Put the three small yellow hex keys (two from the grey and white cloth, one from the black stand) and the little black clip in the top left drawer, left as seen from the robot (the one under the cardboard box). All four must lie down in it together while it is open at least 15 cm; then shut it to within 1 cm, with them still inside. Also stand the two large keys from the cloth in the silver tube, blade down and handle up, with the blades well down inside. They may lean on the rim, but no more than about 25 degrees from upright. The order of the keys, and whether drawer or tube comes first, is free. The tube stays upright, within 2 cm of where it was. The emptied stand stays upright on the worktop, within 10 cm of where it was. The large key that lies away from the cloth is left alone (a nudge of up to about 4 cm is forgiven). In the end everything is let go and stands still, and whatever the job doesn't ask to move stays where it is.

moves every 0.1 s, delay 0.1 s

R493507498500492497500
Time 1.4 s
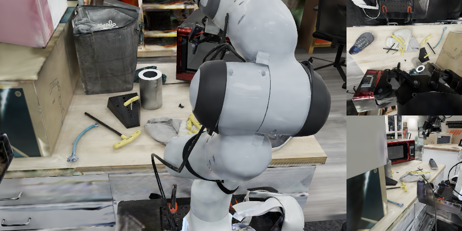C535 R527617495477595523403477498087e534571361

R485514496499484494500
R471526491499471488491
R461535488498460483491
R450545484498452479487
R444550482499447478494
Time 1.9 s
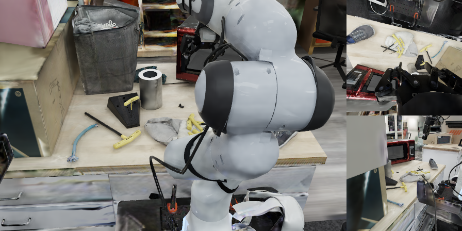C535 R518625493482597516405488470078e536571363

R441554481500445478490
R440555481501446479495
R439555480502448480493
R439554479503451482500
R438553478504455485494
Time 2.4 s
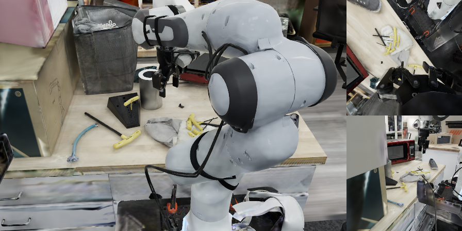C535 R494645484502600508444508417066e541568369

R438553478504457487500
R438552477505460489494
R437552477505462490500
R436551476505466492494
R434551475506468494500
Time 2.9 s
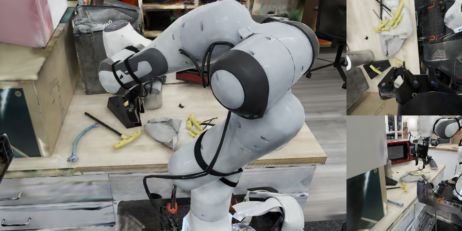C535 R470665474513598517495518402058e538564379

R433551474506471496495
R432551473506474498500
R430552471507477501500
R429552470507478502500
R429551469507481505495
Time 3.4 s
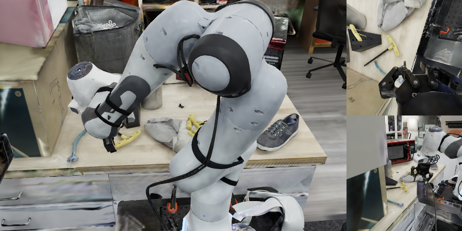C535 R446684463509595531531527409053e526560391

R428549470506484508495
R431545473505488510494
R433542475504490510500
R433542475504491512500
R431542474504492513500
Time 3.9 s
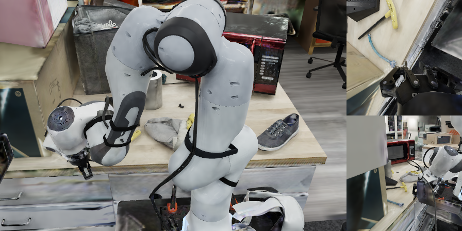C535 R424701452494590543547541422046e508561408

R427544472506493516500
R425546471508494518500
R421548472511494521500
R418550472513494524500
R417550475516494528500
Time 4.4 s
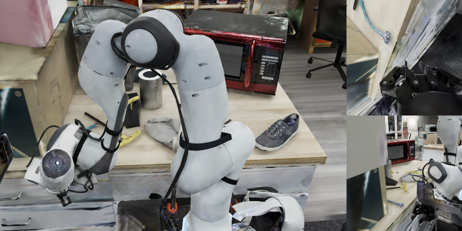C535 R400716441469580551545560434046e488573426

R418550477518494531500
R427544485520494531500
R437538492521493529500
R448531502524492527500
R455524510526491526500
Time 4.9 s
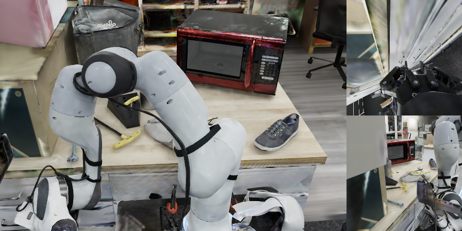C535 R375731435439547564524587458046e463595428

R466516518527490522500
R474510523528489519500
R481504522524491514500
R485499518520492511500
R488496510512495508500e490520480
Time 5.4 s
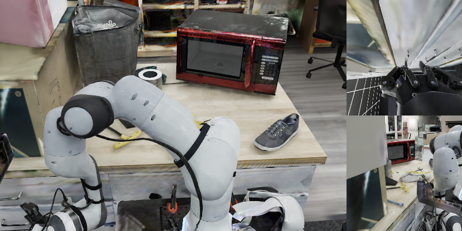C535 R367738442424510565506599491046e450616422

R490493503507497506500e494509481
R491491498504498504500
R493491496502499503500
R496492499502500503500
R498493501
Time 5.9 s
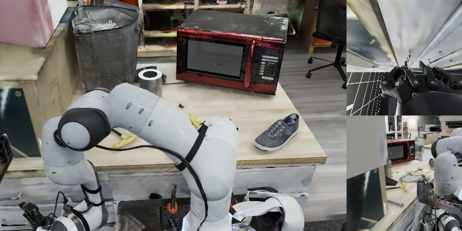C535 R365738444422502562502600499046e448621418

R499495502
R500497500
hold
hold
hold
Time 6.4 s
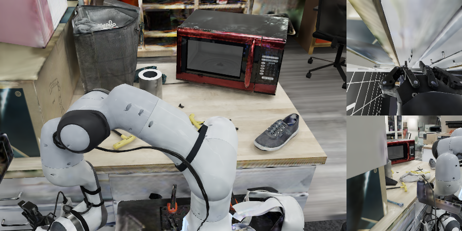C535 R364736444422500562500600500046e448621417

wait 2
R495501509
R490502516
R484503521
R480505521e499504497
R477508518498498498500e498504495
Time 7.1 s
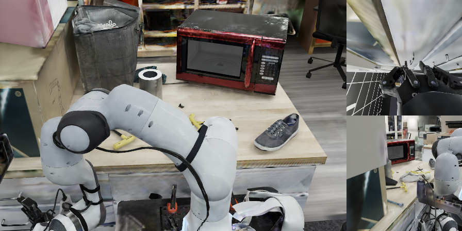C535 R362735449423498564498600502046e448621417

R476508515498498498500
R476507512498498498500
R477508511498499498500
R483509507498499497500e498506495
R489510504498498497500e498505494
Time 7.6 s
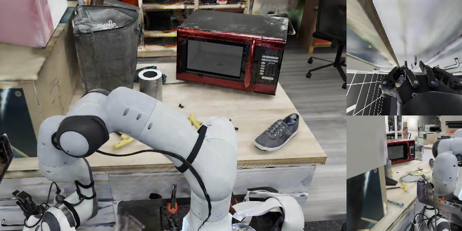C535 R355734455423498563498600501046e447622416

R494509500499498497500
R497509499
R499509499
R499509500498500498500
R499506501498500498460
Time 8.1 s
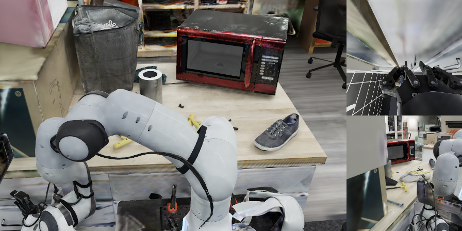C535 R353735455422499562499600501046e447623415

R500504500499500499460
R500502500500500499460
R501501500500500500467
R501500495500500500477
R501500491500499500487
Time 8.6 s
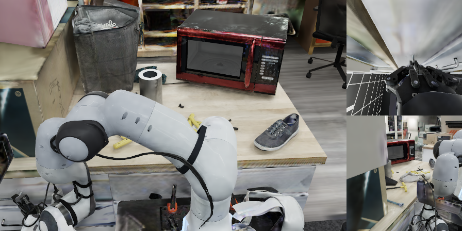C535 R353737455422500562500600500011e447623414

R502501482500497499491e499497483
R502501472500496499491e499496478
R503501459500494499491
R504501447500492499491
R504501435500490499491
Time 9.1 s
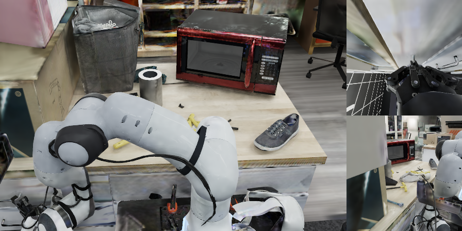C535 R353736452421500562500600500009e446623410

R505501426499488499491
R505501421499487499491e502492466
R505501418499487499491e503493465
R505501418499487499491
R505501419499487499491
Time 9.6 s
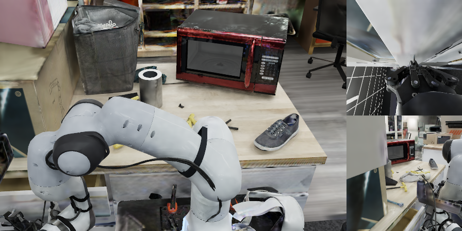C535 R354736433416500555500600500009e446622401

R505501425499488499491
R505501431499490499491
R504501442500493499491
R504501450500495499491
R503501465501497499491
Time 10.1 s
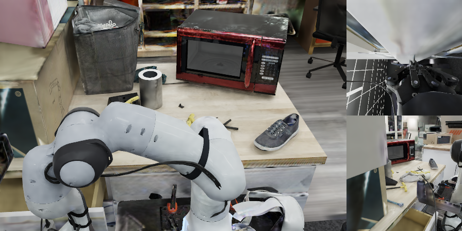C535 R355736411411500546499600499009e447621392

R502500478
R501500488
R501500493
R501500495
R501500495
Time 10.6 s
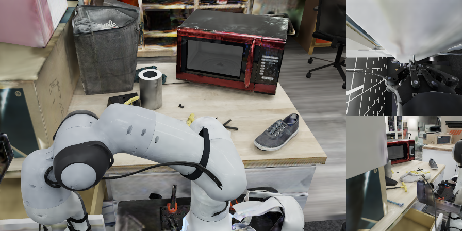C535 R355736405411500545500600499009e448621390

R501500495501499499527
R501500496501499499527
R501500496501499499526e500500498
R500499501500499500517e501499498
R499498506500500501507
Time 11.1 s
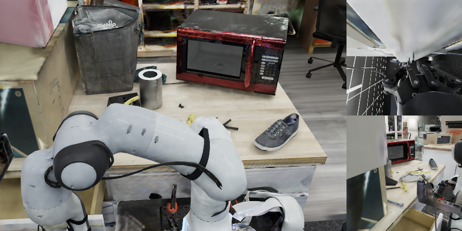C535 R356737403410501544501600500032e448621390

R499498506
R500498505
R500498502
R500499500
hold
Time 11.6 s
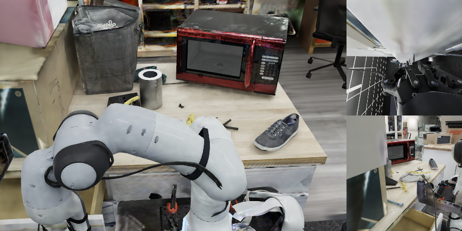C535 R356737405410501544501600501035e448621390

hold
R500499498
hold
hold
hold
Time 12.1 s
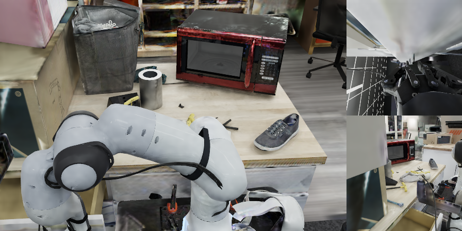C535 R355737404410500544500600500035e448621390

hold
hold
R511500501498500496500
R521500501496500492500
R533501501493501488500
R540499501491503485500
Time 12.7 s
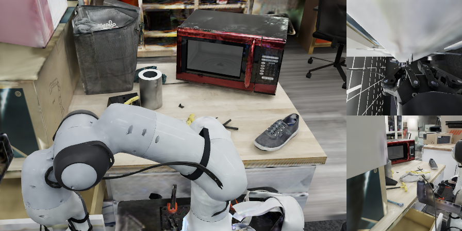C535 R358738404410504543503600498035e448619390

R545500502488505483500
R547501503486507482500
R550502503485509481500
R552503503484509480500
R554504501483510479500
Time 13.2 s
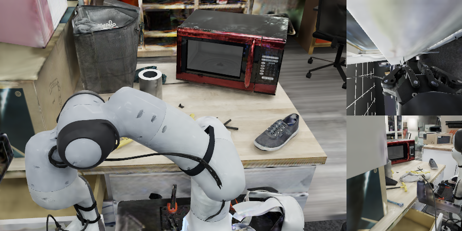C535 R373743403416529545523596483035e452607393

R556504500482510478500
R559504498481512477500
R561503497480512477500
R563501493479514476500
R564499491479516475500
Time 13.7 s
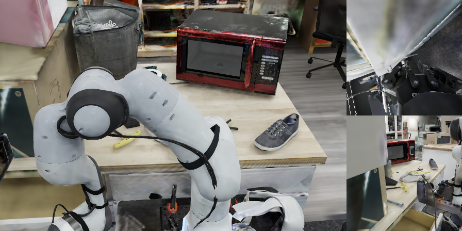C535 R392748402433559545543580458035e457596400

R565496487478518474500
R565494484478520474500
R561487481479525476500
R557482479480529478500e524475524
R551477478483531480495e526475521
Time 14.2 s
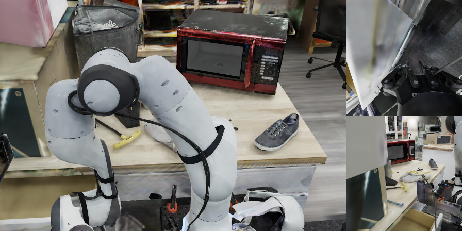C535 R420750396474590535546543422035e465587409

R548474479484532482495
R542467484488534484500
R537461489492537486500
R534454493496540487500
R534450498499541487500
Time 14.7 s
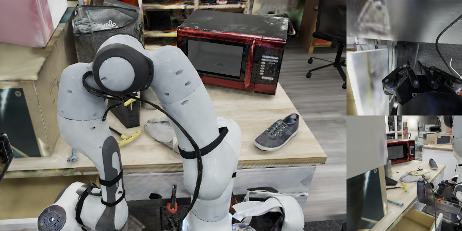C535 R435743388507597522513521403030e471580414

R536444510502543487500
R538440522504543487500
R541434535506545486500
R543430543507547486500
R546432553506543487500
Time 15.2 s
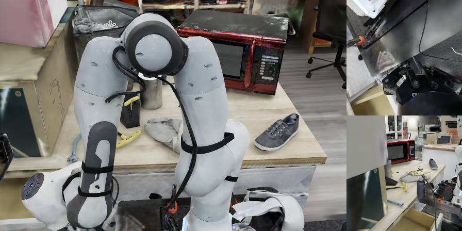C535 R449723390537593505453524415030e491568412

R548435560505538488500
R550440563504535490495
R550442563502533491495
R550447563500531492495
R550451563498529493500
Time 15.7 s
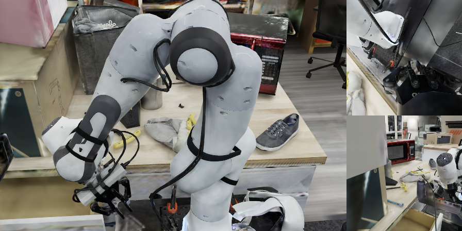C535 R467702412551585487422539451025e514560397

R549454562496528494500
R549456562496527494500
R549459564496525495500
R547461566496524495500
R545462567495523496500
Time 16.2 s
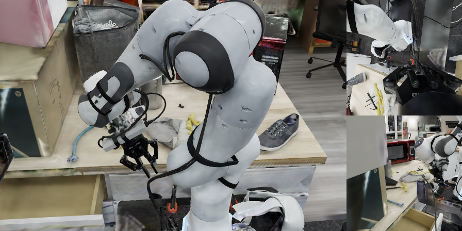C535 R484688435549581468413545481025e522560392

R544463569495523496500
R543467570495522497500
R543470572495522498500
R543474574496522498500
R543476576496522499500
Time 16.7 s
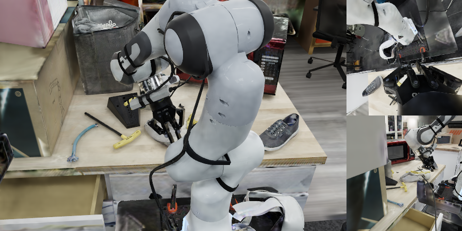C535 R505675463537580453413547513025e522559401

R543481578498522500500
R543485580499522500500
R544490581502522501500
R544494582504523502500
R544502582508523503500
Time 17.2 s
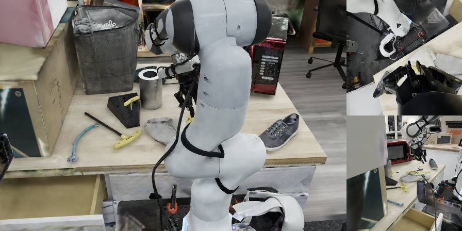C535 R521670488521583448419544538025e524560417

R542510583512523505500
R535525578519523508500
R530536573524523509500
R521542556526520509500
R514544541527517508500
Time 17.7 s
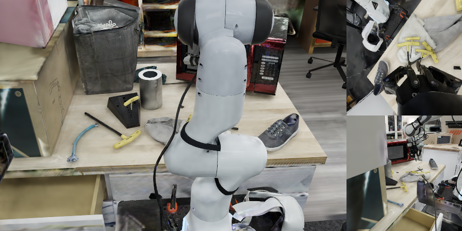C535 R540676519500594467434525571025e529564431

R506538523522513506500
R502530512518509505500
R499516504511505503500
R498505500507502502500
R498497499504501502500
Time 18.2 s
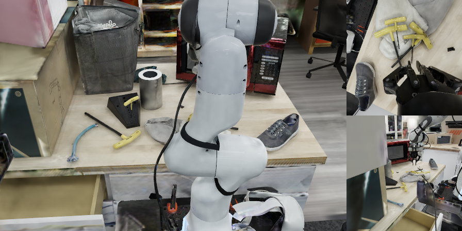C535 R543690528492599491445504583025e530564432

R498495499503500502500
R498495499
R498497499
R499498498
hold
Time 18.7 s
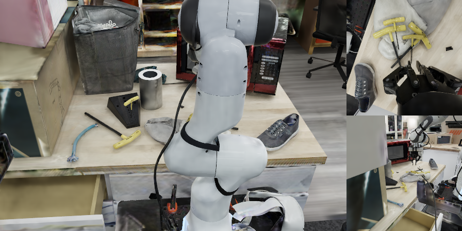C535 R543689528491599493446501584025e530563431

hold
hold
hold
hold
hold
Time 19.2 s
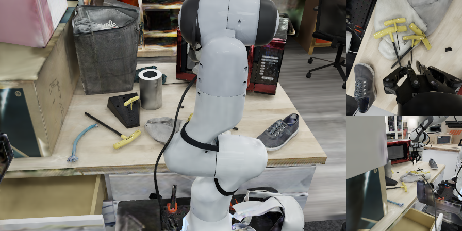C535 R543689528490599494445500584025e530563430

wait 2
R499507502
R497513503
R496520503
R496526503500500500500
R497529503
R497530502
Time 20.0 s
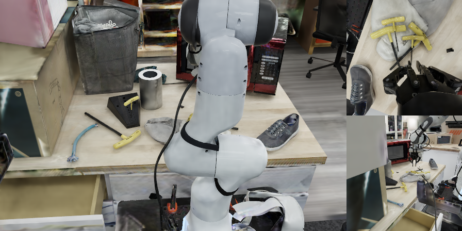C535 R542693528490599495445499584025e530564432

R497528502
R497527502
R498520502
R498515501
R499510501
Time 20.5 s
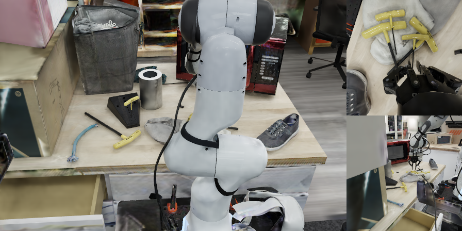C535 R541702527490599495445499584025e531566436

R499507501
R499505501
R499505501499499500500
R499504501499499500475
R499504501498500500475
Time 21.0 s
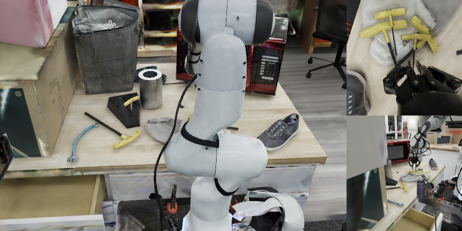C535 R541703527490599495445499584023e531566437

R499504501498500500478
R499504501499500500488
R499502502
R499502502
R499502502
R499502502
R499502501
R500502501
R500501501
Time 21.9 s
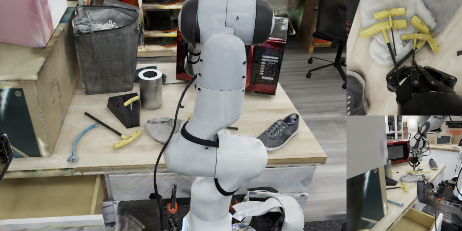C535 R541703527490599494445499583003e531566438

hold
hold
hold
hold
hold
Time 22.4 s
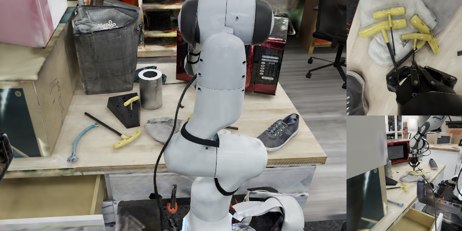C535 R541704527490599494445500583003e531567439

hold
R500488499
R500476499
R498462499
R496450497500500499497
R483445491500497497497
R471445486500495495497
R451452479501491492497
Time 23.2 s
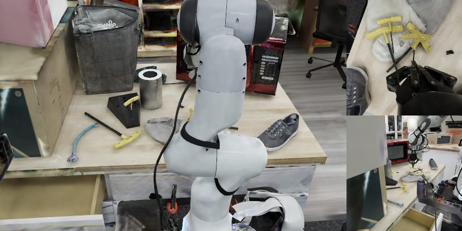C535 R538693530490599493443500582003e529565434

R436459475501488490497
R426469470502486488497
R424475466503485488497
R426480464504484488497
R429482464505483488497
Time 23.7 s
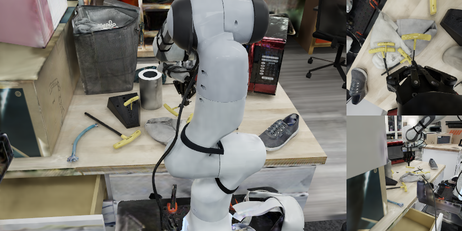C535 R513682526500600493432505573003e524561424

R431483464506483489497
R432484465506482489497
R433485464508481490497
R434486465509480491497
R435488464510479493497
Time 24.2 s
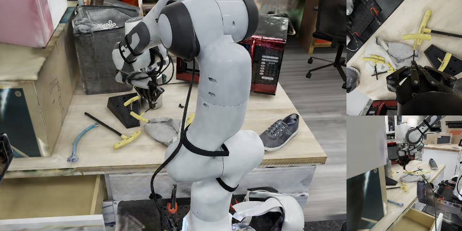C535 R477678514513599501416510553003e518560418

R435489465511479494497
R435490465512477496497
R434492466514475497497
R433494465515474499497
R433497464515473500497
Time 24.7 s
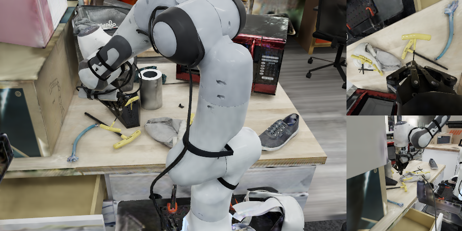C535 R450676502516598514405511530003e514560414

R434502460515471502497
R435506458515469504497
R438511454515467505497
R441515451515465505497
R447520448514464505497
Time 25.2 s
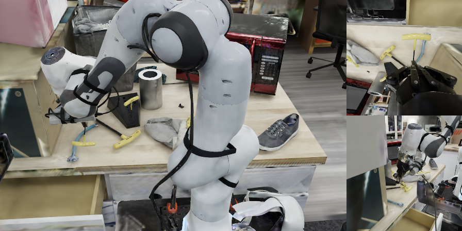C535 R419678485502593537401506489003e510561412

R452523445513463506497
R462531442511462505497
R471537439510462504497
R483545441508464503497
R491550443506466502497
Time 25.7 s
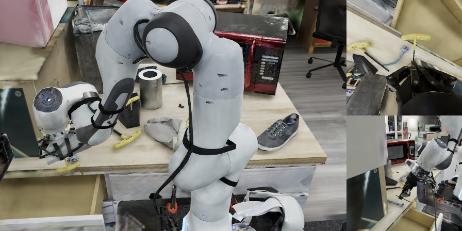C535 R402687467479586547414507449003e505562415

R494553457504472502497
R494553469503477502497
R490551486501486502497
R484548498499493502497e470529545
R483546505498499502497e471532544
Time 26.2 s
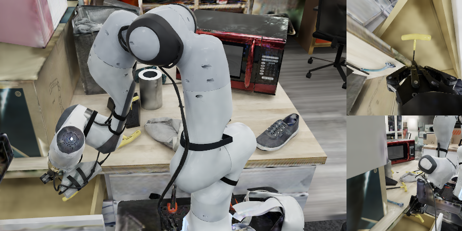C535 R398708453461581543436510424003e494569427

R483545506497501502497
R489541502497501501497
R494536498496501500497
R497529496496501500497
R499524497497501500497
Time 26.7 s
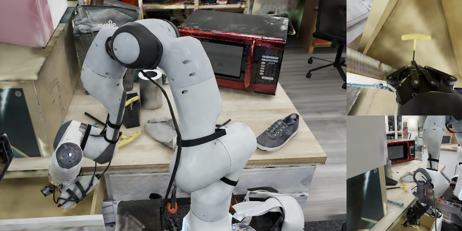C535 R395725454463583541434508425003e484580440

R502517496497500500497
R506512493
R506506493498499500497
R506501493
R505498495499499500515
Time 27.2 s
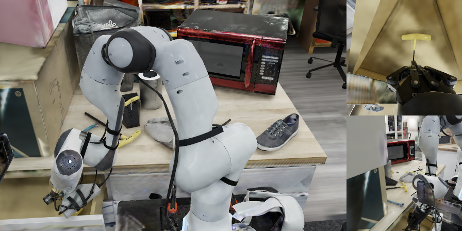C535 R396734452465586538433506426003e481586445

R505496495499500500515
R505495496499500501514
R504494497500499501505
R504494497
R504493497
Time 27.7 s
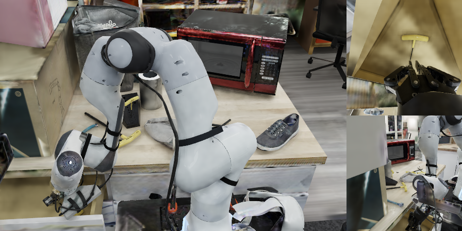C535 R396735451466586538433506426018e480587445

R504493497
R504493497
R504493497
R504493498
R504493499
R503494500
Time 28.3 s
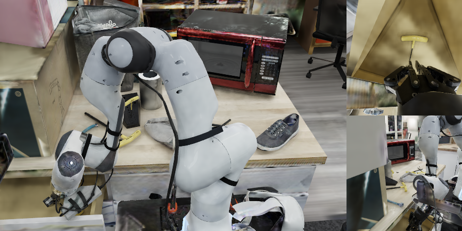C535 R397735451465586537433505426018e481586445

R502495500
R501497500
hold
hold
hold
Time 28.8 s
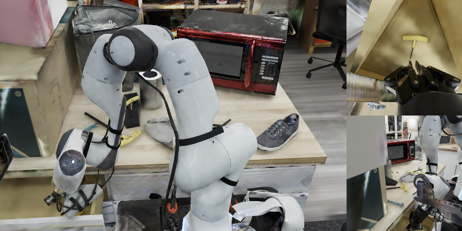C535 R398733451465585538434506426018e482584444

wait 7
R501489497
R504477495
R507460492
R511446491
R518435494503503499500
R525428497506505500500
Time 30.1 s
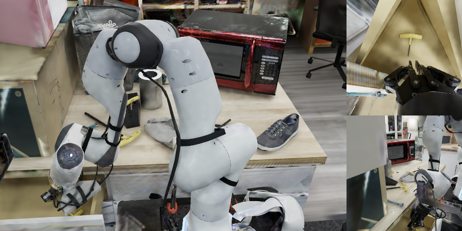C535 R397725448464586536433503426018e486579439

R537428510511515502507
R547431522516523505507
R557435539517533507510
R563439552517540510500
R564443561512542513508
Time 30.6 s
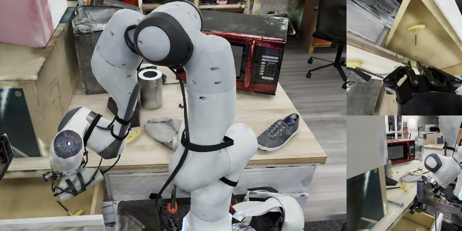C535 R408702453471580553416505446027e500565419

R562447565508542515500
R559452570502540516506
R557456572498539517500
R553460572494537518500
R548464569491535519500
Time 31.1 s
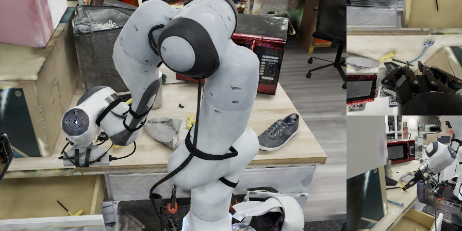C535 R429685479489573568401490495036e514560404

R545468569490534518500
R542470569489533517500
R535474566490531513500
R529478563491528509500
R521486551493523504500
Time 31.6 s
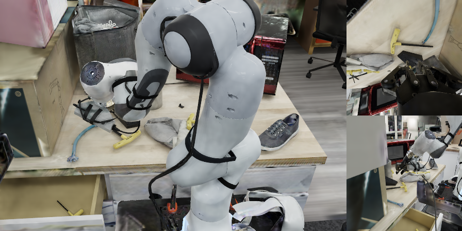C535 R447672506502579561415469542036e519559403

R516494541494518500500
R507501525495511498500
R501505513496506497500
R499505506497503497500
R499504503497501497500
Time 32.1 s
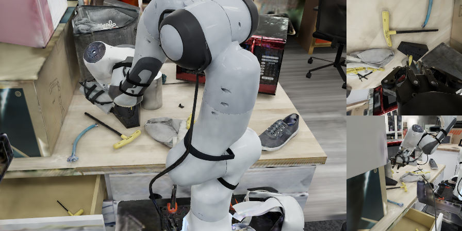C535 R453669517510581558425468558036e518559408

R500503502498501498500
R500503502498501498500
R499502501498501498500
R498502501
R498501500
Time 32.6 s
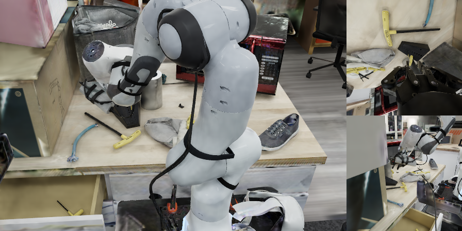C535 R453669518512582556426470560036e518559409

hold
hold
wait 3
R501501504501498499500
R501503509501496499500
R501506513502496498500
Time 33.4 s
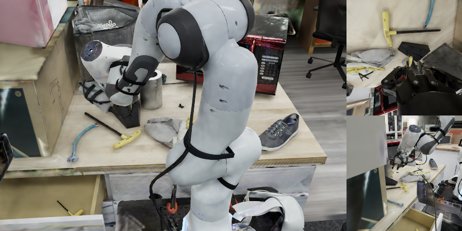C535 R452670518512582555425471559036e517559411

R502508516502496499500
R502511517502497499500
R501512518502497501500
R500513517
R499513515501499503500
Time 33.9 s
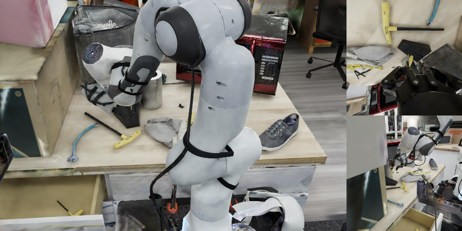C535 R454672522514581557422474556036e516560414

R499514514501499503500
R498514513501499503500
R498514513501499504500
R498514513501499504500
R498513513501500504500
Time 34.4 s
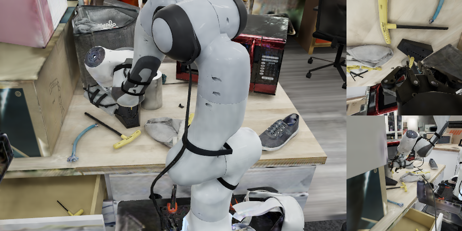C535 R455676525514581557421475556036e515561419

R498513513501500504500
R498513510501500504500
R498512507500500504500
R498510504500500504500
R498508503500499504500
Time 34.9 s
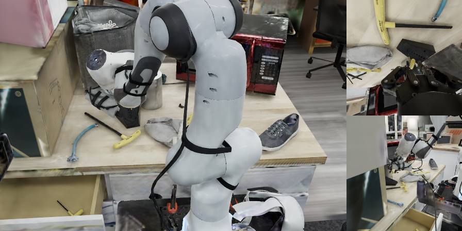C535 R455680527515581556422475557036e513562422

R499505502500499504464
R499504502500499504464
R499504502501499504466
R499504502501499504477
R499503502501499504486
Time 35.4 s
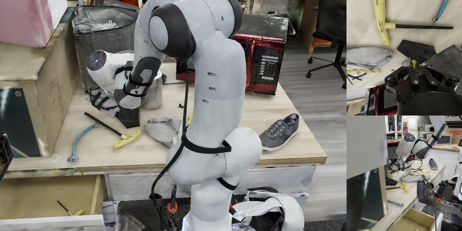C535 R455681527515582556422476557013e513562423

R499503502500500504487
R499503502500500504487
R499503501500500504490
R500503500
R500503499
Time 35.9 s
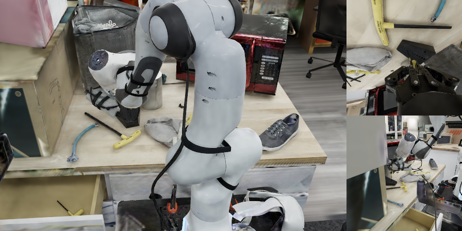C535 R455681528513582556422473557013e513562424

R501503498
R501503497
R501503497
R501503497
R501503497
R500494497
R500484497
R499474497
R499464497
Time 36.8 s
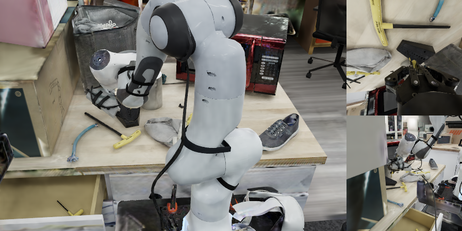C535 R455681528512582556423472558013e514562423

R499456498
R499451497501498498490
R496449491500499500490
R493447485499500502490
R486455469496502508490
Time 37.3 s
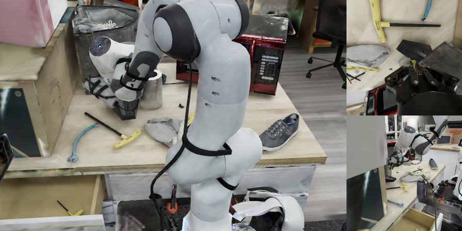C535 R453672528509583555424470558013e515561418

R480464455492504514490
R472479436487506521490
R466491424484507527490
R462500418481509529490
R461506416479510530490
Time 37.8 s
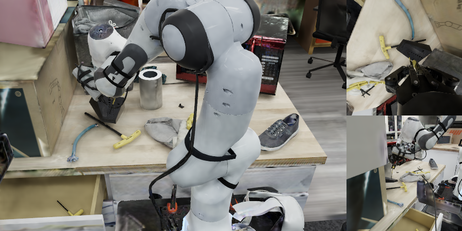C535 R441665511490591541440461570013e520559407

R460508416475512528490
R458511415472513526490
R457515415469515523490
R455518415466515521490
R454524416464517518490
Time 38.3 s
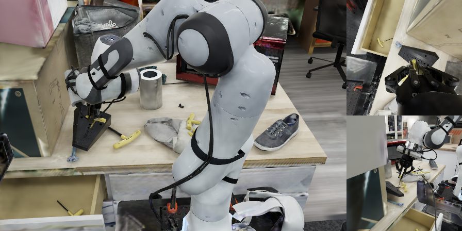C535 R425671482462591515470473592013e524559403

R453528419462518516490
R454536426464518513490
R454541431466518511490
R454548438471517509490
R451550445475516508490
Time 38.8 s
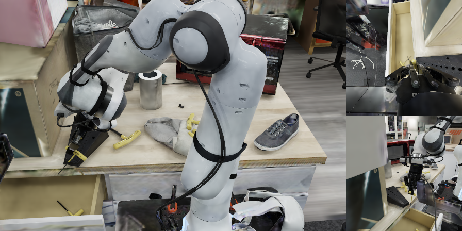C535 R412685455445583489501514599013e517560408

R448552455481513508490
R445554462486510507490
R443550472492505507490
R443546479496501507490
R448544483498497506490
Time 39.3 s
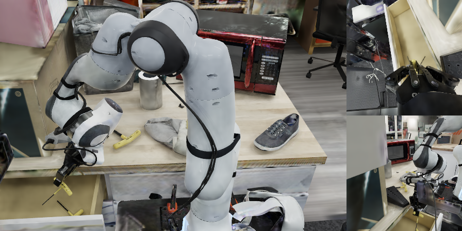C535 R403705442439578484518533593013e496565414

R454544484499495505490e447535519
R463541483499494504490e457532517
R471537483499493504490
R476530486499494504490
R478524487499495504490
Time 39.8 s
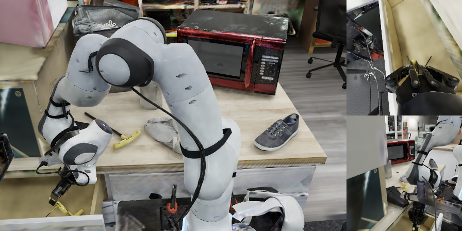C535 R396726438442580482517533593013e477577420

R481515486498496505490
R485511485498496504490
R487507485498496504490
R487504485498496504490
R485501486498496505490
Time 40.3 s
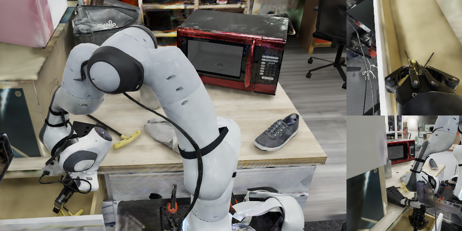C535 R397734438445581481516532593013e472581422

R486501486498496505490
R486502485498496505524
R487502485498496504524
R487502485498496504524
R485499486498496505515
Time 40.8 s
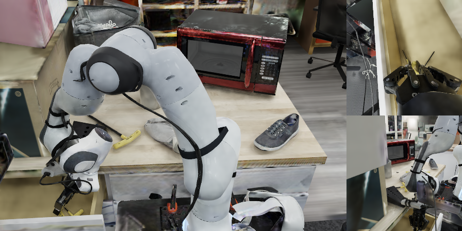C535 R398735437446582481516532593027e472582422

R482494488498497506506
R480491489498497506500
R483492490498498506500
R488494494499499504500
R494497498
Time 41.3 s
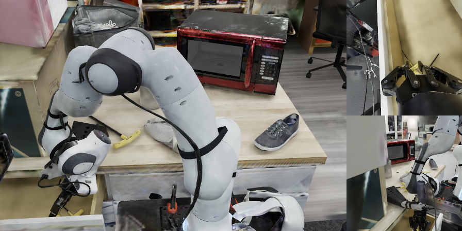C535 R395735434444580478512534593037e471583422

R498498500
hold
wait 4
R505488498
R509476498
R515459497
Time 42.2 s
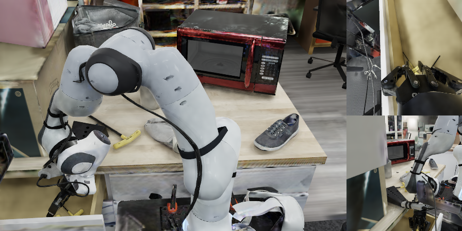C535 R394734434443579478512534593037e471583422

R521444496
R524436487504493502505
R526433478508487505505
R526444476514478507509
R525456477518471508505
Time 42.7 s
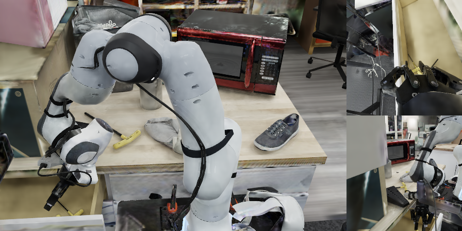C535 R396718431440577476502531595043e483573418

R525468487524461507511
R524475495528454507507
R523476504531449507511
R523475512533447507505
R525474519534446506509
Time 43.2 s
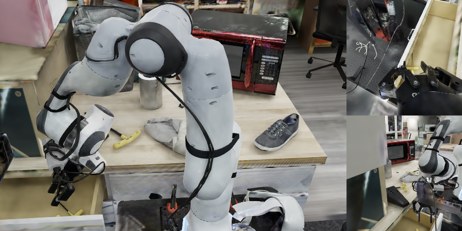C535 R402707428447580471450498586057e495565413

R526472523534446505500
R527472526534446505508
R526472527534446504500
R526472528534446504507
R525473529534446503500
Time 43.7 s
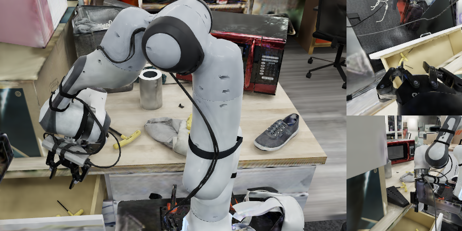C535 R408700437461589475411469532068e503562411

R524474529533445501508
R522475530533445500500
R520477530532445499508
R519478529531445498500
R516480528530444495507
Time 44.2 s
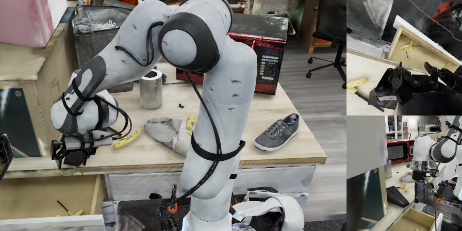C535 R416692449474596493420474446079e513560409

R514481527529444493500
R512483526529444491506
R510484525528444489500
R507487523528444486500
R504488521527445483500
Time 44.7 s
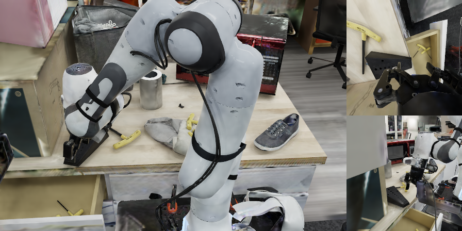C535 R420688460483598514478510403087e517559408

R500490519527446481500
R496490518527447479500
R491493517527449477500
R488497516527450476500
R483501514527451474500
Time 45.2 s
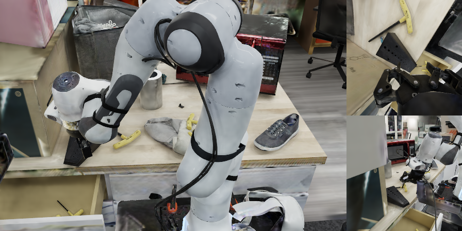C535 R423687466491593535544535417087e516559408

R480505513527452473500
R478507510526456474500
R476507507524459475500
R477506504519468480500
R478504501515475485500
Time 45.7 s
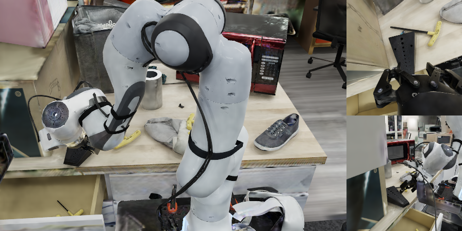C535 R420690471493579562593527475087e509561411

R481500499510484491500
R484498498506490496500
R487496498504494499500
R488495498503496501500
R489495497502497501500
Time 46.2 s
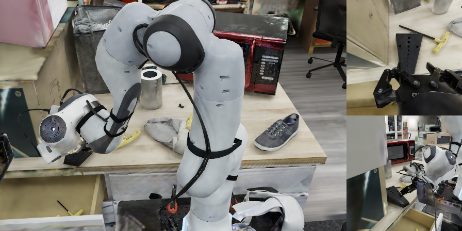C535 R418691472492574567598517493087e505562412

R489496497502497502500
R491497497
R495498498
R498500499
hold
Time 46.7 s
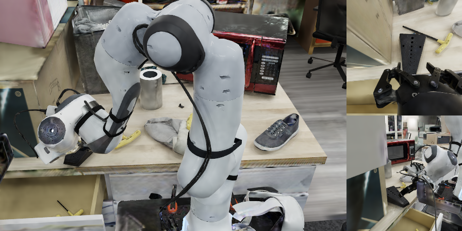C535 R415690471489572568598518497087e504562412

hold
hold
hold
hold
hold
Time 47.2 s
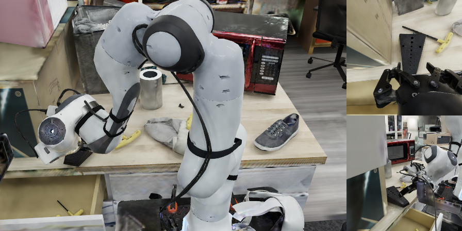C535 R415690472489572568598519496087e504562412

R495502503500501500500
R491503505500501501500
R489508507
R489513507501501501500
R491518507
R493520506
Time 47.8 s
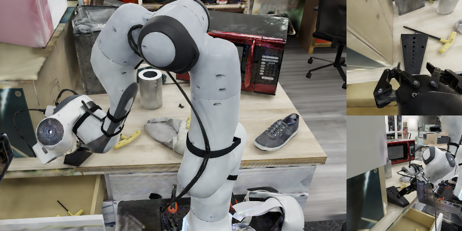C535 R412692473489572569598520495087e501563414

R494520505
R495519505
R498516503
R501514500499501499500
R502510499
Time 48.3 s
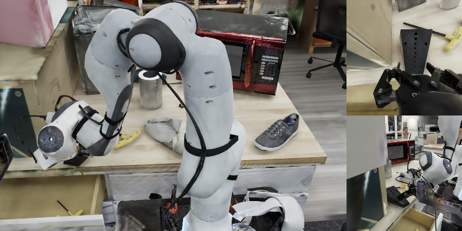C535 R411699475489572569598520495087e495566418

R503506498
R502504499
R502502499499500499500
R502502499499500499460
R502502499499500499460
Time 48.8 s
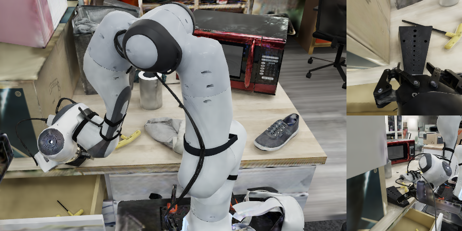C535 R412701475490572568598520494086e494567419

R502502499499500499460
R502502499499500499460
R502501499499500499460
R502501499499500499460
R502501499
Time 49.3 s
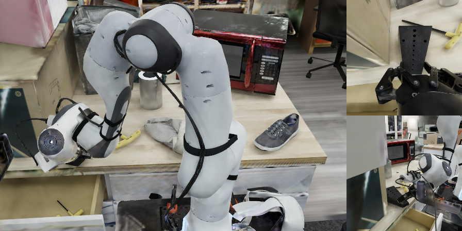C535 R412701475490572568598519494074e494567419

R502501499
R502501499
R502501499
R502501499
R502501499
R502501499
R502501499
R502501499
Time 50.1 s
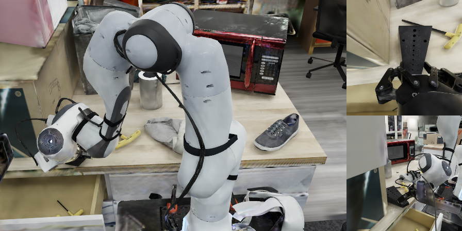C535 R412701475491573568598519494074e494567419

R502497499
R502492499500500499490
R502485500500500498490
R503478501500500497490
R503470503501500497490
R504463505502499497490
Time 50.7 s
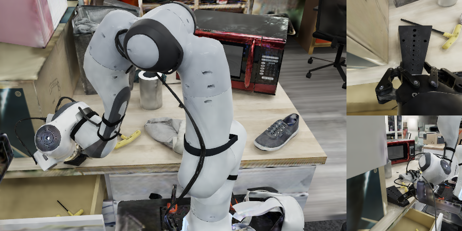C535 R413700474494575566599515492074e495566418

R504459506503499497490
R506458507503499497490
R506466506503499498490
R506475505503499499490
R506482504504499500490
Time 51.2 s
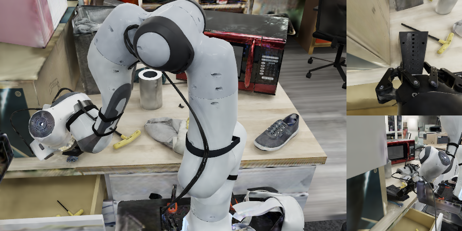C535 R413692475496576565599512493073e500564415

R505487504504499500490
R504488504503500500490
R503488504503500500490
R503488504503500500490
R502490503
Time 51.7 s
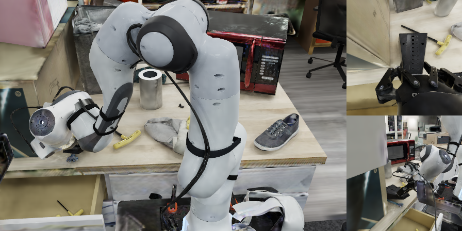C535 R414690475496575566599511493073e502563414

R501493501
R500497500
hold
R498502500
R498502501
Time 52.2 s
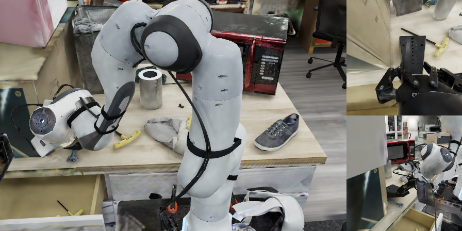C535 R415688476496574567599511493073e504562413

R498502501
R498502501
R498502500
R498502500
R498502500
R498502500
R499497502496501501490
R501492505493501501490
R501485510489502502490
R502478514486503503490
R502473519485503504490
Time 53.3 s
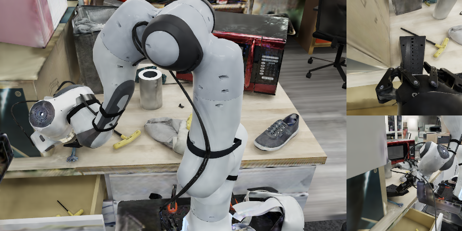C535 R415686477497577563599511491073e505562413

R501469522486502504490
R499467524487501505490
R498467524488500505490
R497469525490500505490
R497470526491500505490
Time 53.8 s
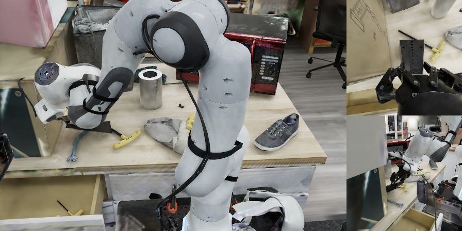C535 R417676486498587550598511485072e510561412

R496473526492499505490
R497475526492499504490
R497477526494499504490
R498478526495500503490
R499480526495500502490
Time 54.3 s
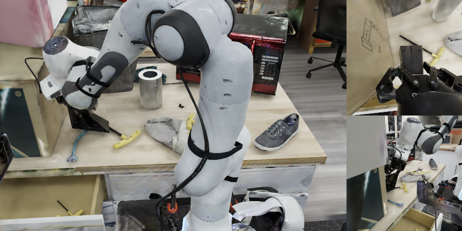C535 R417668496495590542598513484071e512560413

R499483525495500501490
R498485526496500500490
R497487527496500500490
R497488527497501500490
R497488528497501500490
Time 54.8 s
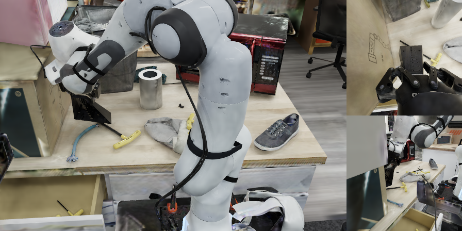C535 R419662505495592539598513483071e512561415

R497486531
R496484533498499500490
R497482537499498499490
R497481539500497498490
R499483543501496499490
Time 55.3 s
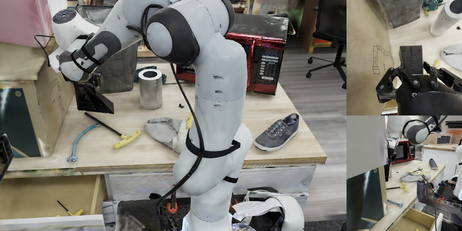C535 R420658515496592539598512483071e510562418

R501486545502495499490
R505491549502494500490
R508495552502493500490
R508496555503492502490
R507496557504492503490
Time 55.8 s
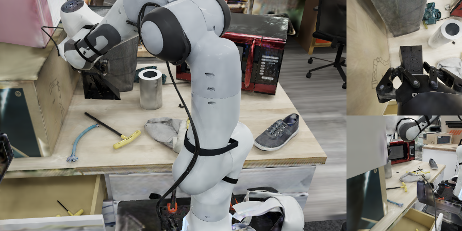C535 R425653532497591542599508490071e508563423

R506496557504492503490
R506496556504492503490
R504496555505493503490
R503497554505493504490
R502498551505493504490
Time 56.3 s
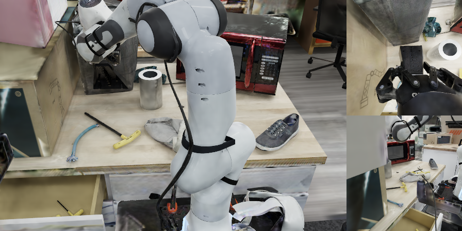C535 R432653551493589545600508499071e506566430

R501500549505494503490
R501501547505495503490
R500502545505495503490
R499502544505495503490
R500502544505495503490
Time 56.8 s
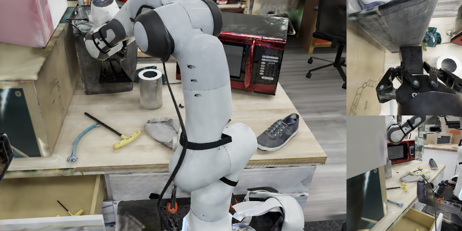C535 R436654565490587549599508506071e503570438

R502514539503496501490
R504525534501496500490
R500522525501497501490e497515524
R496513518501498502490e499511518
R493502513502498503490
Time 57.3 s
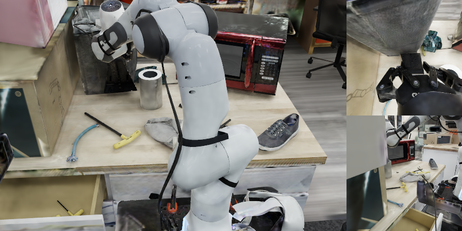C535 R440661574490587548599506510069e502574445

R493494510503499502490
R493491509503499502490
R493492508503499502490
R495495507502499502490
R497498505
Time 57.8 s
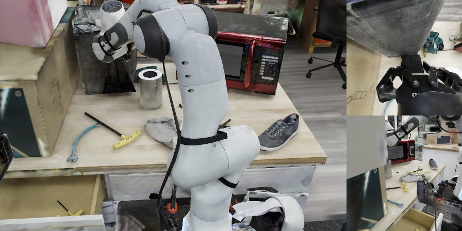C535 R439662577488586549599507511068e502575447

R499501503
R499502502
hold
hold
hold
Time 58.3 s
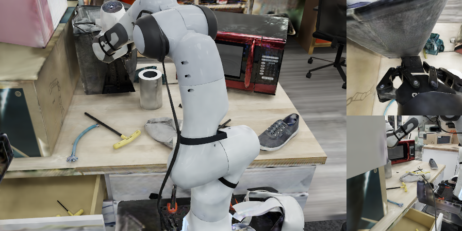C535 R438662578488586550599508511068e502576448

hold
hold
hold
hold
hold
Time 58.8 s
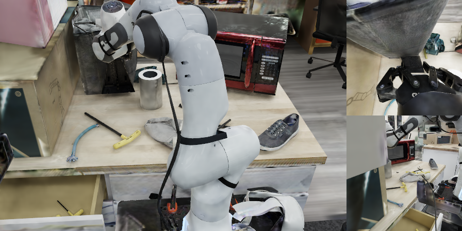C535 R438662578487586550599508511068e502576448

hold
R501504497
R501508496500499498490
R501512494
R502515493500499497490
R503516489500499497490
R503516486500499497490
R504514483
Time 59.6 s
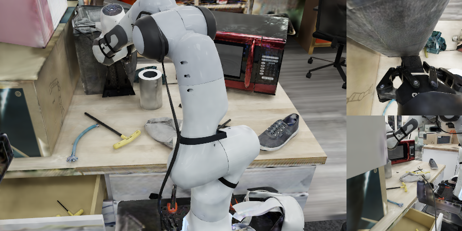C535 R438666577488587548599507512068e501576448

R505512480499499498490
R507513476
R508516471497500498490
R509518466496500498490
R510521462495500497490
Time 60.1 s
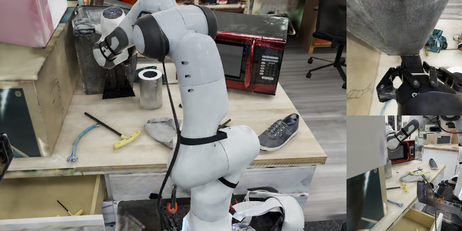C535 R438667574487586549599507514068e502575447

R511522460494500497490
R511523459494500497490e511488487
R511524458494500497490e511489487
R512524459494501497490
R514527456493501497490
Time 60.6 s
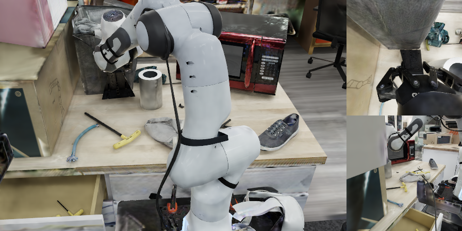C535 R439669565487588545599507516068e504572443

R515529454493501497490
R515530452493501497490
R516530452493501498490
R516528454494500498490
R515526455495500499490
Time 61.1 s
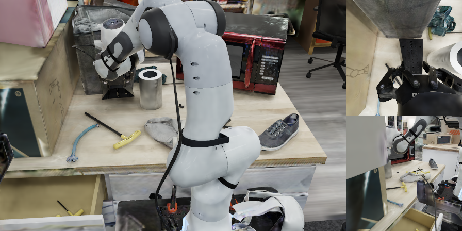C535 R441677553488592538598505517067e506570440

R515525456496500499490
R514525456497500499490
R513524459
R511524463498500499490
R509523467
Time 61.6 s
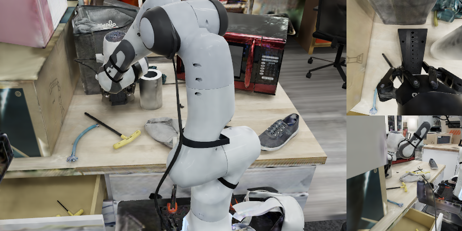C535 R443687541488593534598505520065e507569438

R507523471500500499490
R506522476
R505522480
R504522484499501499490
R503522488
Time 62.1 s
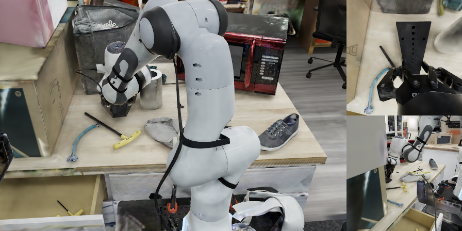C535 R444694535488593534598505521059e507569438

R503522491499501499460
R503522493500501499460
R500500500500500500464
R500500500500500500474
R500497500500500500484
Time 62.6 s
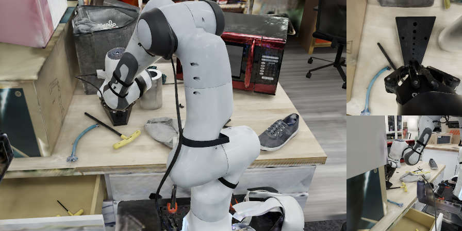C535 R443698534487594533597506522011e505570440

R502500498500500499494
R504502496
R504503495
R504503495
R504491493
R504478490
R507463487499501499500
R512452482498502499500
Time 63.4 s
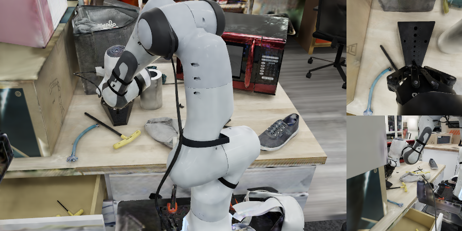C535 R442695535486593534597507522000e506569438

R527455477495506501514
R541463472493510502507
R562477466491516504511
R577487461490520505500
R587495457489523506511
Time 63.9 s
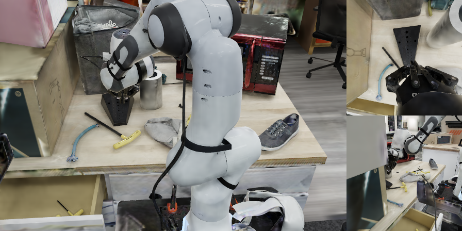C535 R451681531485594531599513510010e514563426

R591498456489524507506
R592499455491524506509
R590498454492524506500
R588497453495524503508
R585495452496523500505
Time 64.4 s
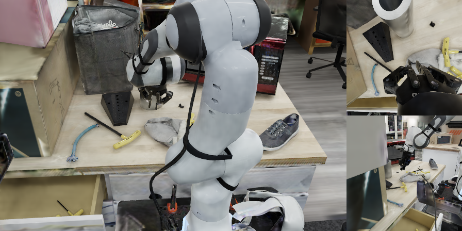C535 R484681520486596525595520478023e524559410

R584495452493526496500
R585495454490528493500
R580497459486529492500
R574498465483530493500e502502481
R558500473483526495500e502501496
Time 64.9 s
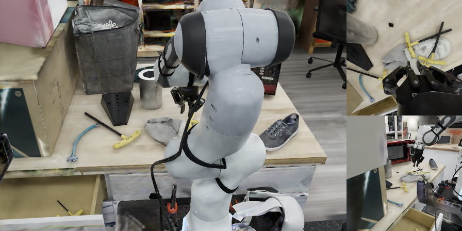C535 R515681506498598517584511446028e528559393

R545501481485522496500
R527500489490514497500
R515500495493508497500
R507501497495505498500
R505501497496503498500
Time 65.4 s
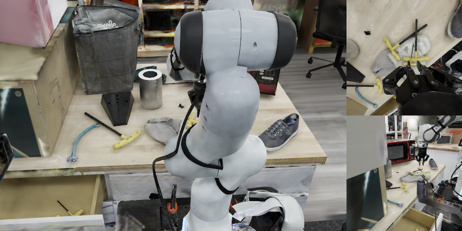C535 R528681501502600505571502430028e528560392

R505501497497503498500
R505501497497502498500
R504500498498502499500
R503500499
hold
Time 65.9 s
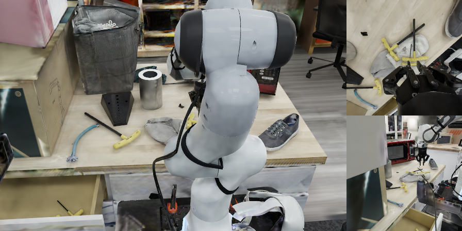C535 R529681500503600502570499429028e528559393

hold
hold
R498500500
R498500500
R498500500
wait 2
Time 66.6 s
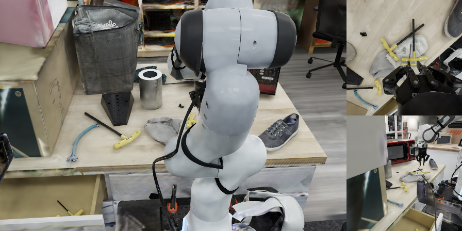C535 R530681500503600502569499428028e528559394

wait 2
R491505492496502500500
R482510485492504500500
R473509484489513500500
R468507487488521499500
R468496498488535497500
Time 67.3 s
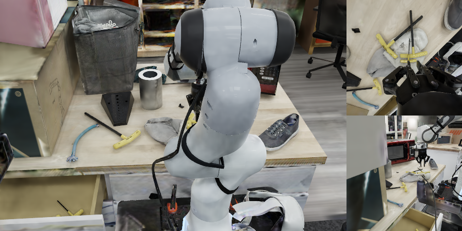C535 R526683496504600496566494425028e528559395

R470488508489546495500
R476479519491555493500
R481475525493560491500
R488473529494563490494
R492472530495564490494
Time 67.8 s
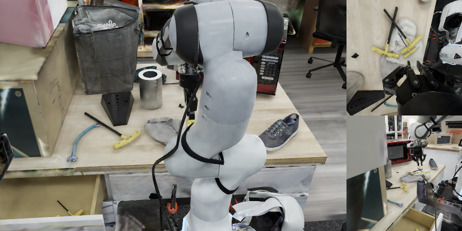C535 R516676498505598481506480402027e525559404

R497472530497565490495
R499473529498565490500
R503474526499565491500
R505475524500565491500
R510478520502565492500
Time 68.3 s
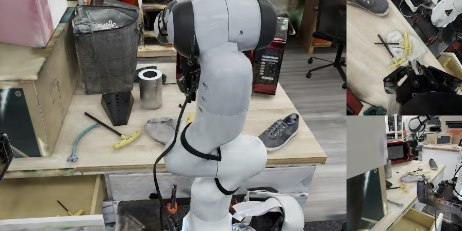C535 R517666508501597477428485432022e525559411

R514480516504565492500
R520485509506564492500
R525488502509563492500
R530495494513557492500
R533503486516552492500
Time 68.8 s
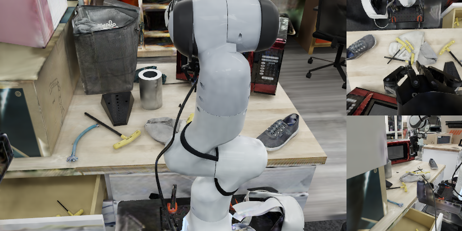C535 R525659514497599483400498507022e525559409

R531509479516540493500
R528511476514530494500
R518509481511518495500
R511506487507509497500
R505504493505504497500
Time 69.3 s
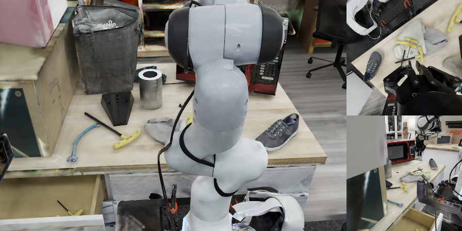C535 R535660509499600497413500549022e523559397

R504503497504502498500
R504504498503501498500
R504504499503501498500
R503503498
R502501498
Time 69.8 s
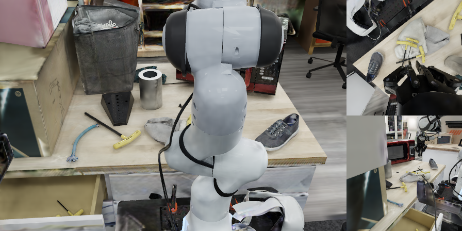C535 R536661508500600500414500552022e522559394

hold
hold
hold
hold
hold
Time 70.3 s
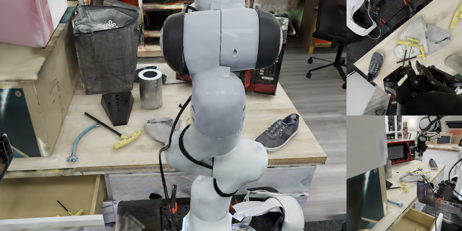C535 R536661508501600501415500552022e521560392

hold
R495513497500505499506
R490524493500512497506
R483541485503517496510
R479552479505519495505
R482548477506516496505
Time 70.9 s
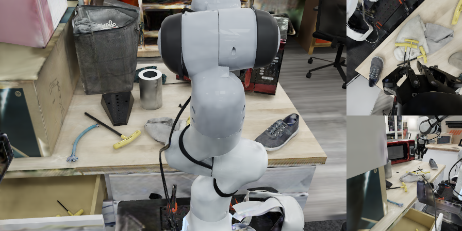C535 R532668506504600503421501562031e520560392

R486539477506513497500
R494521484504509498500
R499507491503505499500
R501499497502503500500
R501497500
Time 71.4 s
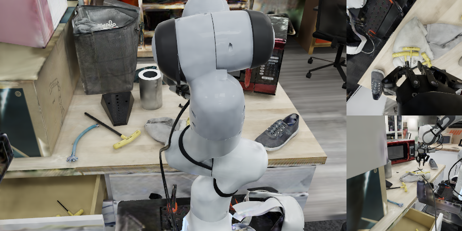C535 R528681500508599507430501571034e518560390

R500497500
hold
hold
hold
hold
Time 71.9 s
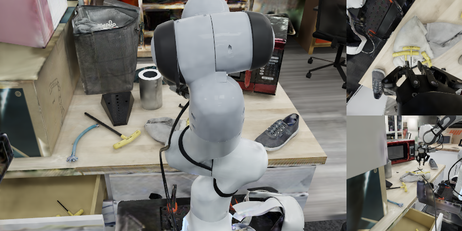C535 R528680500508599508431500572034e517560389

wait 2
R500506505499499502495
R502512510498499504495
R503523511499498504500
R504532512499497504500
R504538510498497503500
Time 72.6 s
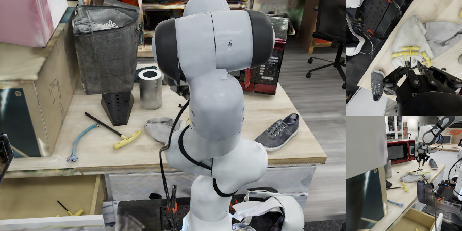C535 R528683501506599508431498573029e518560392

R504541507498497502500
R502533504497498501500
R501525501496498501500
R501516500497497500500
R501510501497497500500
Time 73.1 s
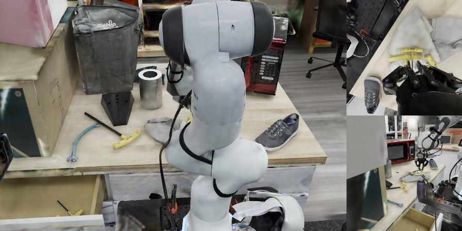C535 R529694501504600506432498573029e521559403

R501507502498497500500
R501506502498497500500
R501505502498497500471
R501505502498497500471
R502504502498497500474
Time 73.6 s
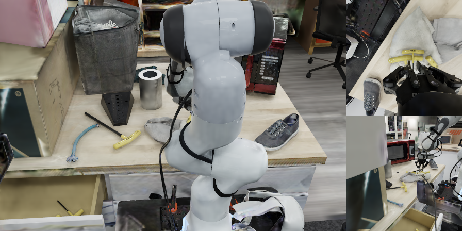C535 R529695500503600505432499573021e521559404

R502504503498497500484
R502503503498497499494
R502503503498497499500
R502503503
R501503502
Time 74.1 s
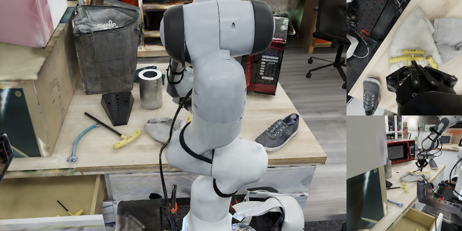C535 R529695501504600504431499572004e521559405

R501503501
R501503500
R501503499
R501503499
R501503499
R501503499
R501503499
R501503499
R501503499
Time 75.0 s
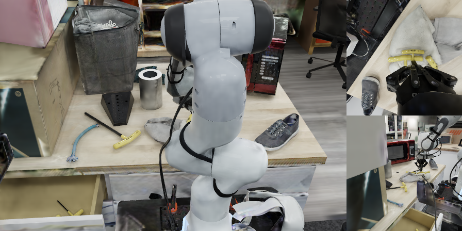C535 R529696501504600504430500571004e521559406

R501503498
R501490498
R501478498
R498463498500499501496
R495450498501498501496
R479447494502491502496
R463449489503484503496
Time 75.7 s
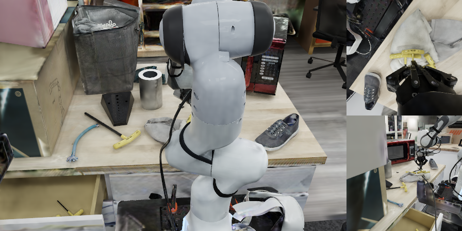C535 R529689502504600502428501569004e521559402

R438459483503474505496
R422468478503466506496
R412477474503461506496
R409483471503459506496
R409489468502458506496
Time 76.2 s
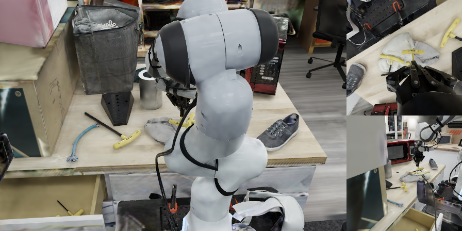C535 R506677500498600505407496537004e520560390

R410493467502458507496
R411496466501460507496
R411498467501461506496
R411501467500463506496
R410504467500465506496
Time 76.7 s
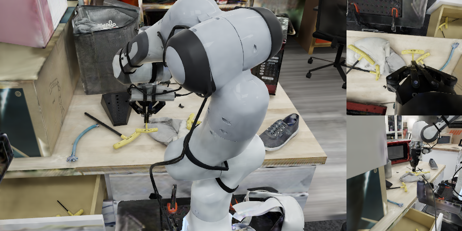C535 R472676488490599503402491484004e523560388

R410507467499467506496
R411510466499469505496
R413514463498472505496
R413516459498475505496
R414517457498478505496
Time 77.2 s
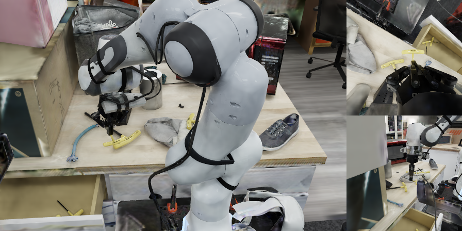C535 R441680475487599496417487445004e519559398

R415517457499481505496
R416517457500484506496
R418518458501487506496
R420522458503492508496
R420526457504496511496
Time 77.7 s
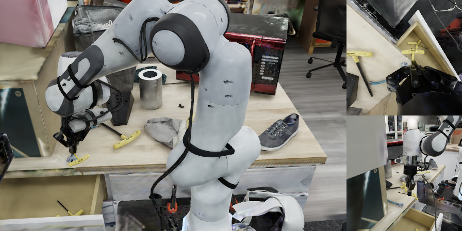C535 R412687458484598492435483426004e508561412

R422531459507500517496
R425535461509502521496
R436537467508504522496
R448539472506505522496
R461543482503506516496
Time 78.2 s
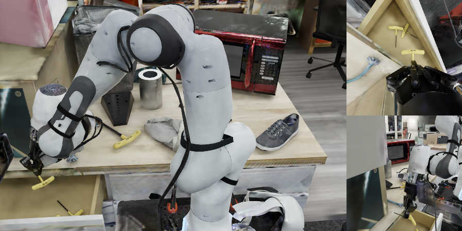C535 R384700445463593502441478423004e493569424

R470545491501506511496
R475544497500506506496
R477543502500505504496
R483540502499505502496
R488537500499504500496
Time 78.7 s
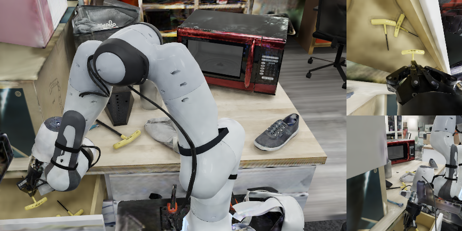C535 R377720443455589505439474425004e475581427

R492530498499503500496
R493524497
R496517496500502500496
R500512496501502499496
R501506496
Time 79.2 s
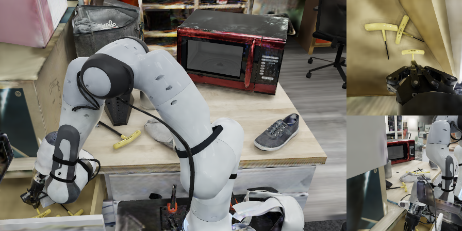C535 R378734442459591503437474427004e466590429

R501501496501501500496
R500497496501501501515
R500495497501501501515
R499493498501501501514
R498492498501501501505
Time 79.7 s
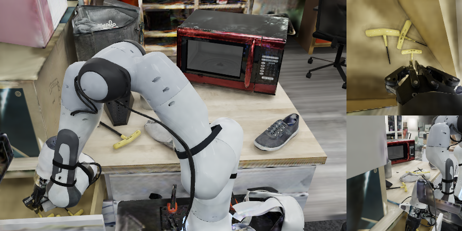C535 R379738441461592503436475428017e465592429

R498492498
R498491498
R498491498
R498491498
R498491498
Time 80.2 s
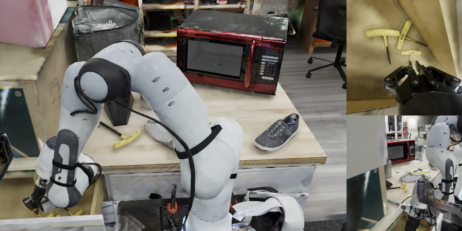C535 R379738441461592503435475428019e465592429

R498491499
R499492500
R501495501
R503497501
R505500500
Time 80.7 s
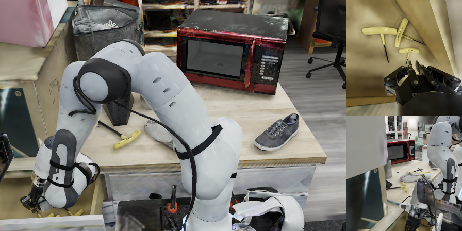C535 R378736441460591504435475428019e465592427

R504501500
R503501499
hold
hold
hold
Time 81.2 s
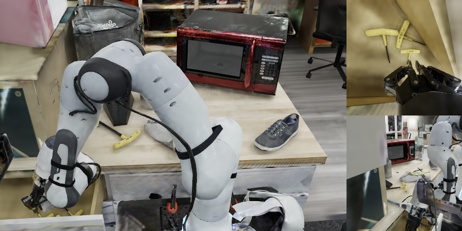C535 R379736441460592504435475428019e465591427

hold
R502488500
R505476499
R508460499
R512448498
R521441498497501495500
R530438499494503491500
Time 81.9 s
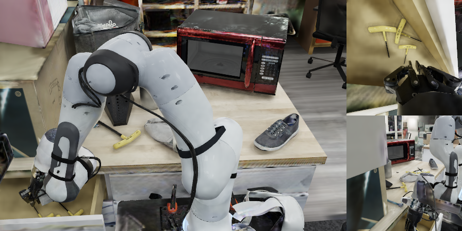C535 R379726441458591505436474428019e471584425

R544441505489507484505
R556444511485511479505
R568450522482515476508
R574454529481518476500
R576460535482520479506
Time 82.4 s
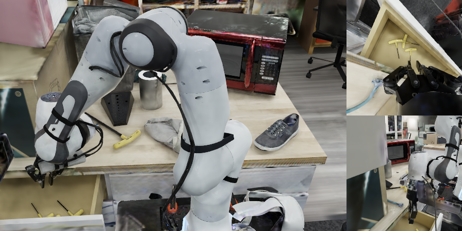C535 R393708443475597495424477439024e491569424

R575464537484521482500
R573467539486521485500
R572468542488522487500
R571469544490523489500
R570470546492523490500
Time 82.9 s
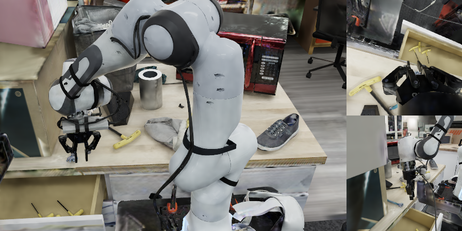C535 R424694460494597478406487469030e507562418

R568470547493524491505
R567471548494524492505
R567472550496524492506
R567473552497523492500
R567474555498523492500
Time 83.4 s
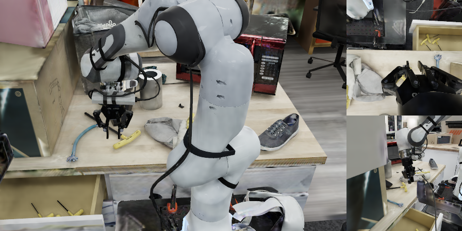C535 R449684479494596472400493498036e516560414

R566474558498523492500
R565476561499522492500
R564477563499522492500
R563481565500522492500
R562485568500522492500
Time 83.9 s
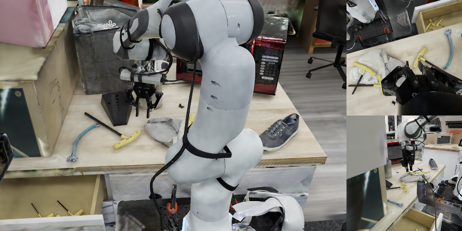C535 R474676499491596475403497525037e521560415

R561490571500521492500
R560494574501521492500
R557500578502519492500
R555505581503518492500
R547516584505516492500
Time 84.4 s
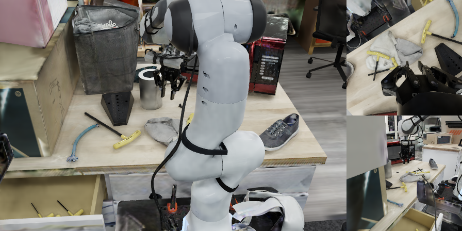C535 R497671523489598482412499548037e523561424

R540525587508514491500
R527535582509509491500
R517542575510505490500
R508539561508503491500
R504535550507501492500
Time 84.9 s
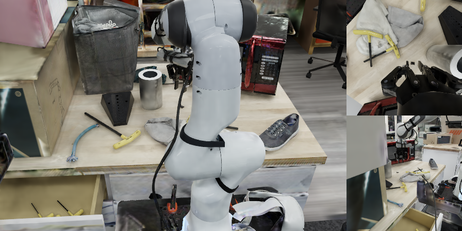C535 R508679548494600495418498558037e522567439

R502522535504501494500
R503512524503501496500
R504505517501502497500
R505502513501502497500
R506502512501502497500
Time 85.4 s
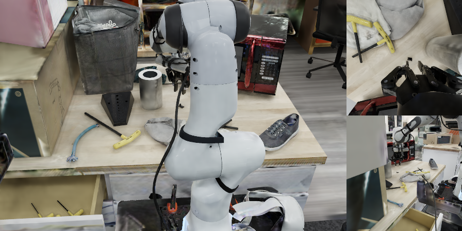C535 R508685555497600499418498557037e520571447

R506503510500502497500
R505504509500502497500
R504505507
R503504504
R502502502
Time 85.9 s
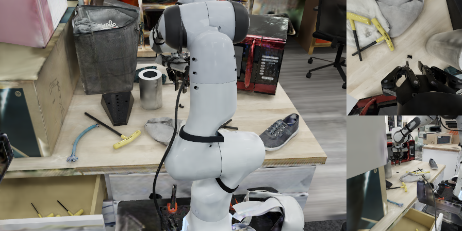C535 R509686558500600500419500558037e520572448

hold
R501498498
R500498497
R500498497
R500498497
R500498497
R500498497
R500498497
R500498497
R501507495
R501517494
R501524494
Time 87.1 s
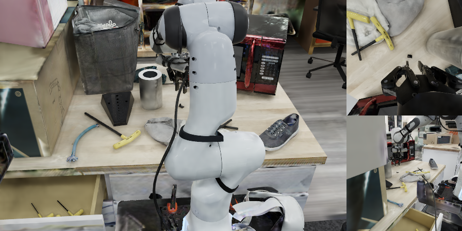C535 R509687558500600500419500559037e520573449

R501529497502500501500
R500530502503500501500
R499530505503500501500
R498529506503500501500
R498529507503500501500
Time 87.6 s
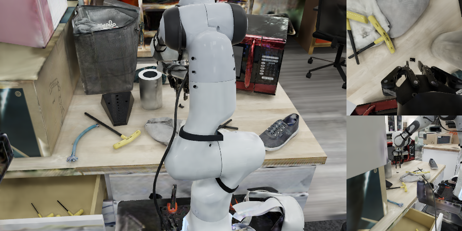C535 R510694556501600498419501559037e519574451

R498527506503500501500
R497526506503500501500
R497524505503500501500
R497522505
R497518504
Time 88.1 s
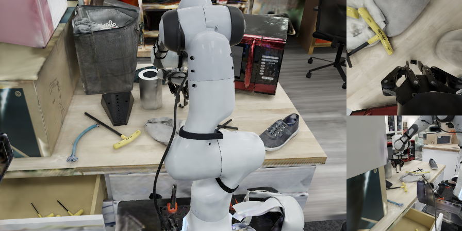C535 R510702557501600499419502559037e519576454

R497514503502500501500
R497512502
R497510502
R497509503
R497509503
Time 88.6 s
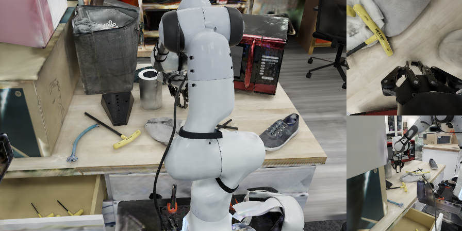C535 R510705556501600498419502559037e518578455

R497508504
R497508504
R497508504
R497507502
R497505501
R497502501
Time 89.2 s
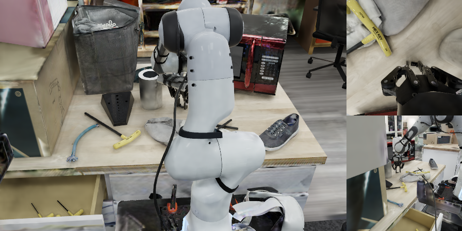C535 R510706557501600500419501559037e518578456

R498502500
R498502499
R498502499
R499502499
R499502499
R499502499
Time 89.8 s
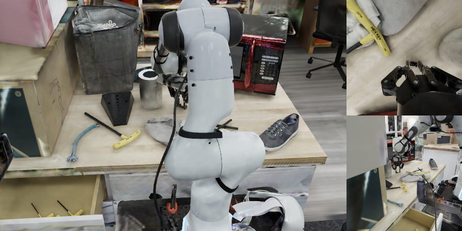C535 R510706557500600501419500559037e518578456

R499502499
R499502499
R499502499
hold
R499502499499500500463
R499502499499500500463
R499501499499500500465
R500499498499500500476
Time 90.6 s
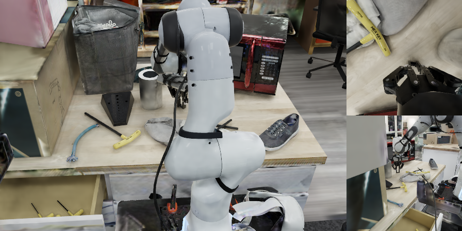C535 R510706557500600501419500559023e518578456

R501499498499500500478
R501499498499500500478
R501499498499500500478
R501499498
R501499498
R501499498
R501499498
R501499498
R501499498
R501499498
R501499498
R501499498
R501499498
R501499498
R501499498
hold
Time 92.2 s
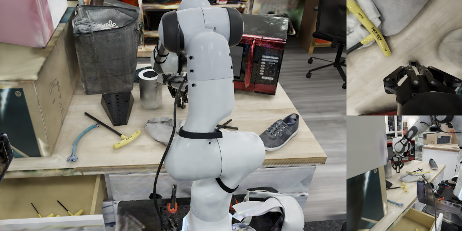C535 R510706557500600500419500559022e518578456

hold
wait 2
R500487501
R500475501
R500460500
R499448500
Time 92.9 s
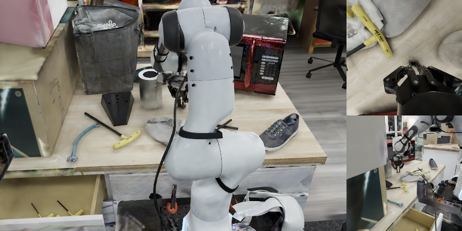C535 R510704556500600499419501559022e519577454

R494443489506500499490
R490443478510500498490
R481452457513499498490
R474461441516499498490
R465471430517497499490
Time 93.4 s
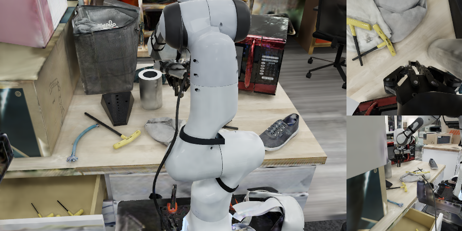C535 R506687550500600504418498558022e520568441

R459477422516495500490
R453482421513492502490
R450484424511490504490
R448487428509488505490
R446489432507486506490
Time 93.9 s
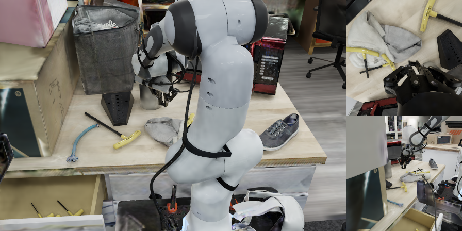C535 R488682522499599515413492548022e523560416

R442491436504485507490
R440492439502483508490
R438495442501481508490
R437497444500480508490
R435499446498480508490
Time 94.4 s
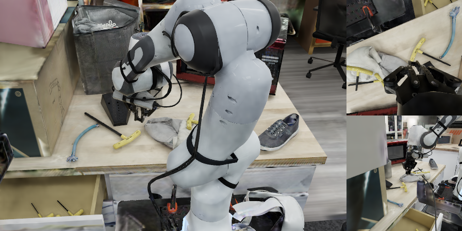C535 R466681496489599511405486528022e527559401

R434501447497480508490
R433504448497479507490
R433507449496479506490
R431511452496479505490
R428513456496480505490
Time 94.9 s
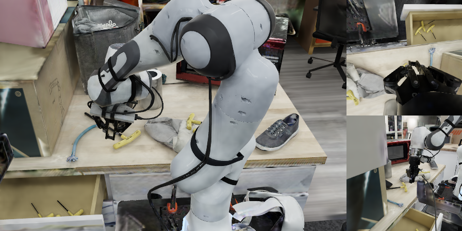C535 R442684472479598499402479503022e526559401

R423516461498481505490
R419518464499482505490
R418525469504484504490
R418531473508486503490
R421540478513488501490
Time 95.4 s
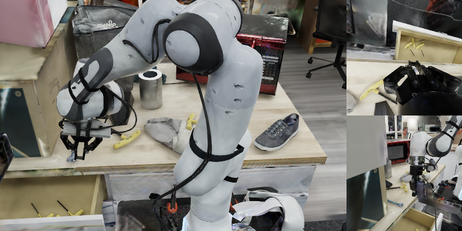C535 R421689455477597490405475481022e516559407

R424547482516490500490
R430554487516494501490
R435559490515497502490
R452564496509501502490
R465567500505504502490
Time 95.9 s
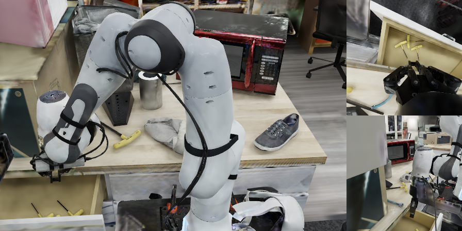C535 R399708445481598506408485463022e493567417

R475564503501504502490
R480559505500504502490
R485550504500504502490
R488543502500503501490
R488535500500503502490
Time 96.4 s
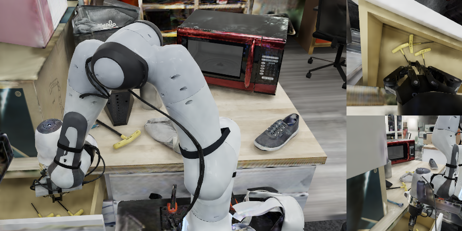C535 R397731445486599507406489467022e475579422

R488529499500502502490
R490522498501502502490
R493517498501502502490
R492512497501502502490
R491508497500502503490
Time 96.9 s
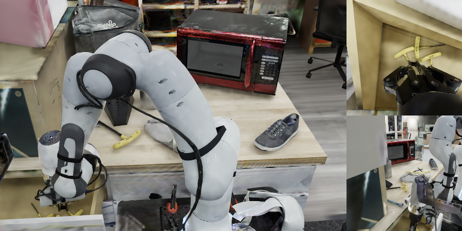C535 R400741445489599506406492468022e469585423

R490505497500502503515
R490503498500502503515
R489502498500502504515
R489501499500502504515
R488500499500502504506
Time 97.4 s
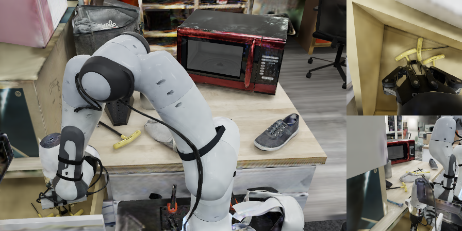C535 R401743445491599506406493468031e467587423

R488500499500502504500
R488500499501502504500
R488500499501502504500
R489500499500501504500
R492501499
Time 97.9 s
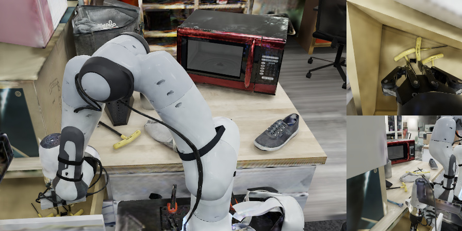C535 R400743444489599506405492469037e467587423

R495501499
R497500499
hold
hold
hold
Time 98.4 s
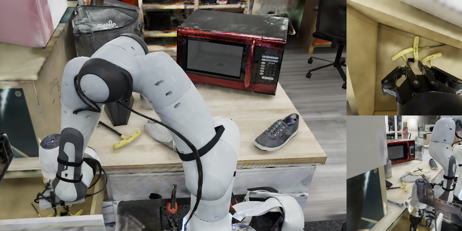C535 R398743445487599506405490469037e466588423

hold
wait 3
R502488500
R503476500
R504462499
R508450498
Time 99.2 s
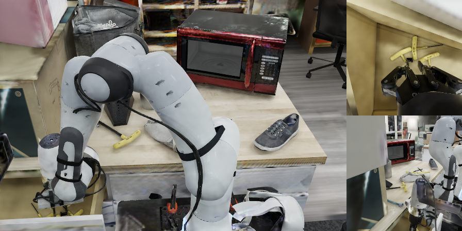C535 R397741444486599506406489469037e468586422

R520441495500501496491
R530436493499502495491
R550436484498504493482
R566438477497505491490
R577446463497505491484
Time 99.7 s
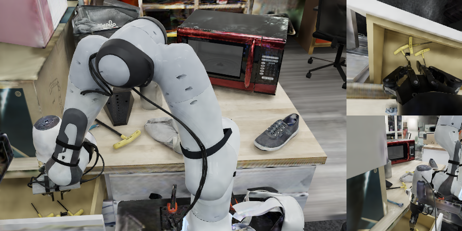C535 R399725444487599507405490472026e478576419

R581452453497504492492
R573463437497503495486
R564472425498501497493
R548485421501503496492
R536495422503505494500
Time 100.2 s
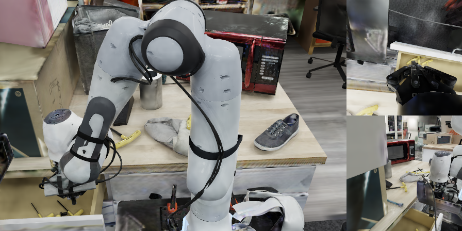C535 R420711427495600503403496476001e501563409

R523505441506510490500
R513513460509513487500
R504528487509514486500
R497541503508513487500
R495549514505509490500
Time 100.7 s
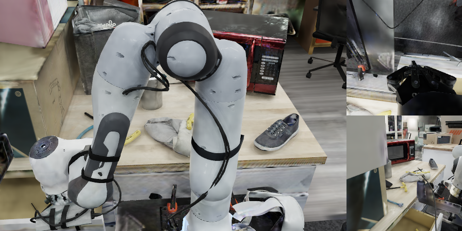C535 R428713404506599511401507488000e503562403

R495552520503505492500
R496541524503502494500
R494528524504500496500
R494515523505499497500
R494506522506499498500
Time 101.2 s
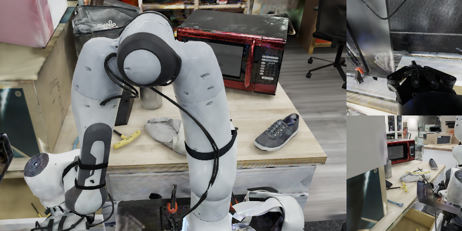C535 R428727410516598514402516495000e487569408

R495502526508498498500
R497500531510498496500
R497500545514497494500
R497500559517496493500
R496501570519496492500
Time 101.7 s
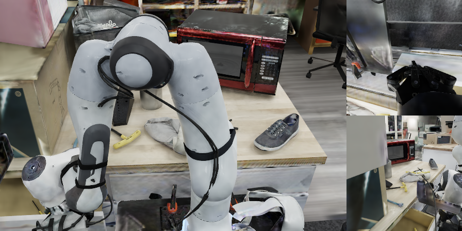C535 R427729418517596522402519493000e483571409

R495501576520496491500
R495502578521496491500
R495502577521496491500
R496502572520496491500
R496502568519496491500
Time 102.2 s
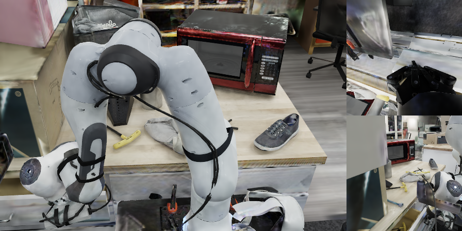C535 R426729441522588543404528493000e478575410

R496502557515497493500
R496500548511498495500
R497499538507499497500
R497497532506499497500e494506508
R498496528504499498500
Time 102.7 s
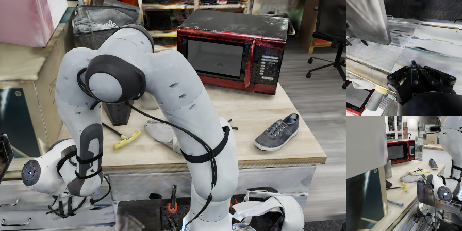C535 R425731457526581553406533495000e472579412

R498496527504499498500
R498496527503499498500
R498496527503499498500
R499496523503499498500
R499496519502499498500
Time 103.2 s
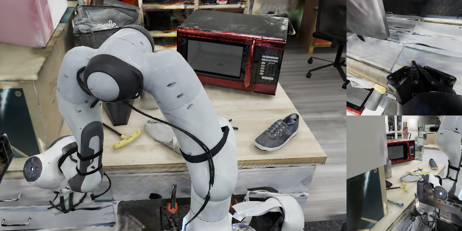C535 R425731462526580554406533496000e472580414

R499496516502498497500
R499496514502498497500
R500496504502498497500
R500496494502498497500
R501496494502498498500
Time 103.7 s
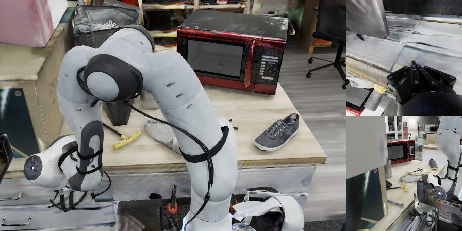C535 R425731463526580554406534496000e472580415

R501496495502499498500
R502496497502499498500
R502496499502499498500
R502496499
R502496499
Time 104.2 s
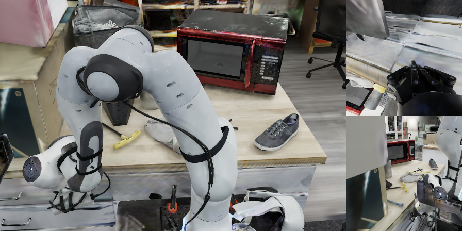C535 R424731462526580554406534495000e472580414

R501496498
R500497498
R500497499
R500498500
hold
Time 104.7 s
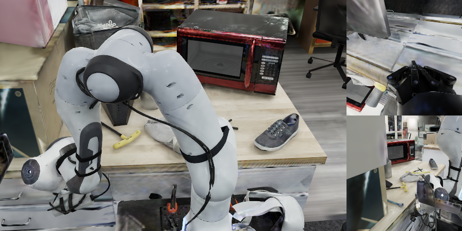C535 R425730461527578556407536495000e472580413

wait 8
R502494490
R503488480
R508480468500498498500
R514475458499496497500
R529474458498489492514
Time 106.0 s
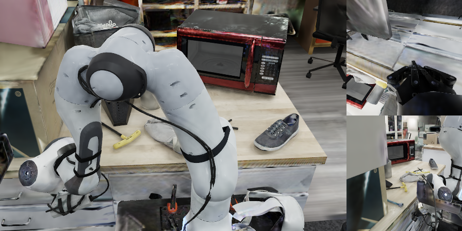C535 R424727457526578557407536493000e474578412

R542476463497483487508
R560475477493474478512
R571473490490466471500
R571466504486465468511
R567460513483467468507
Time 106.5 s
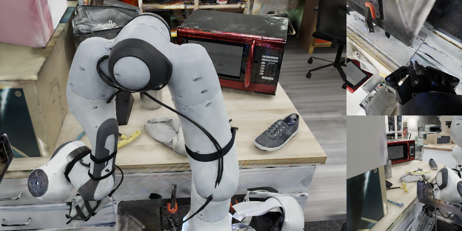C535 R441719447528575560425556466013e486569408

R558453520480472469509
R552450523478476470500
R547447526476479471506
R544446528475481472500
R546448531473480473507
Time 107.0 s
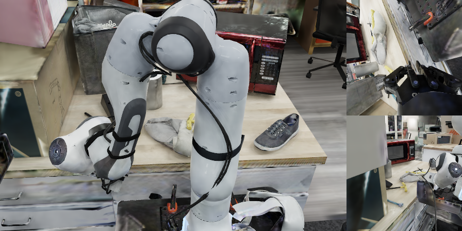C535 R461702457541574554470566431025e509561408

R548451534471479475500
R554459537469477479507
R559465538467475482500
R564473538467474487506
R567479539467472492500
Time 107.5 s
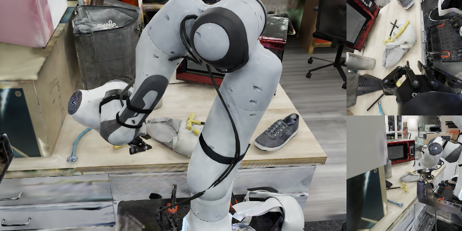C535 R479686471552575541509544410034e529559408

R569487538468470497500e571515476
R570493536468469501500e565517474
R569501534470469505500
R566507534471469509500
R558511530474471511500
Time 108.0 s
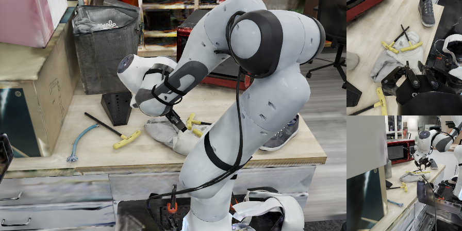C535 R508681487549584524544500410036e552563402

R551512528476474511500
R537509526483479509500
R527506525488484508500
R514503521494490505500
R505501517498494503500
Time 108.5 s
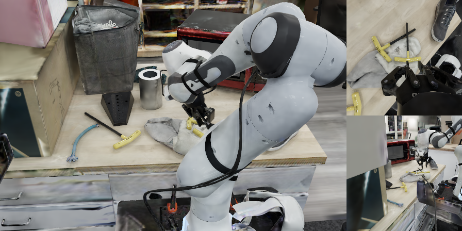C535 R531685494534594508571480432036e563568398

R498500514500497502500
R496500513
R496500512
R496500512
R497500510
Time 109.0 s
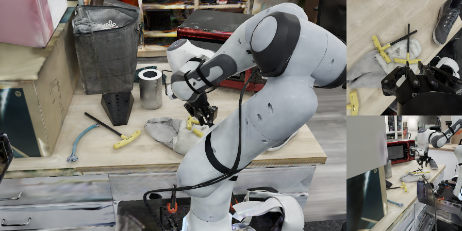C535 R532685495532594508574480436036e563568398

R498500507
R498500504
hold
hold
hold
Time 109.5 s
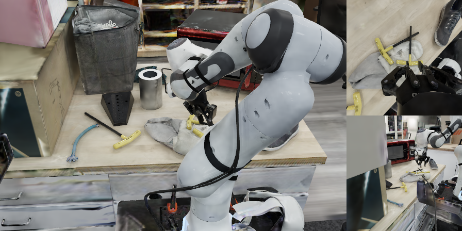C535 R531685498532594508574481435036e562567400

hold
hold
R500505502501501502500
R501510506501501503500
R503514507
R505517506
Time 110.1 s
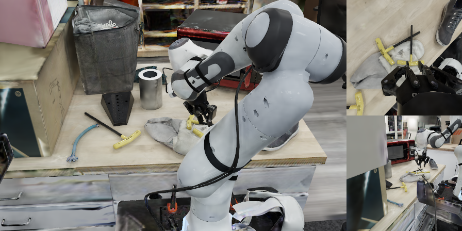C535 R531687499529595508574483434036e561567401

R506518505
R506518505
R507518504
R507517504
R507517503501499498500
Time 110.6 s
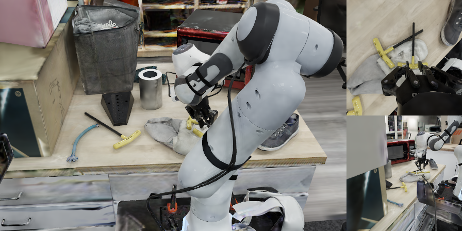C535 R532693500528596508573484434036e558565405

R507517503
R506517502
R506517501
R506514499
R507510497500499497500
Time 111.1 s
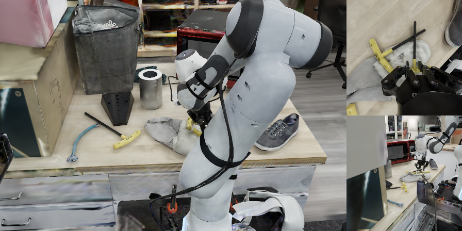C535 R534698501527596508573484434036e553564410

R506507496
R504505496
R503504497500499498464
R502503496500499498464
R502503497500499498466
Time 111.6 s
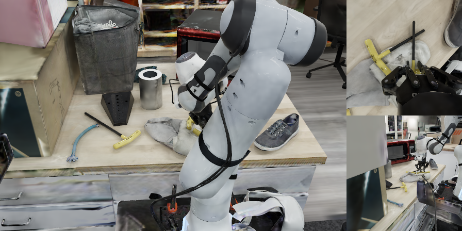C535 R536700501529595507573482434028e551563411

R501502497500499498476
R501502497500499499486
R501502497500499499487
R501502497500499499487
R501502497
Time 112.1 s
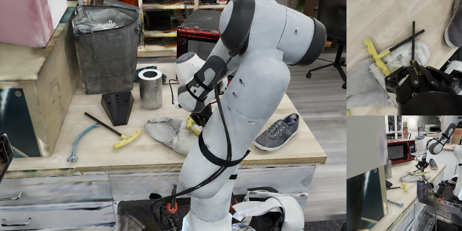C535 R536700501530595507573482434013e551563412

R501502497
R500502497
R500502497
R500502497
R500502497
R500502497
R500502497
R500489497
R500476497
R499455496502503501490
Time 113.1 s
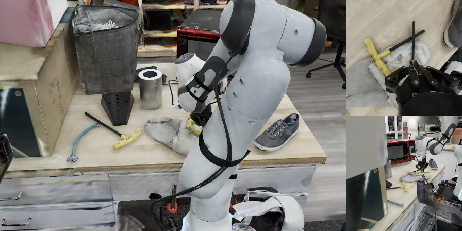C535 R537700500531595507573481435013e552563410

R497437498504505503490
R491417498512515510490
R486405495519525516490
R479400494527534521490
R475399492532540523490
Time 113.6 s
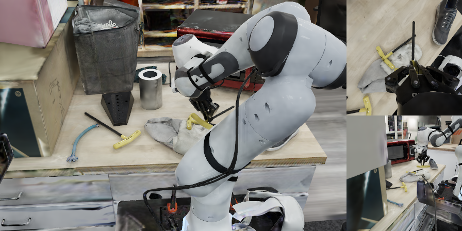C535 R533679500528595513563492423013e564569395

R471405492535543523490
R469411494535545522490
R466418500535546520490
R464423507534546518490
R460427517534546516490
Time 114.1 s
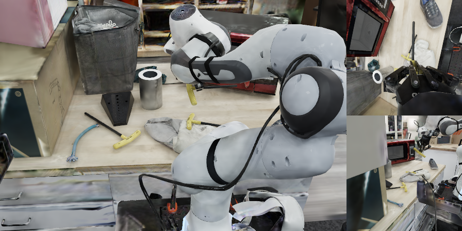C535 R522646502519588544510542410013e570580371

R458430526534547515490
R455432538534548512490e419452516
R452434549533548510490e406445535
R448440562532548510490
R445447570530549511490
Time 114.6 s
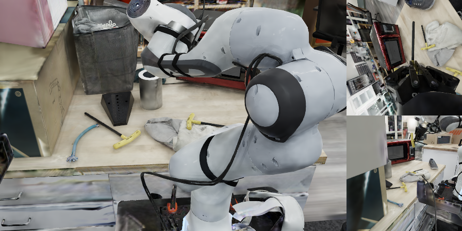C535 R507621509537568563453573450013e552572371

R443457578529548514490
R442465583530547517490
R445478587530543521490
R449489587530539524490
R458507587530531530490
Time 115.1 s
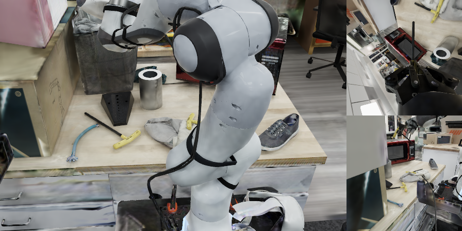C535 R490607534561552560427566516013e524559399

R466519584532525534490
R477531574531516535490
R484537566531508535490
R492532548525502529490
R496526532519499523490
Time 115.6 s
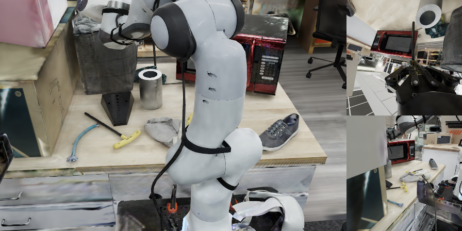C535 R481617561556551565418522553013e514562423

R497513514511498514490
R496503503506499508490
R494496498503499504490
R494493497
R495493497
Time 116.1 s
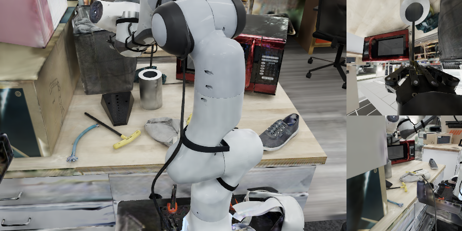C535 R481625570547550573417498555012e515563426

R495493497
R497494496
R498496497
R500498498
R502501499
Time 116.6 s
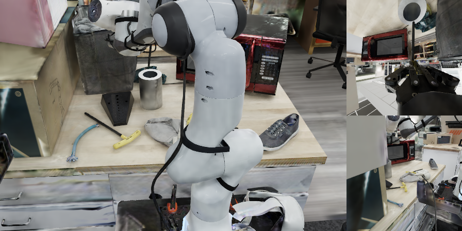C535 R480623569546549574416497554012e515562425

R502502500
R501502500
hold
hold
hold
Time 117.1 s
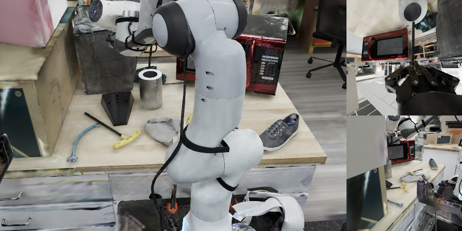C535 R480623569546549574416497554012e515562425

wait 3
R500508501499499499490
R500516501499497499490
R500528501499496499490
R500535502500496499490
R500543502501497499490
R499549502
R498553502
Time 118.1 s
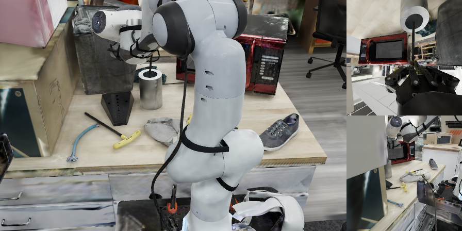C535 R480634568543550575414498551012e515563426

R497554502
R496552503502500500490
R495549503
R494544503
R493539503
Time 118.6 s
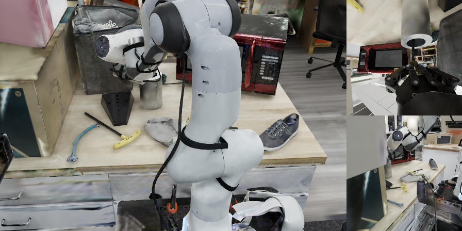C535 R480653567543550575414498550012e513565433

R493532504
R494528504
R496520504502501500490
R497514503501501500490
R498508504
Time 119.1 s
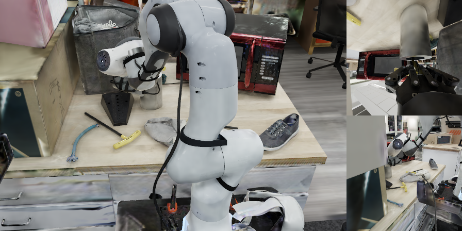C535 R479665566542550575414498550012e511568438

R498505504
R498503504
R498503504
R498503504501501500514
R498503503501501500513
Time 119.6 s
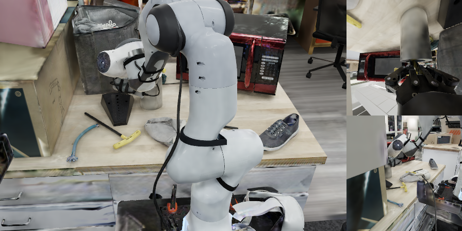C535 R479667566543551575414498551012e511568439

R497502503501501499513
R498502503501501499505
R498502503
R498502503
R498502503
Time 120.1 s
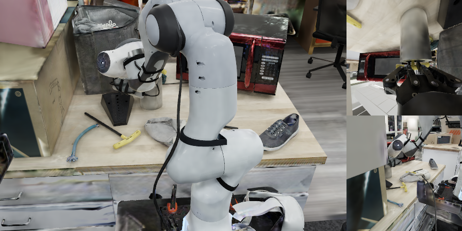C535 R478667566542551575414498551026e510568439

R498502504
R499502504
R500501503
hold
hold
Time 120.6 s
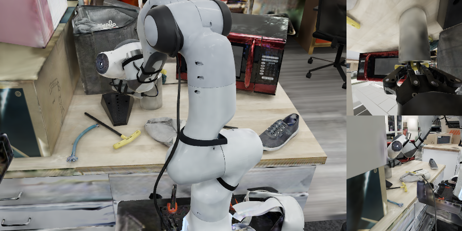C535 R478668567543550575414498551026e509569440

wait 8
R496493490
R491486482
R487478471499499500500
R485472461497499499500
R491472457489495494500
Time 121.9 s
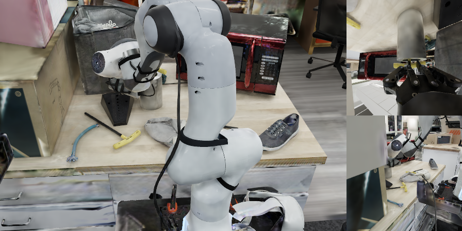C535 R474665565543550575414497551026e509568438

R498475456482491489500
R509482461474486484500
R515488466469483481500
R519494470464480480500
R522498474462478480500
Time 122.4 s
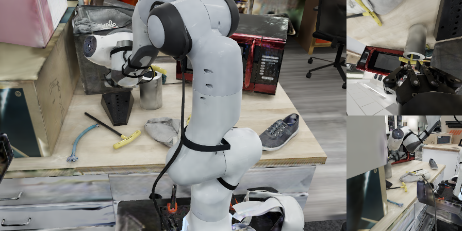C535 R472657552544562565410523538026e512563427

R526501477460475480500
R529502479459474480500
R533503480457473481500
R536504482455471482500
R542507483454469486500
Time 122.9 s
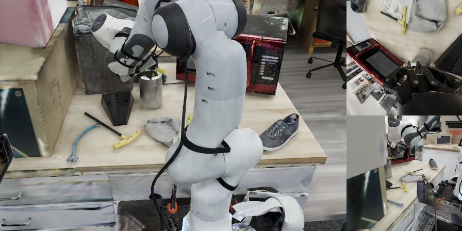C535 R482659542546579540416554490026e515562424

R547511484453468489500
R552520484454466495504
R556529484454465499500
R555542483454464503500
R554551481455463506500
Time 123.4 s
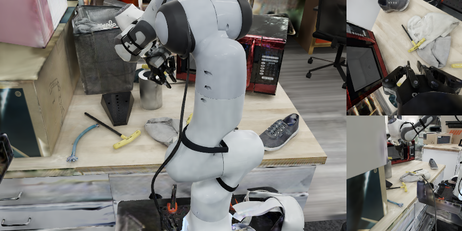C535 R500664534547588511437542435030e517562426

R545557481459464507500
R537559481463465507500
R525550484471472506500
R516540488477477506500
R507522494486486505500
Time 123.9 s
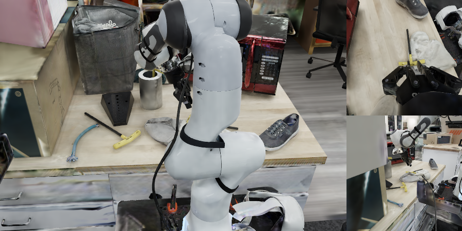C535 R518685525544588482476492403030e519566437

R503509498493492504500
R501500502497497503500
R500496503499499503500
R500496503
R500496503
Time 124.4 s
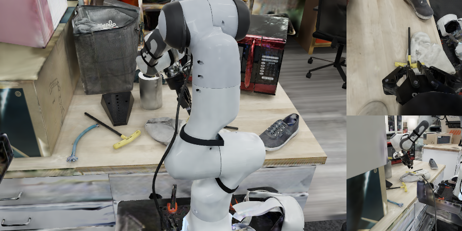C535 R520690524544587478485483403030e519568440

R501497503
R501497502
hold
hold
hold
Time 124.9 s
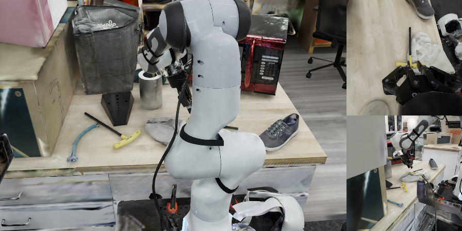C535 R520689525542588478485483403030e519568441

hold
hold
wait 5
R505509499
R510517498501500499500
R514527496
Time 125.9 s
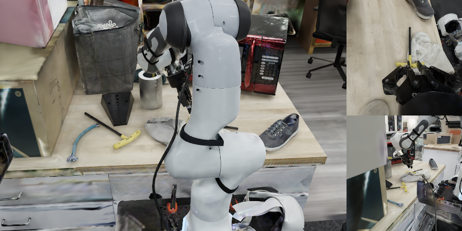C535 R520689524542588478485483403030e519568440

R517535497
R518539498
R517539499503499499500
R512530502
R507520504
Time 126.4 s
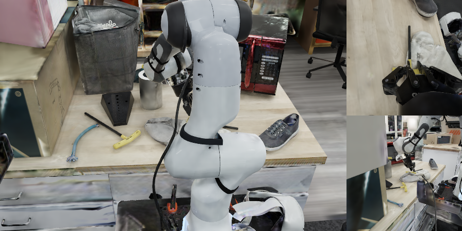C535 R525698521542588476485481403030e520569443

R503513506503500499500
R502509507
R502508507
R502508507
R502508507502500499470
R502507506502500499470
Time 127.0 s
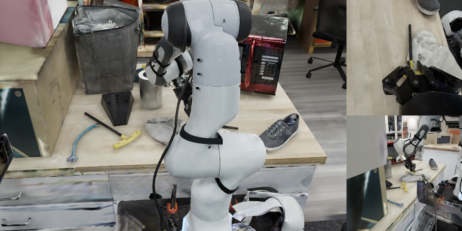C535 R526701521542588477484481403028e521569444

R501505504501500499472
R500503503501500499483
R499502502500500500485
R499502501500500500485
R499502501500500500485
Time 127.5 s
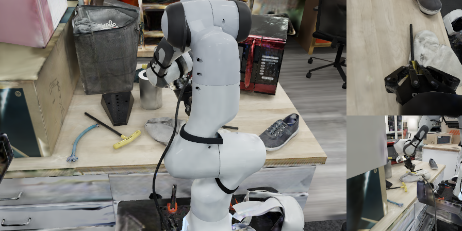C535 R527702521542588478484483403015e521570444

R499502501
R499502501
R499502501
R499502501
R499502501
R499502501
R499502501
R499502501
R499490501
R499478501
R498460501501500499490
R497442500
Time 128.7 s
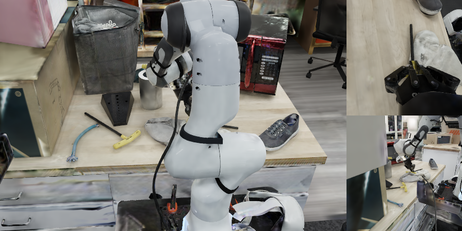C535 R527701522542588478484484403015e520569444

R489421497506502491490
R481406494512504485490
R468402495522511481490
R460403496529517479490
R458407499535524480490
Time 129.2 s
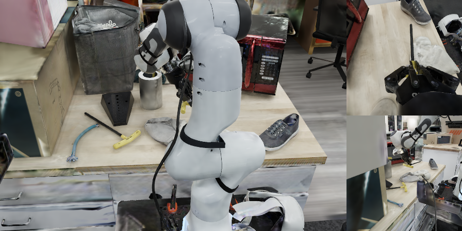C535 R519679527553584489477502403015e518565435

R460411503538529483490
R462414509542533487490
R464415512544535489490
R465417515545537492490
R464419517546538495490
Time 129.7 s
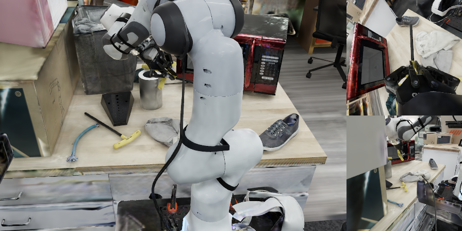C535 R500651532567574510450554432015e513564428

R464425520547538498490
R464429522547538499490
R466435524547538502490
R466439525548537504490
R470447528548536508490
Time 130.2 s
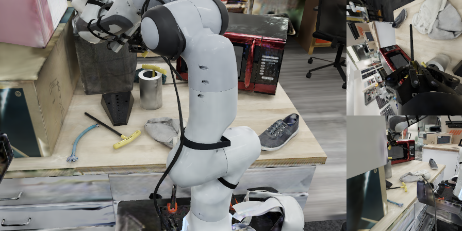C535 R485628543573564523434575504015e507567433

R473452529549534510490
R479463531549531513490
R485472533549529515490
R492484531544523516490
R497493532541517517490
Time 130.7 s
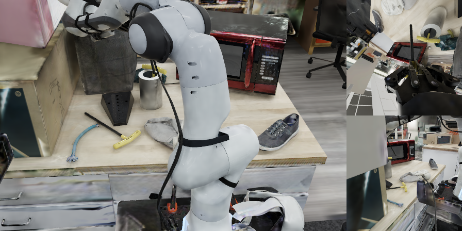C535 R473618557574557535438538569015e499573441

R503497525532511514490
R508498517525508511490
R511494506515505506490
R511490498508503503490
R511486493503502501490
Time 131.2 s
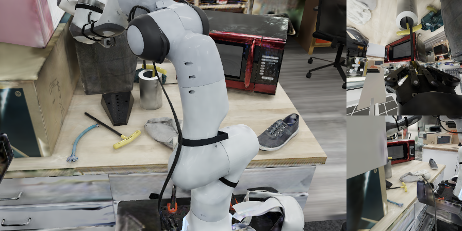C535 R470622568570554547445500583015e498574443

R511484492
R511484491
R511484491
R511485491
R510489492
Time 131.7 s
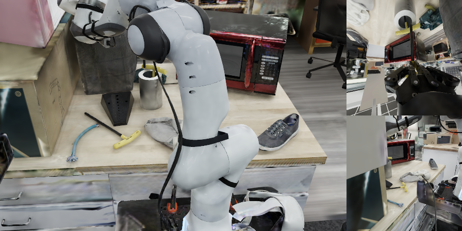C535 R471621568570554547446497584015e499574442

R508494493
R505499495
R501502497
R499502499
R498501500
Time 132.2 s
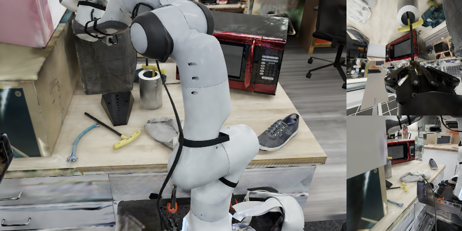C535 R474618566570553547446497584015e500572440

R498500501
R498500502
R499500502
R499500503
R499500503
R498500502
R498500502
R498500502
R499501502
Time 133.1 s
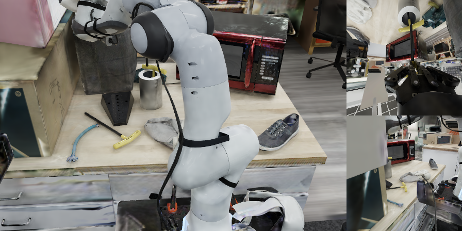C535 R473618565571553547446498584015e500572440

hold
hold
hold
hold
hold
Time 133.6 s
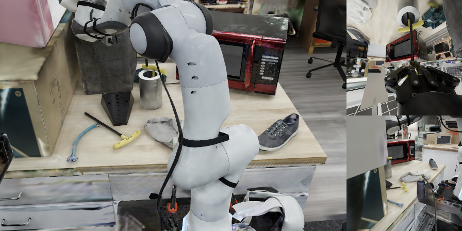C535 R473619566571553546446498584015e500572441

hold
R500508499
R500517498500499500490
R500531497
R500543496500498500490
R499553497
R498558499502497501490
R498559501503498502490
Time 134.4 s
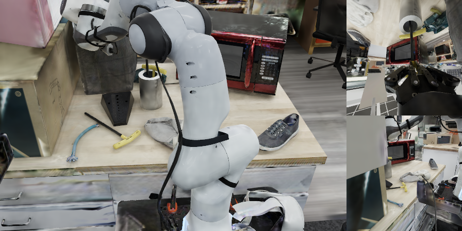C535 R473630565571553545446502584015e499574442

R499558502504498502490
R499554502504498502490
R499551503504498502490
R499545502504498502490
R500539502504499502490
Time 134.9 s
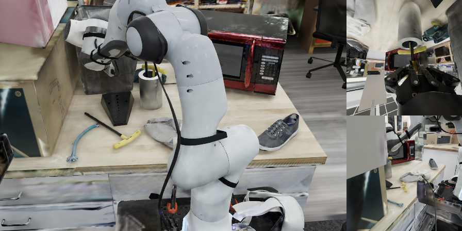C535 R472651565571553546445501584015e497577446

R500533502503499502490
R500529502503499503490
R500521501503499503490
R501515501502499502490
R501509500502499502490
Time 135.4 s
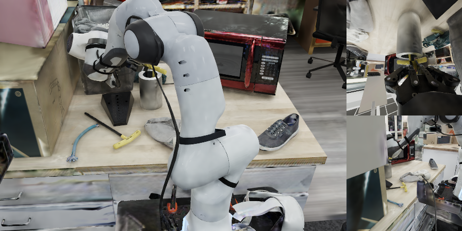C535 R472662565571553546446501584015e495580449

R501506500502499502490
R500505500503499502490
R500505500503499502490
R500505500502499502514
R499504500502499502513
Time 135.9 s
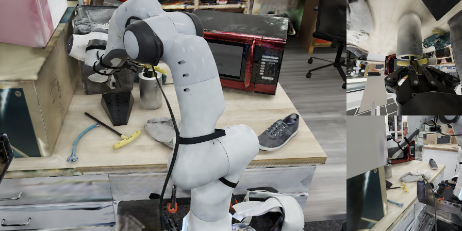C535 R472663565572553545446501584015e495580450

R499504500502498502513
R500504499502499502506
R500503497
R501502496
R500499496
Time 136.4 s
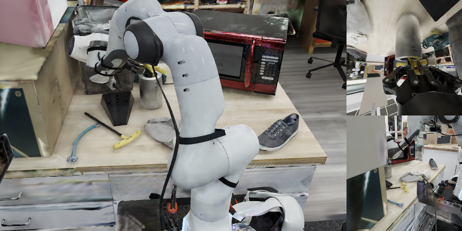C535 R472664566570553547445498584028e495580450

R500498497
R501497498
R501498499
hold
hold
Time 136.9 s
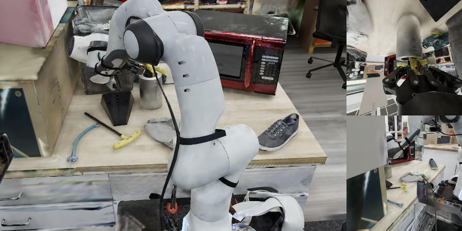C535 R472664565570553547445498584028e495579449

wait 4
R492494495
R484486490
R473471482500500500515
R467458476500501500515
R466445472499502499540
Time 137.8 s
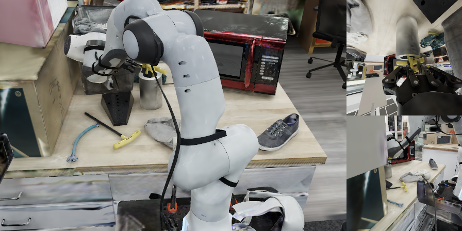C535 R467660563569553549444496582035e495578447

R467438471497502499534
R474446476497502499540
R481457481496502499537
R490476488496503499528
R497491493496503499518
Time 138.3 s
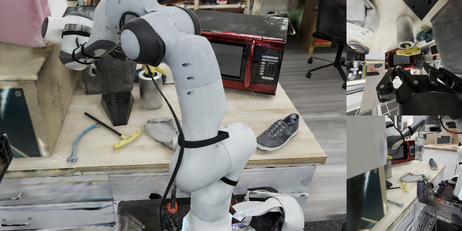C535 R456640555568552551443494582074e493575440

R500499496496503498509
R501502496496503498500
R501502497496503498500
R500502497496502499500
R498502498497502499500
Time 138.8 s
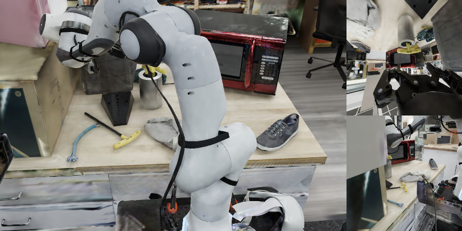C535 R456638554569552550444496583087e493575440

R498501499
R498501500
hold
hold
hold
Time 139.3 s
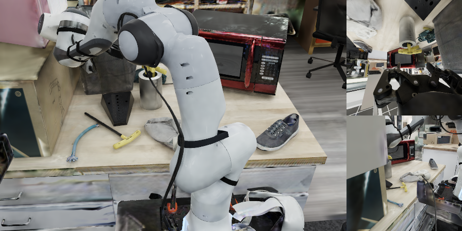C535 R455639554570553548445498584087e492576441

hold
hold
hold
hold
hold
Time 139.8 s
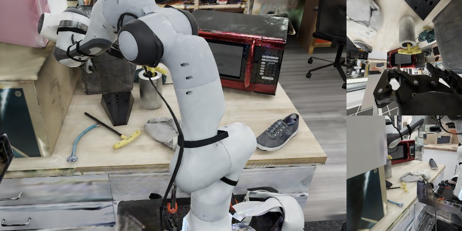C535 R455639554570553547445498584087e492576441

hold
hold
hold
hold
hold
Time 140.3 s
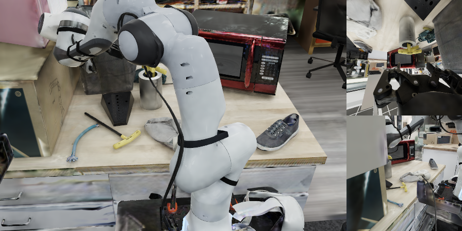C535 R455639554570553547445498584087e492576441

hold
hold
hold
hold
hold
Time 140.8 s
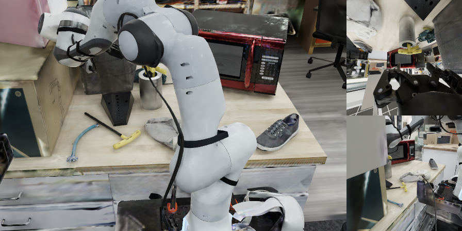C535 R455639554570553547445498584087e492576441

done
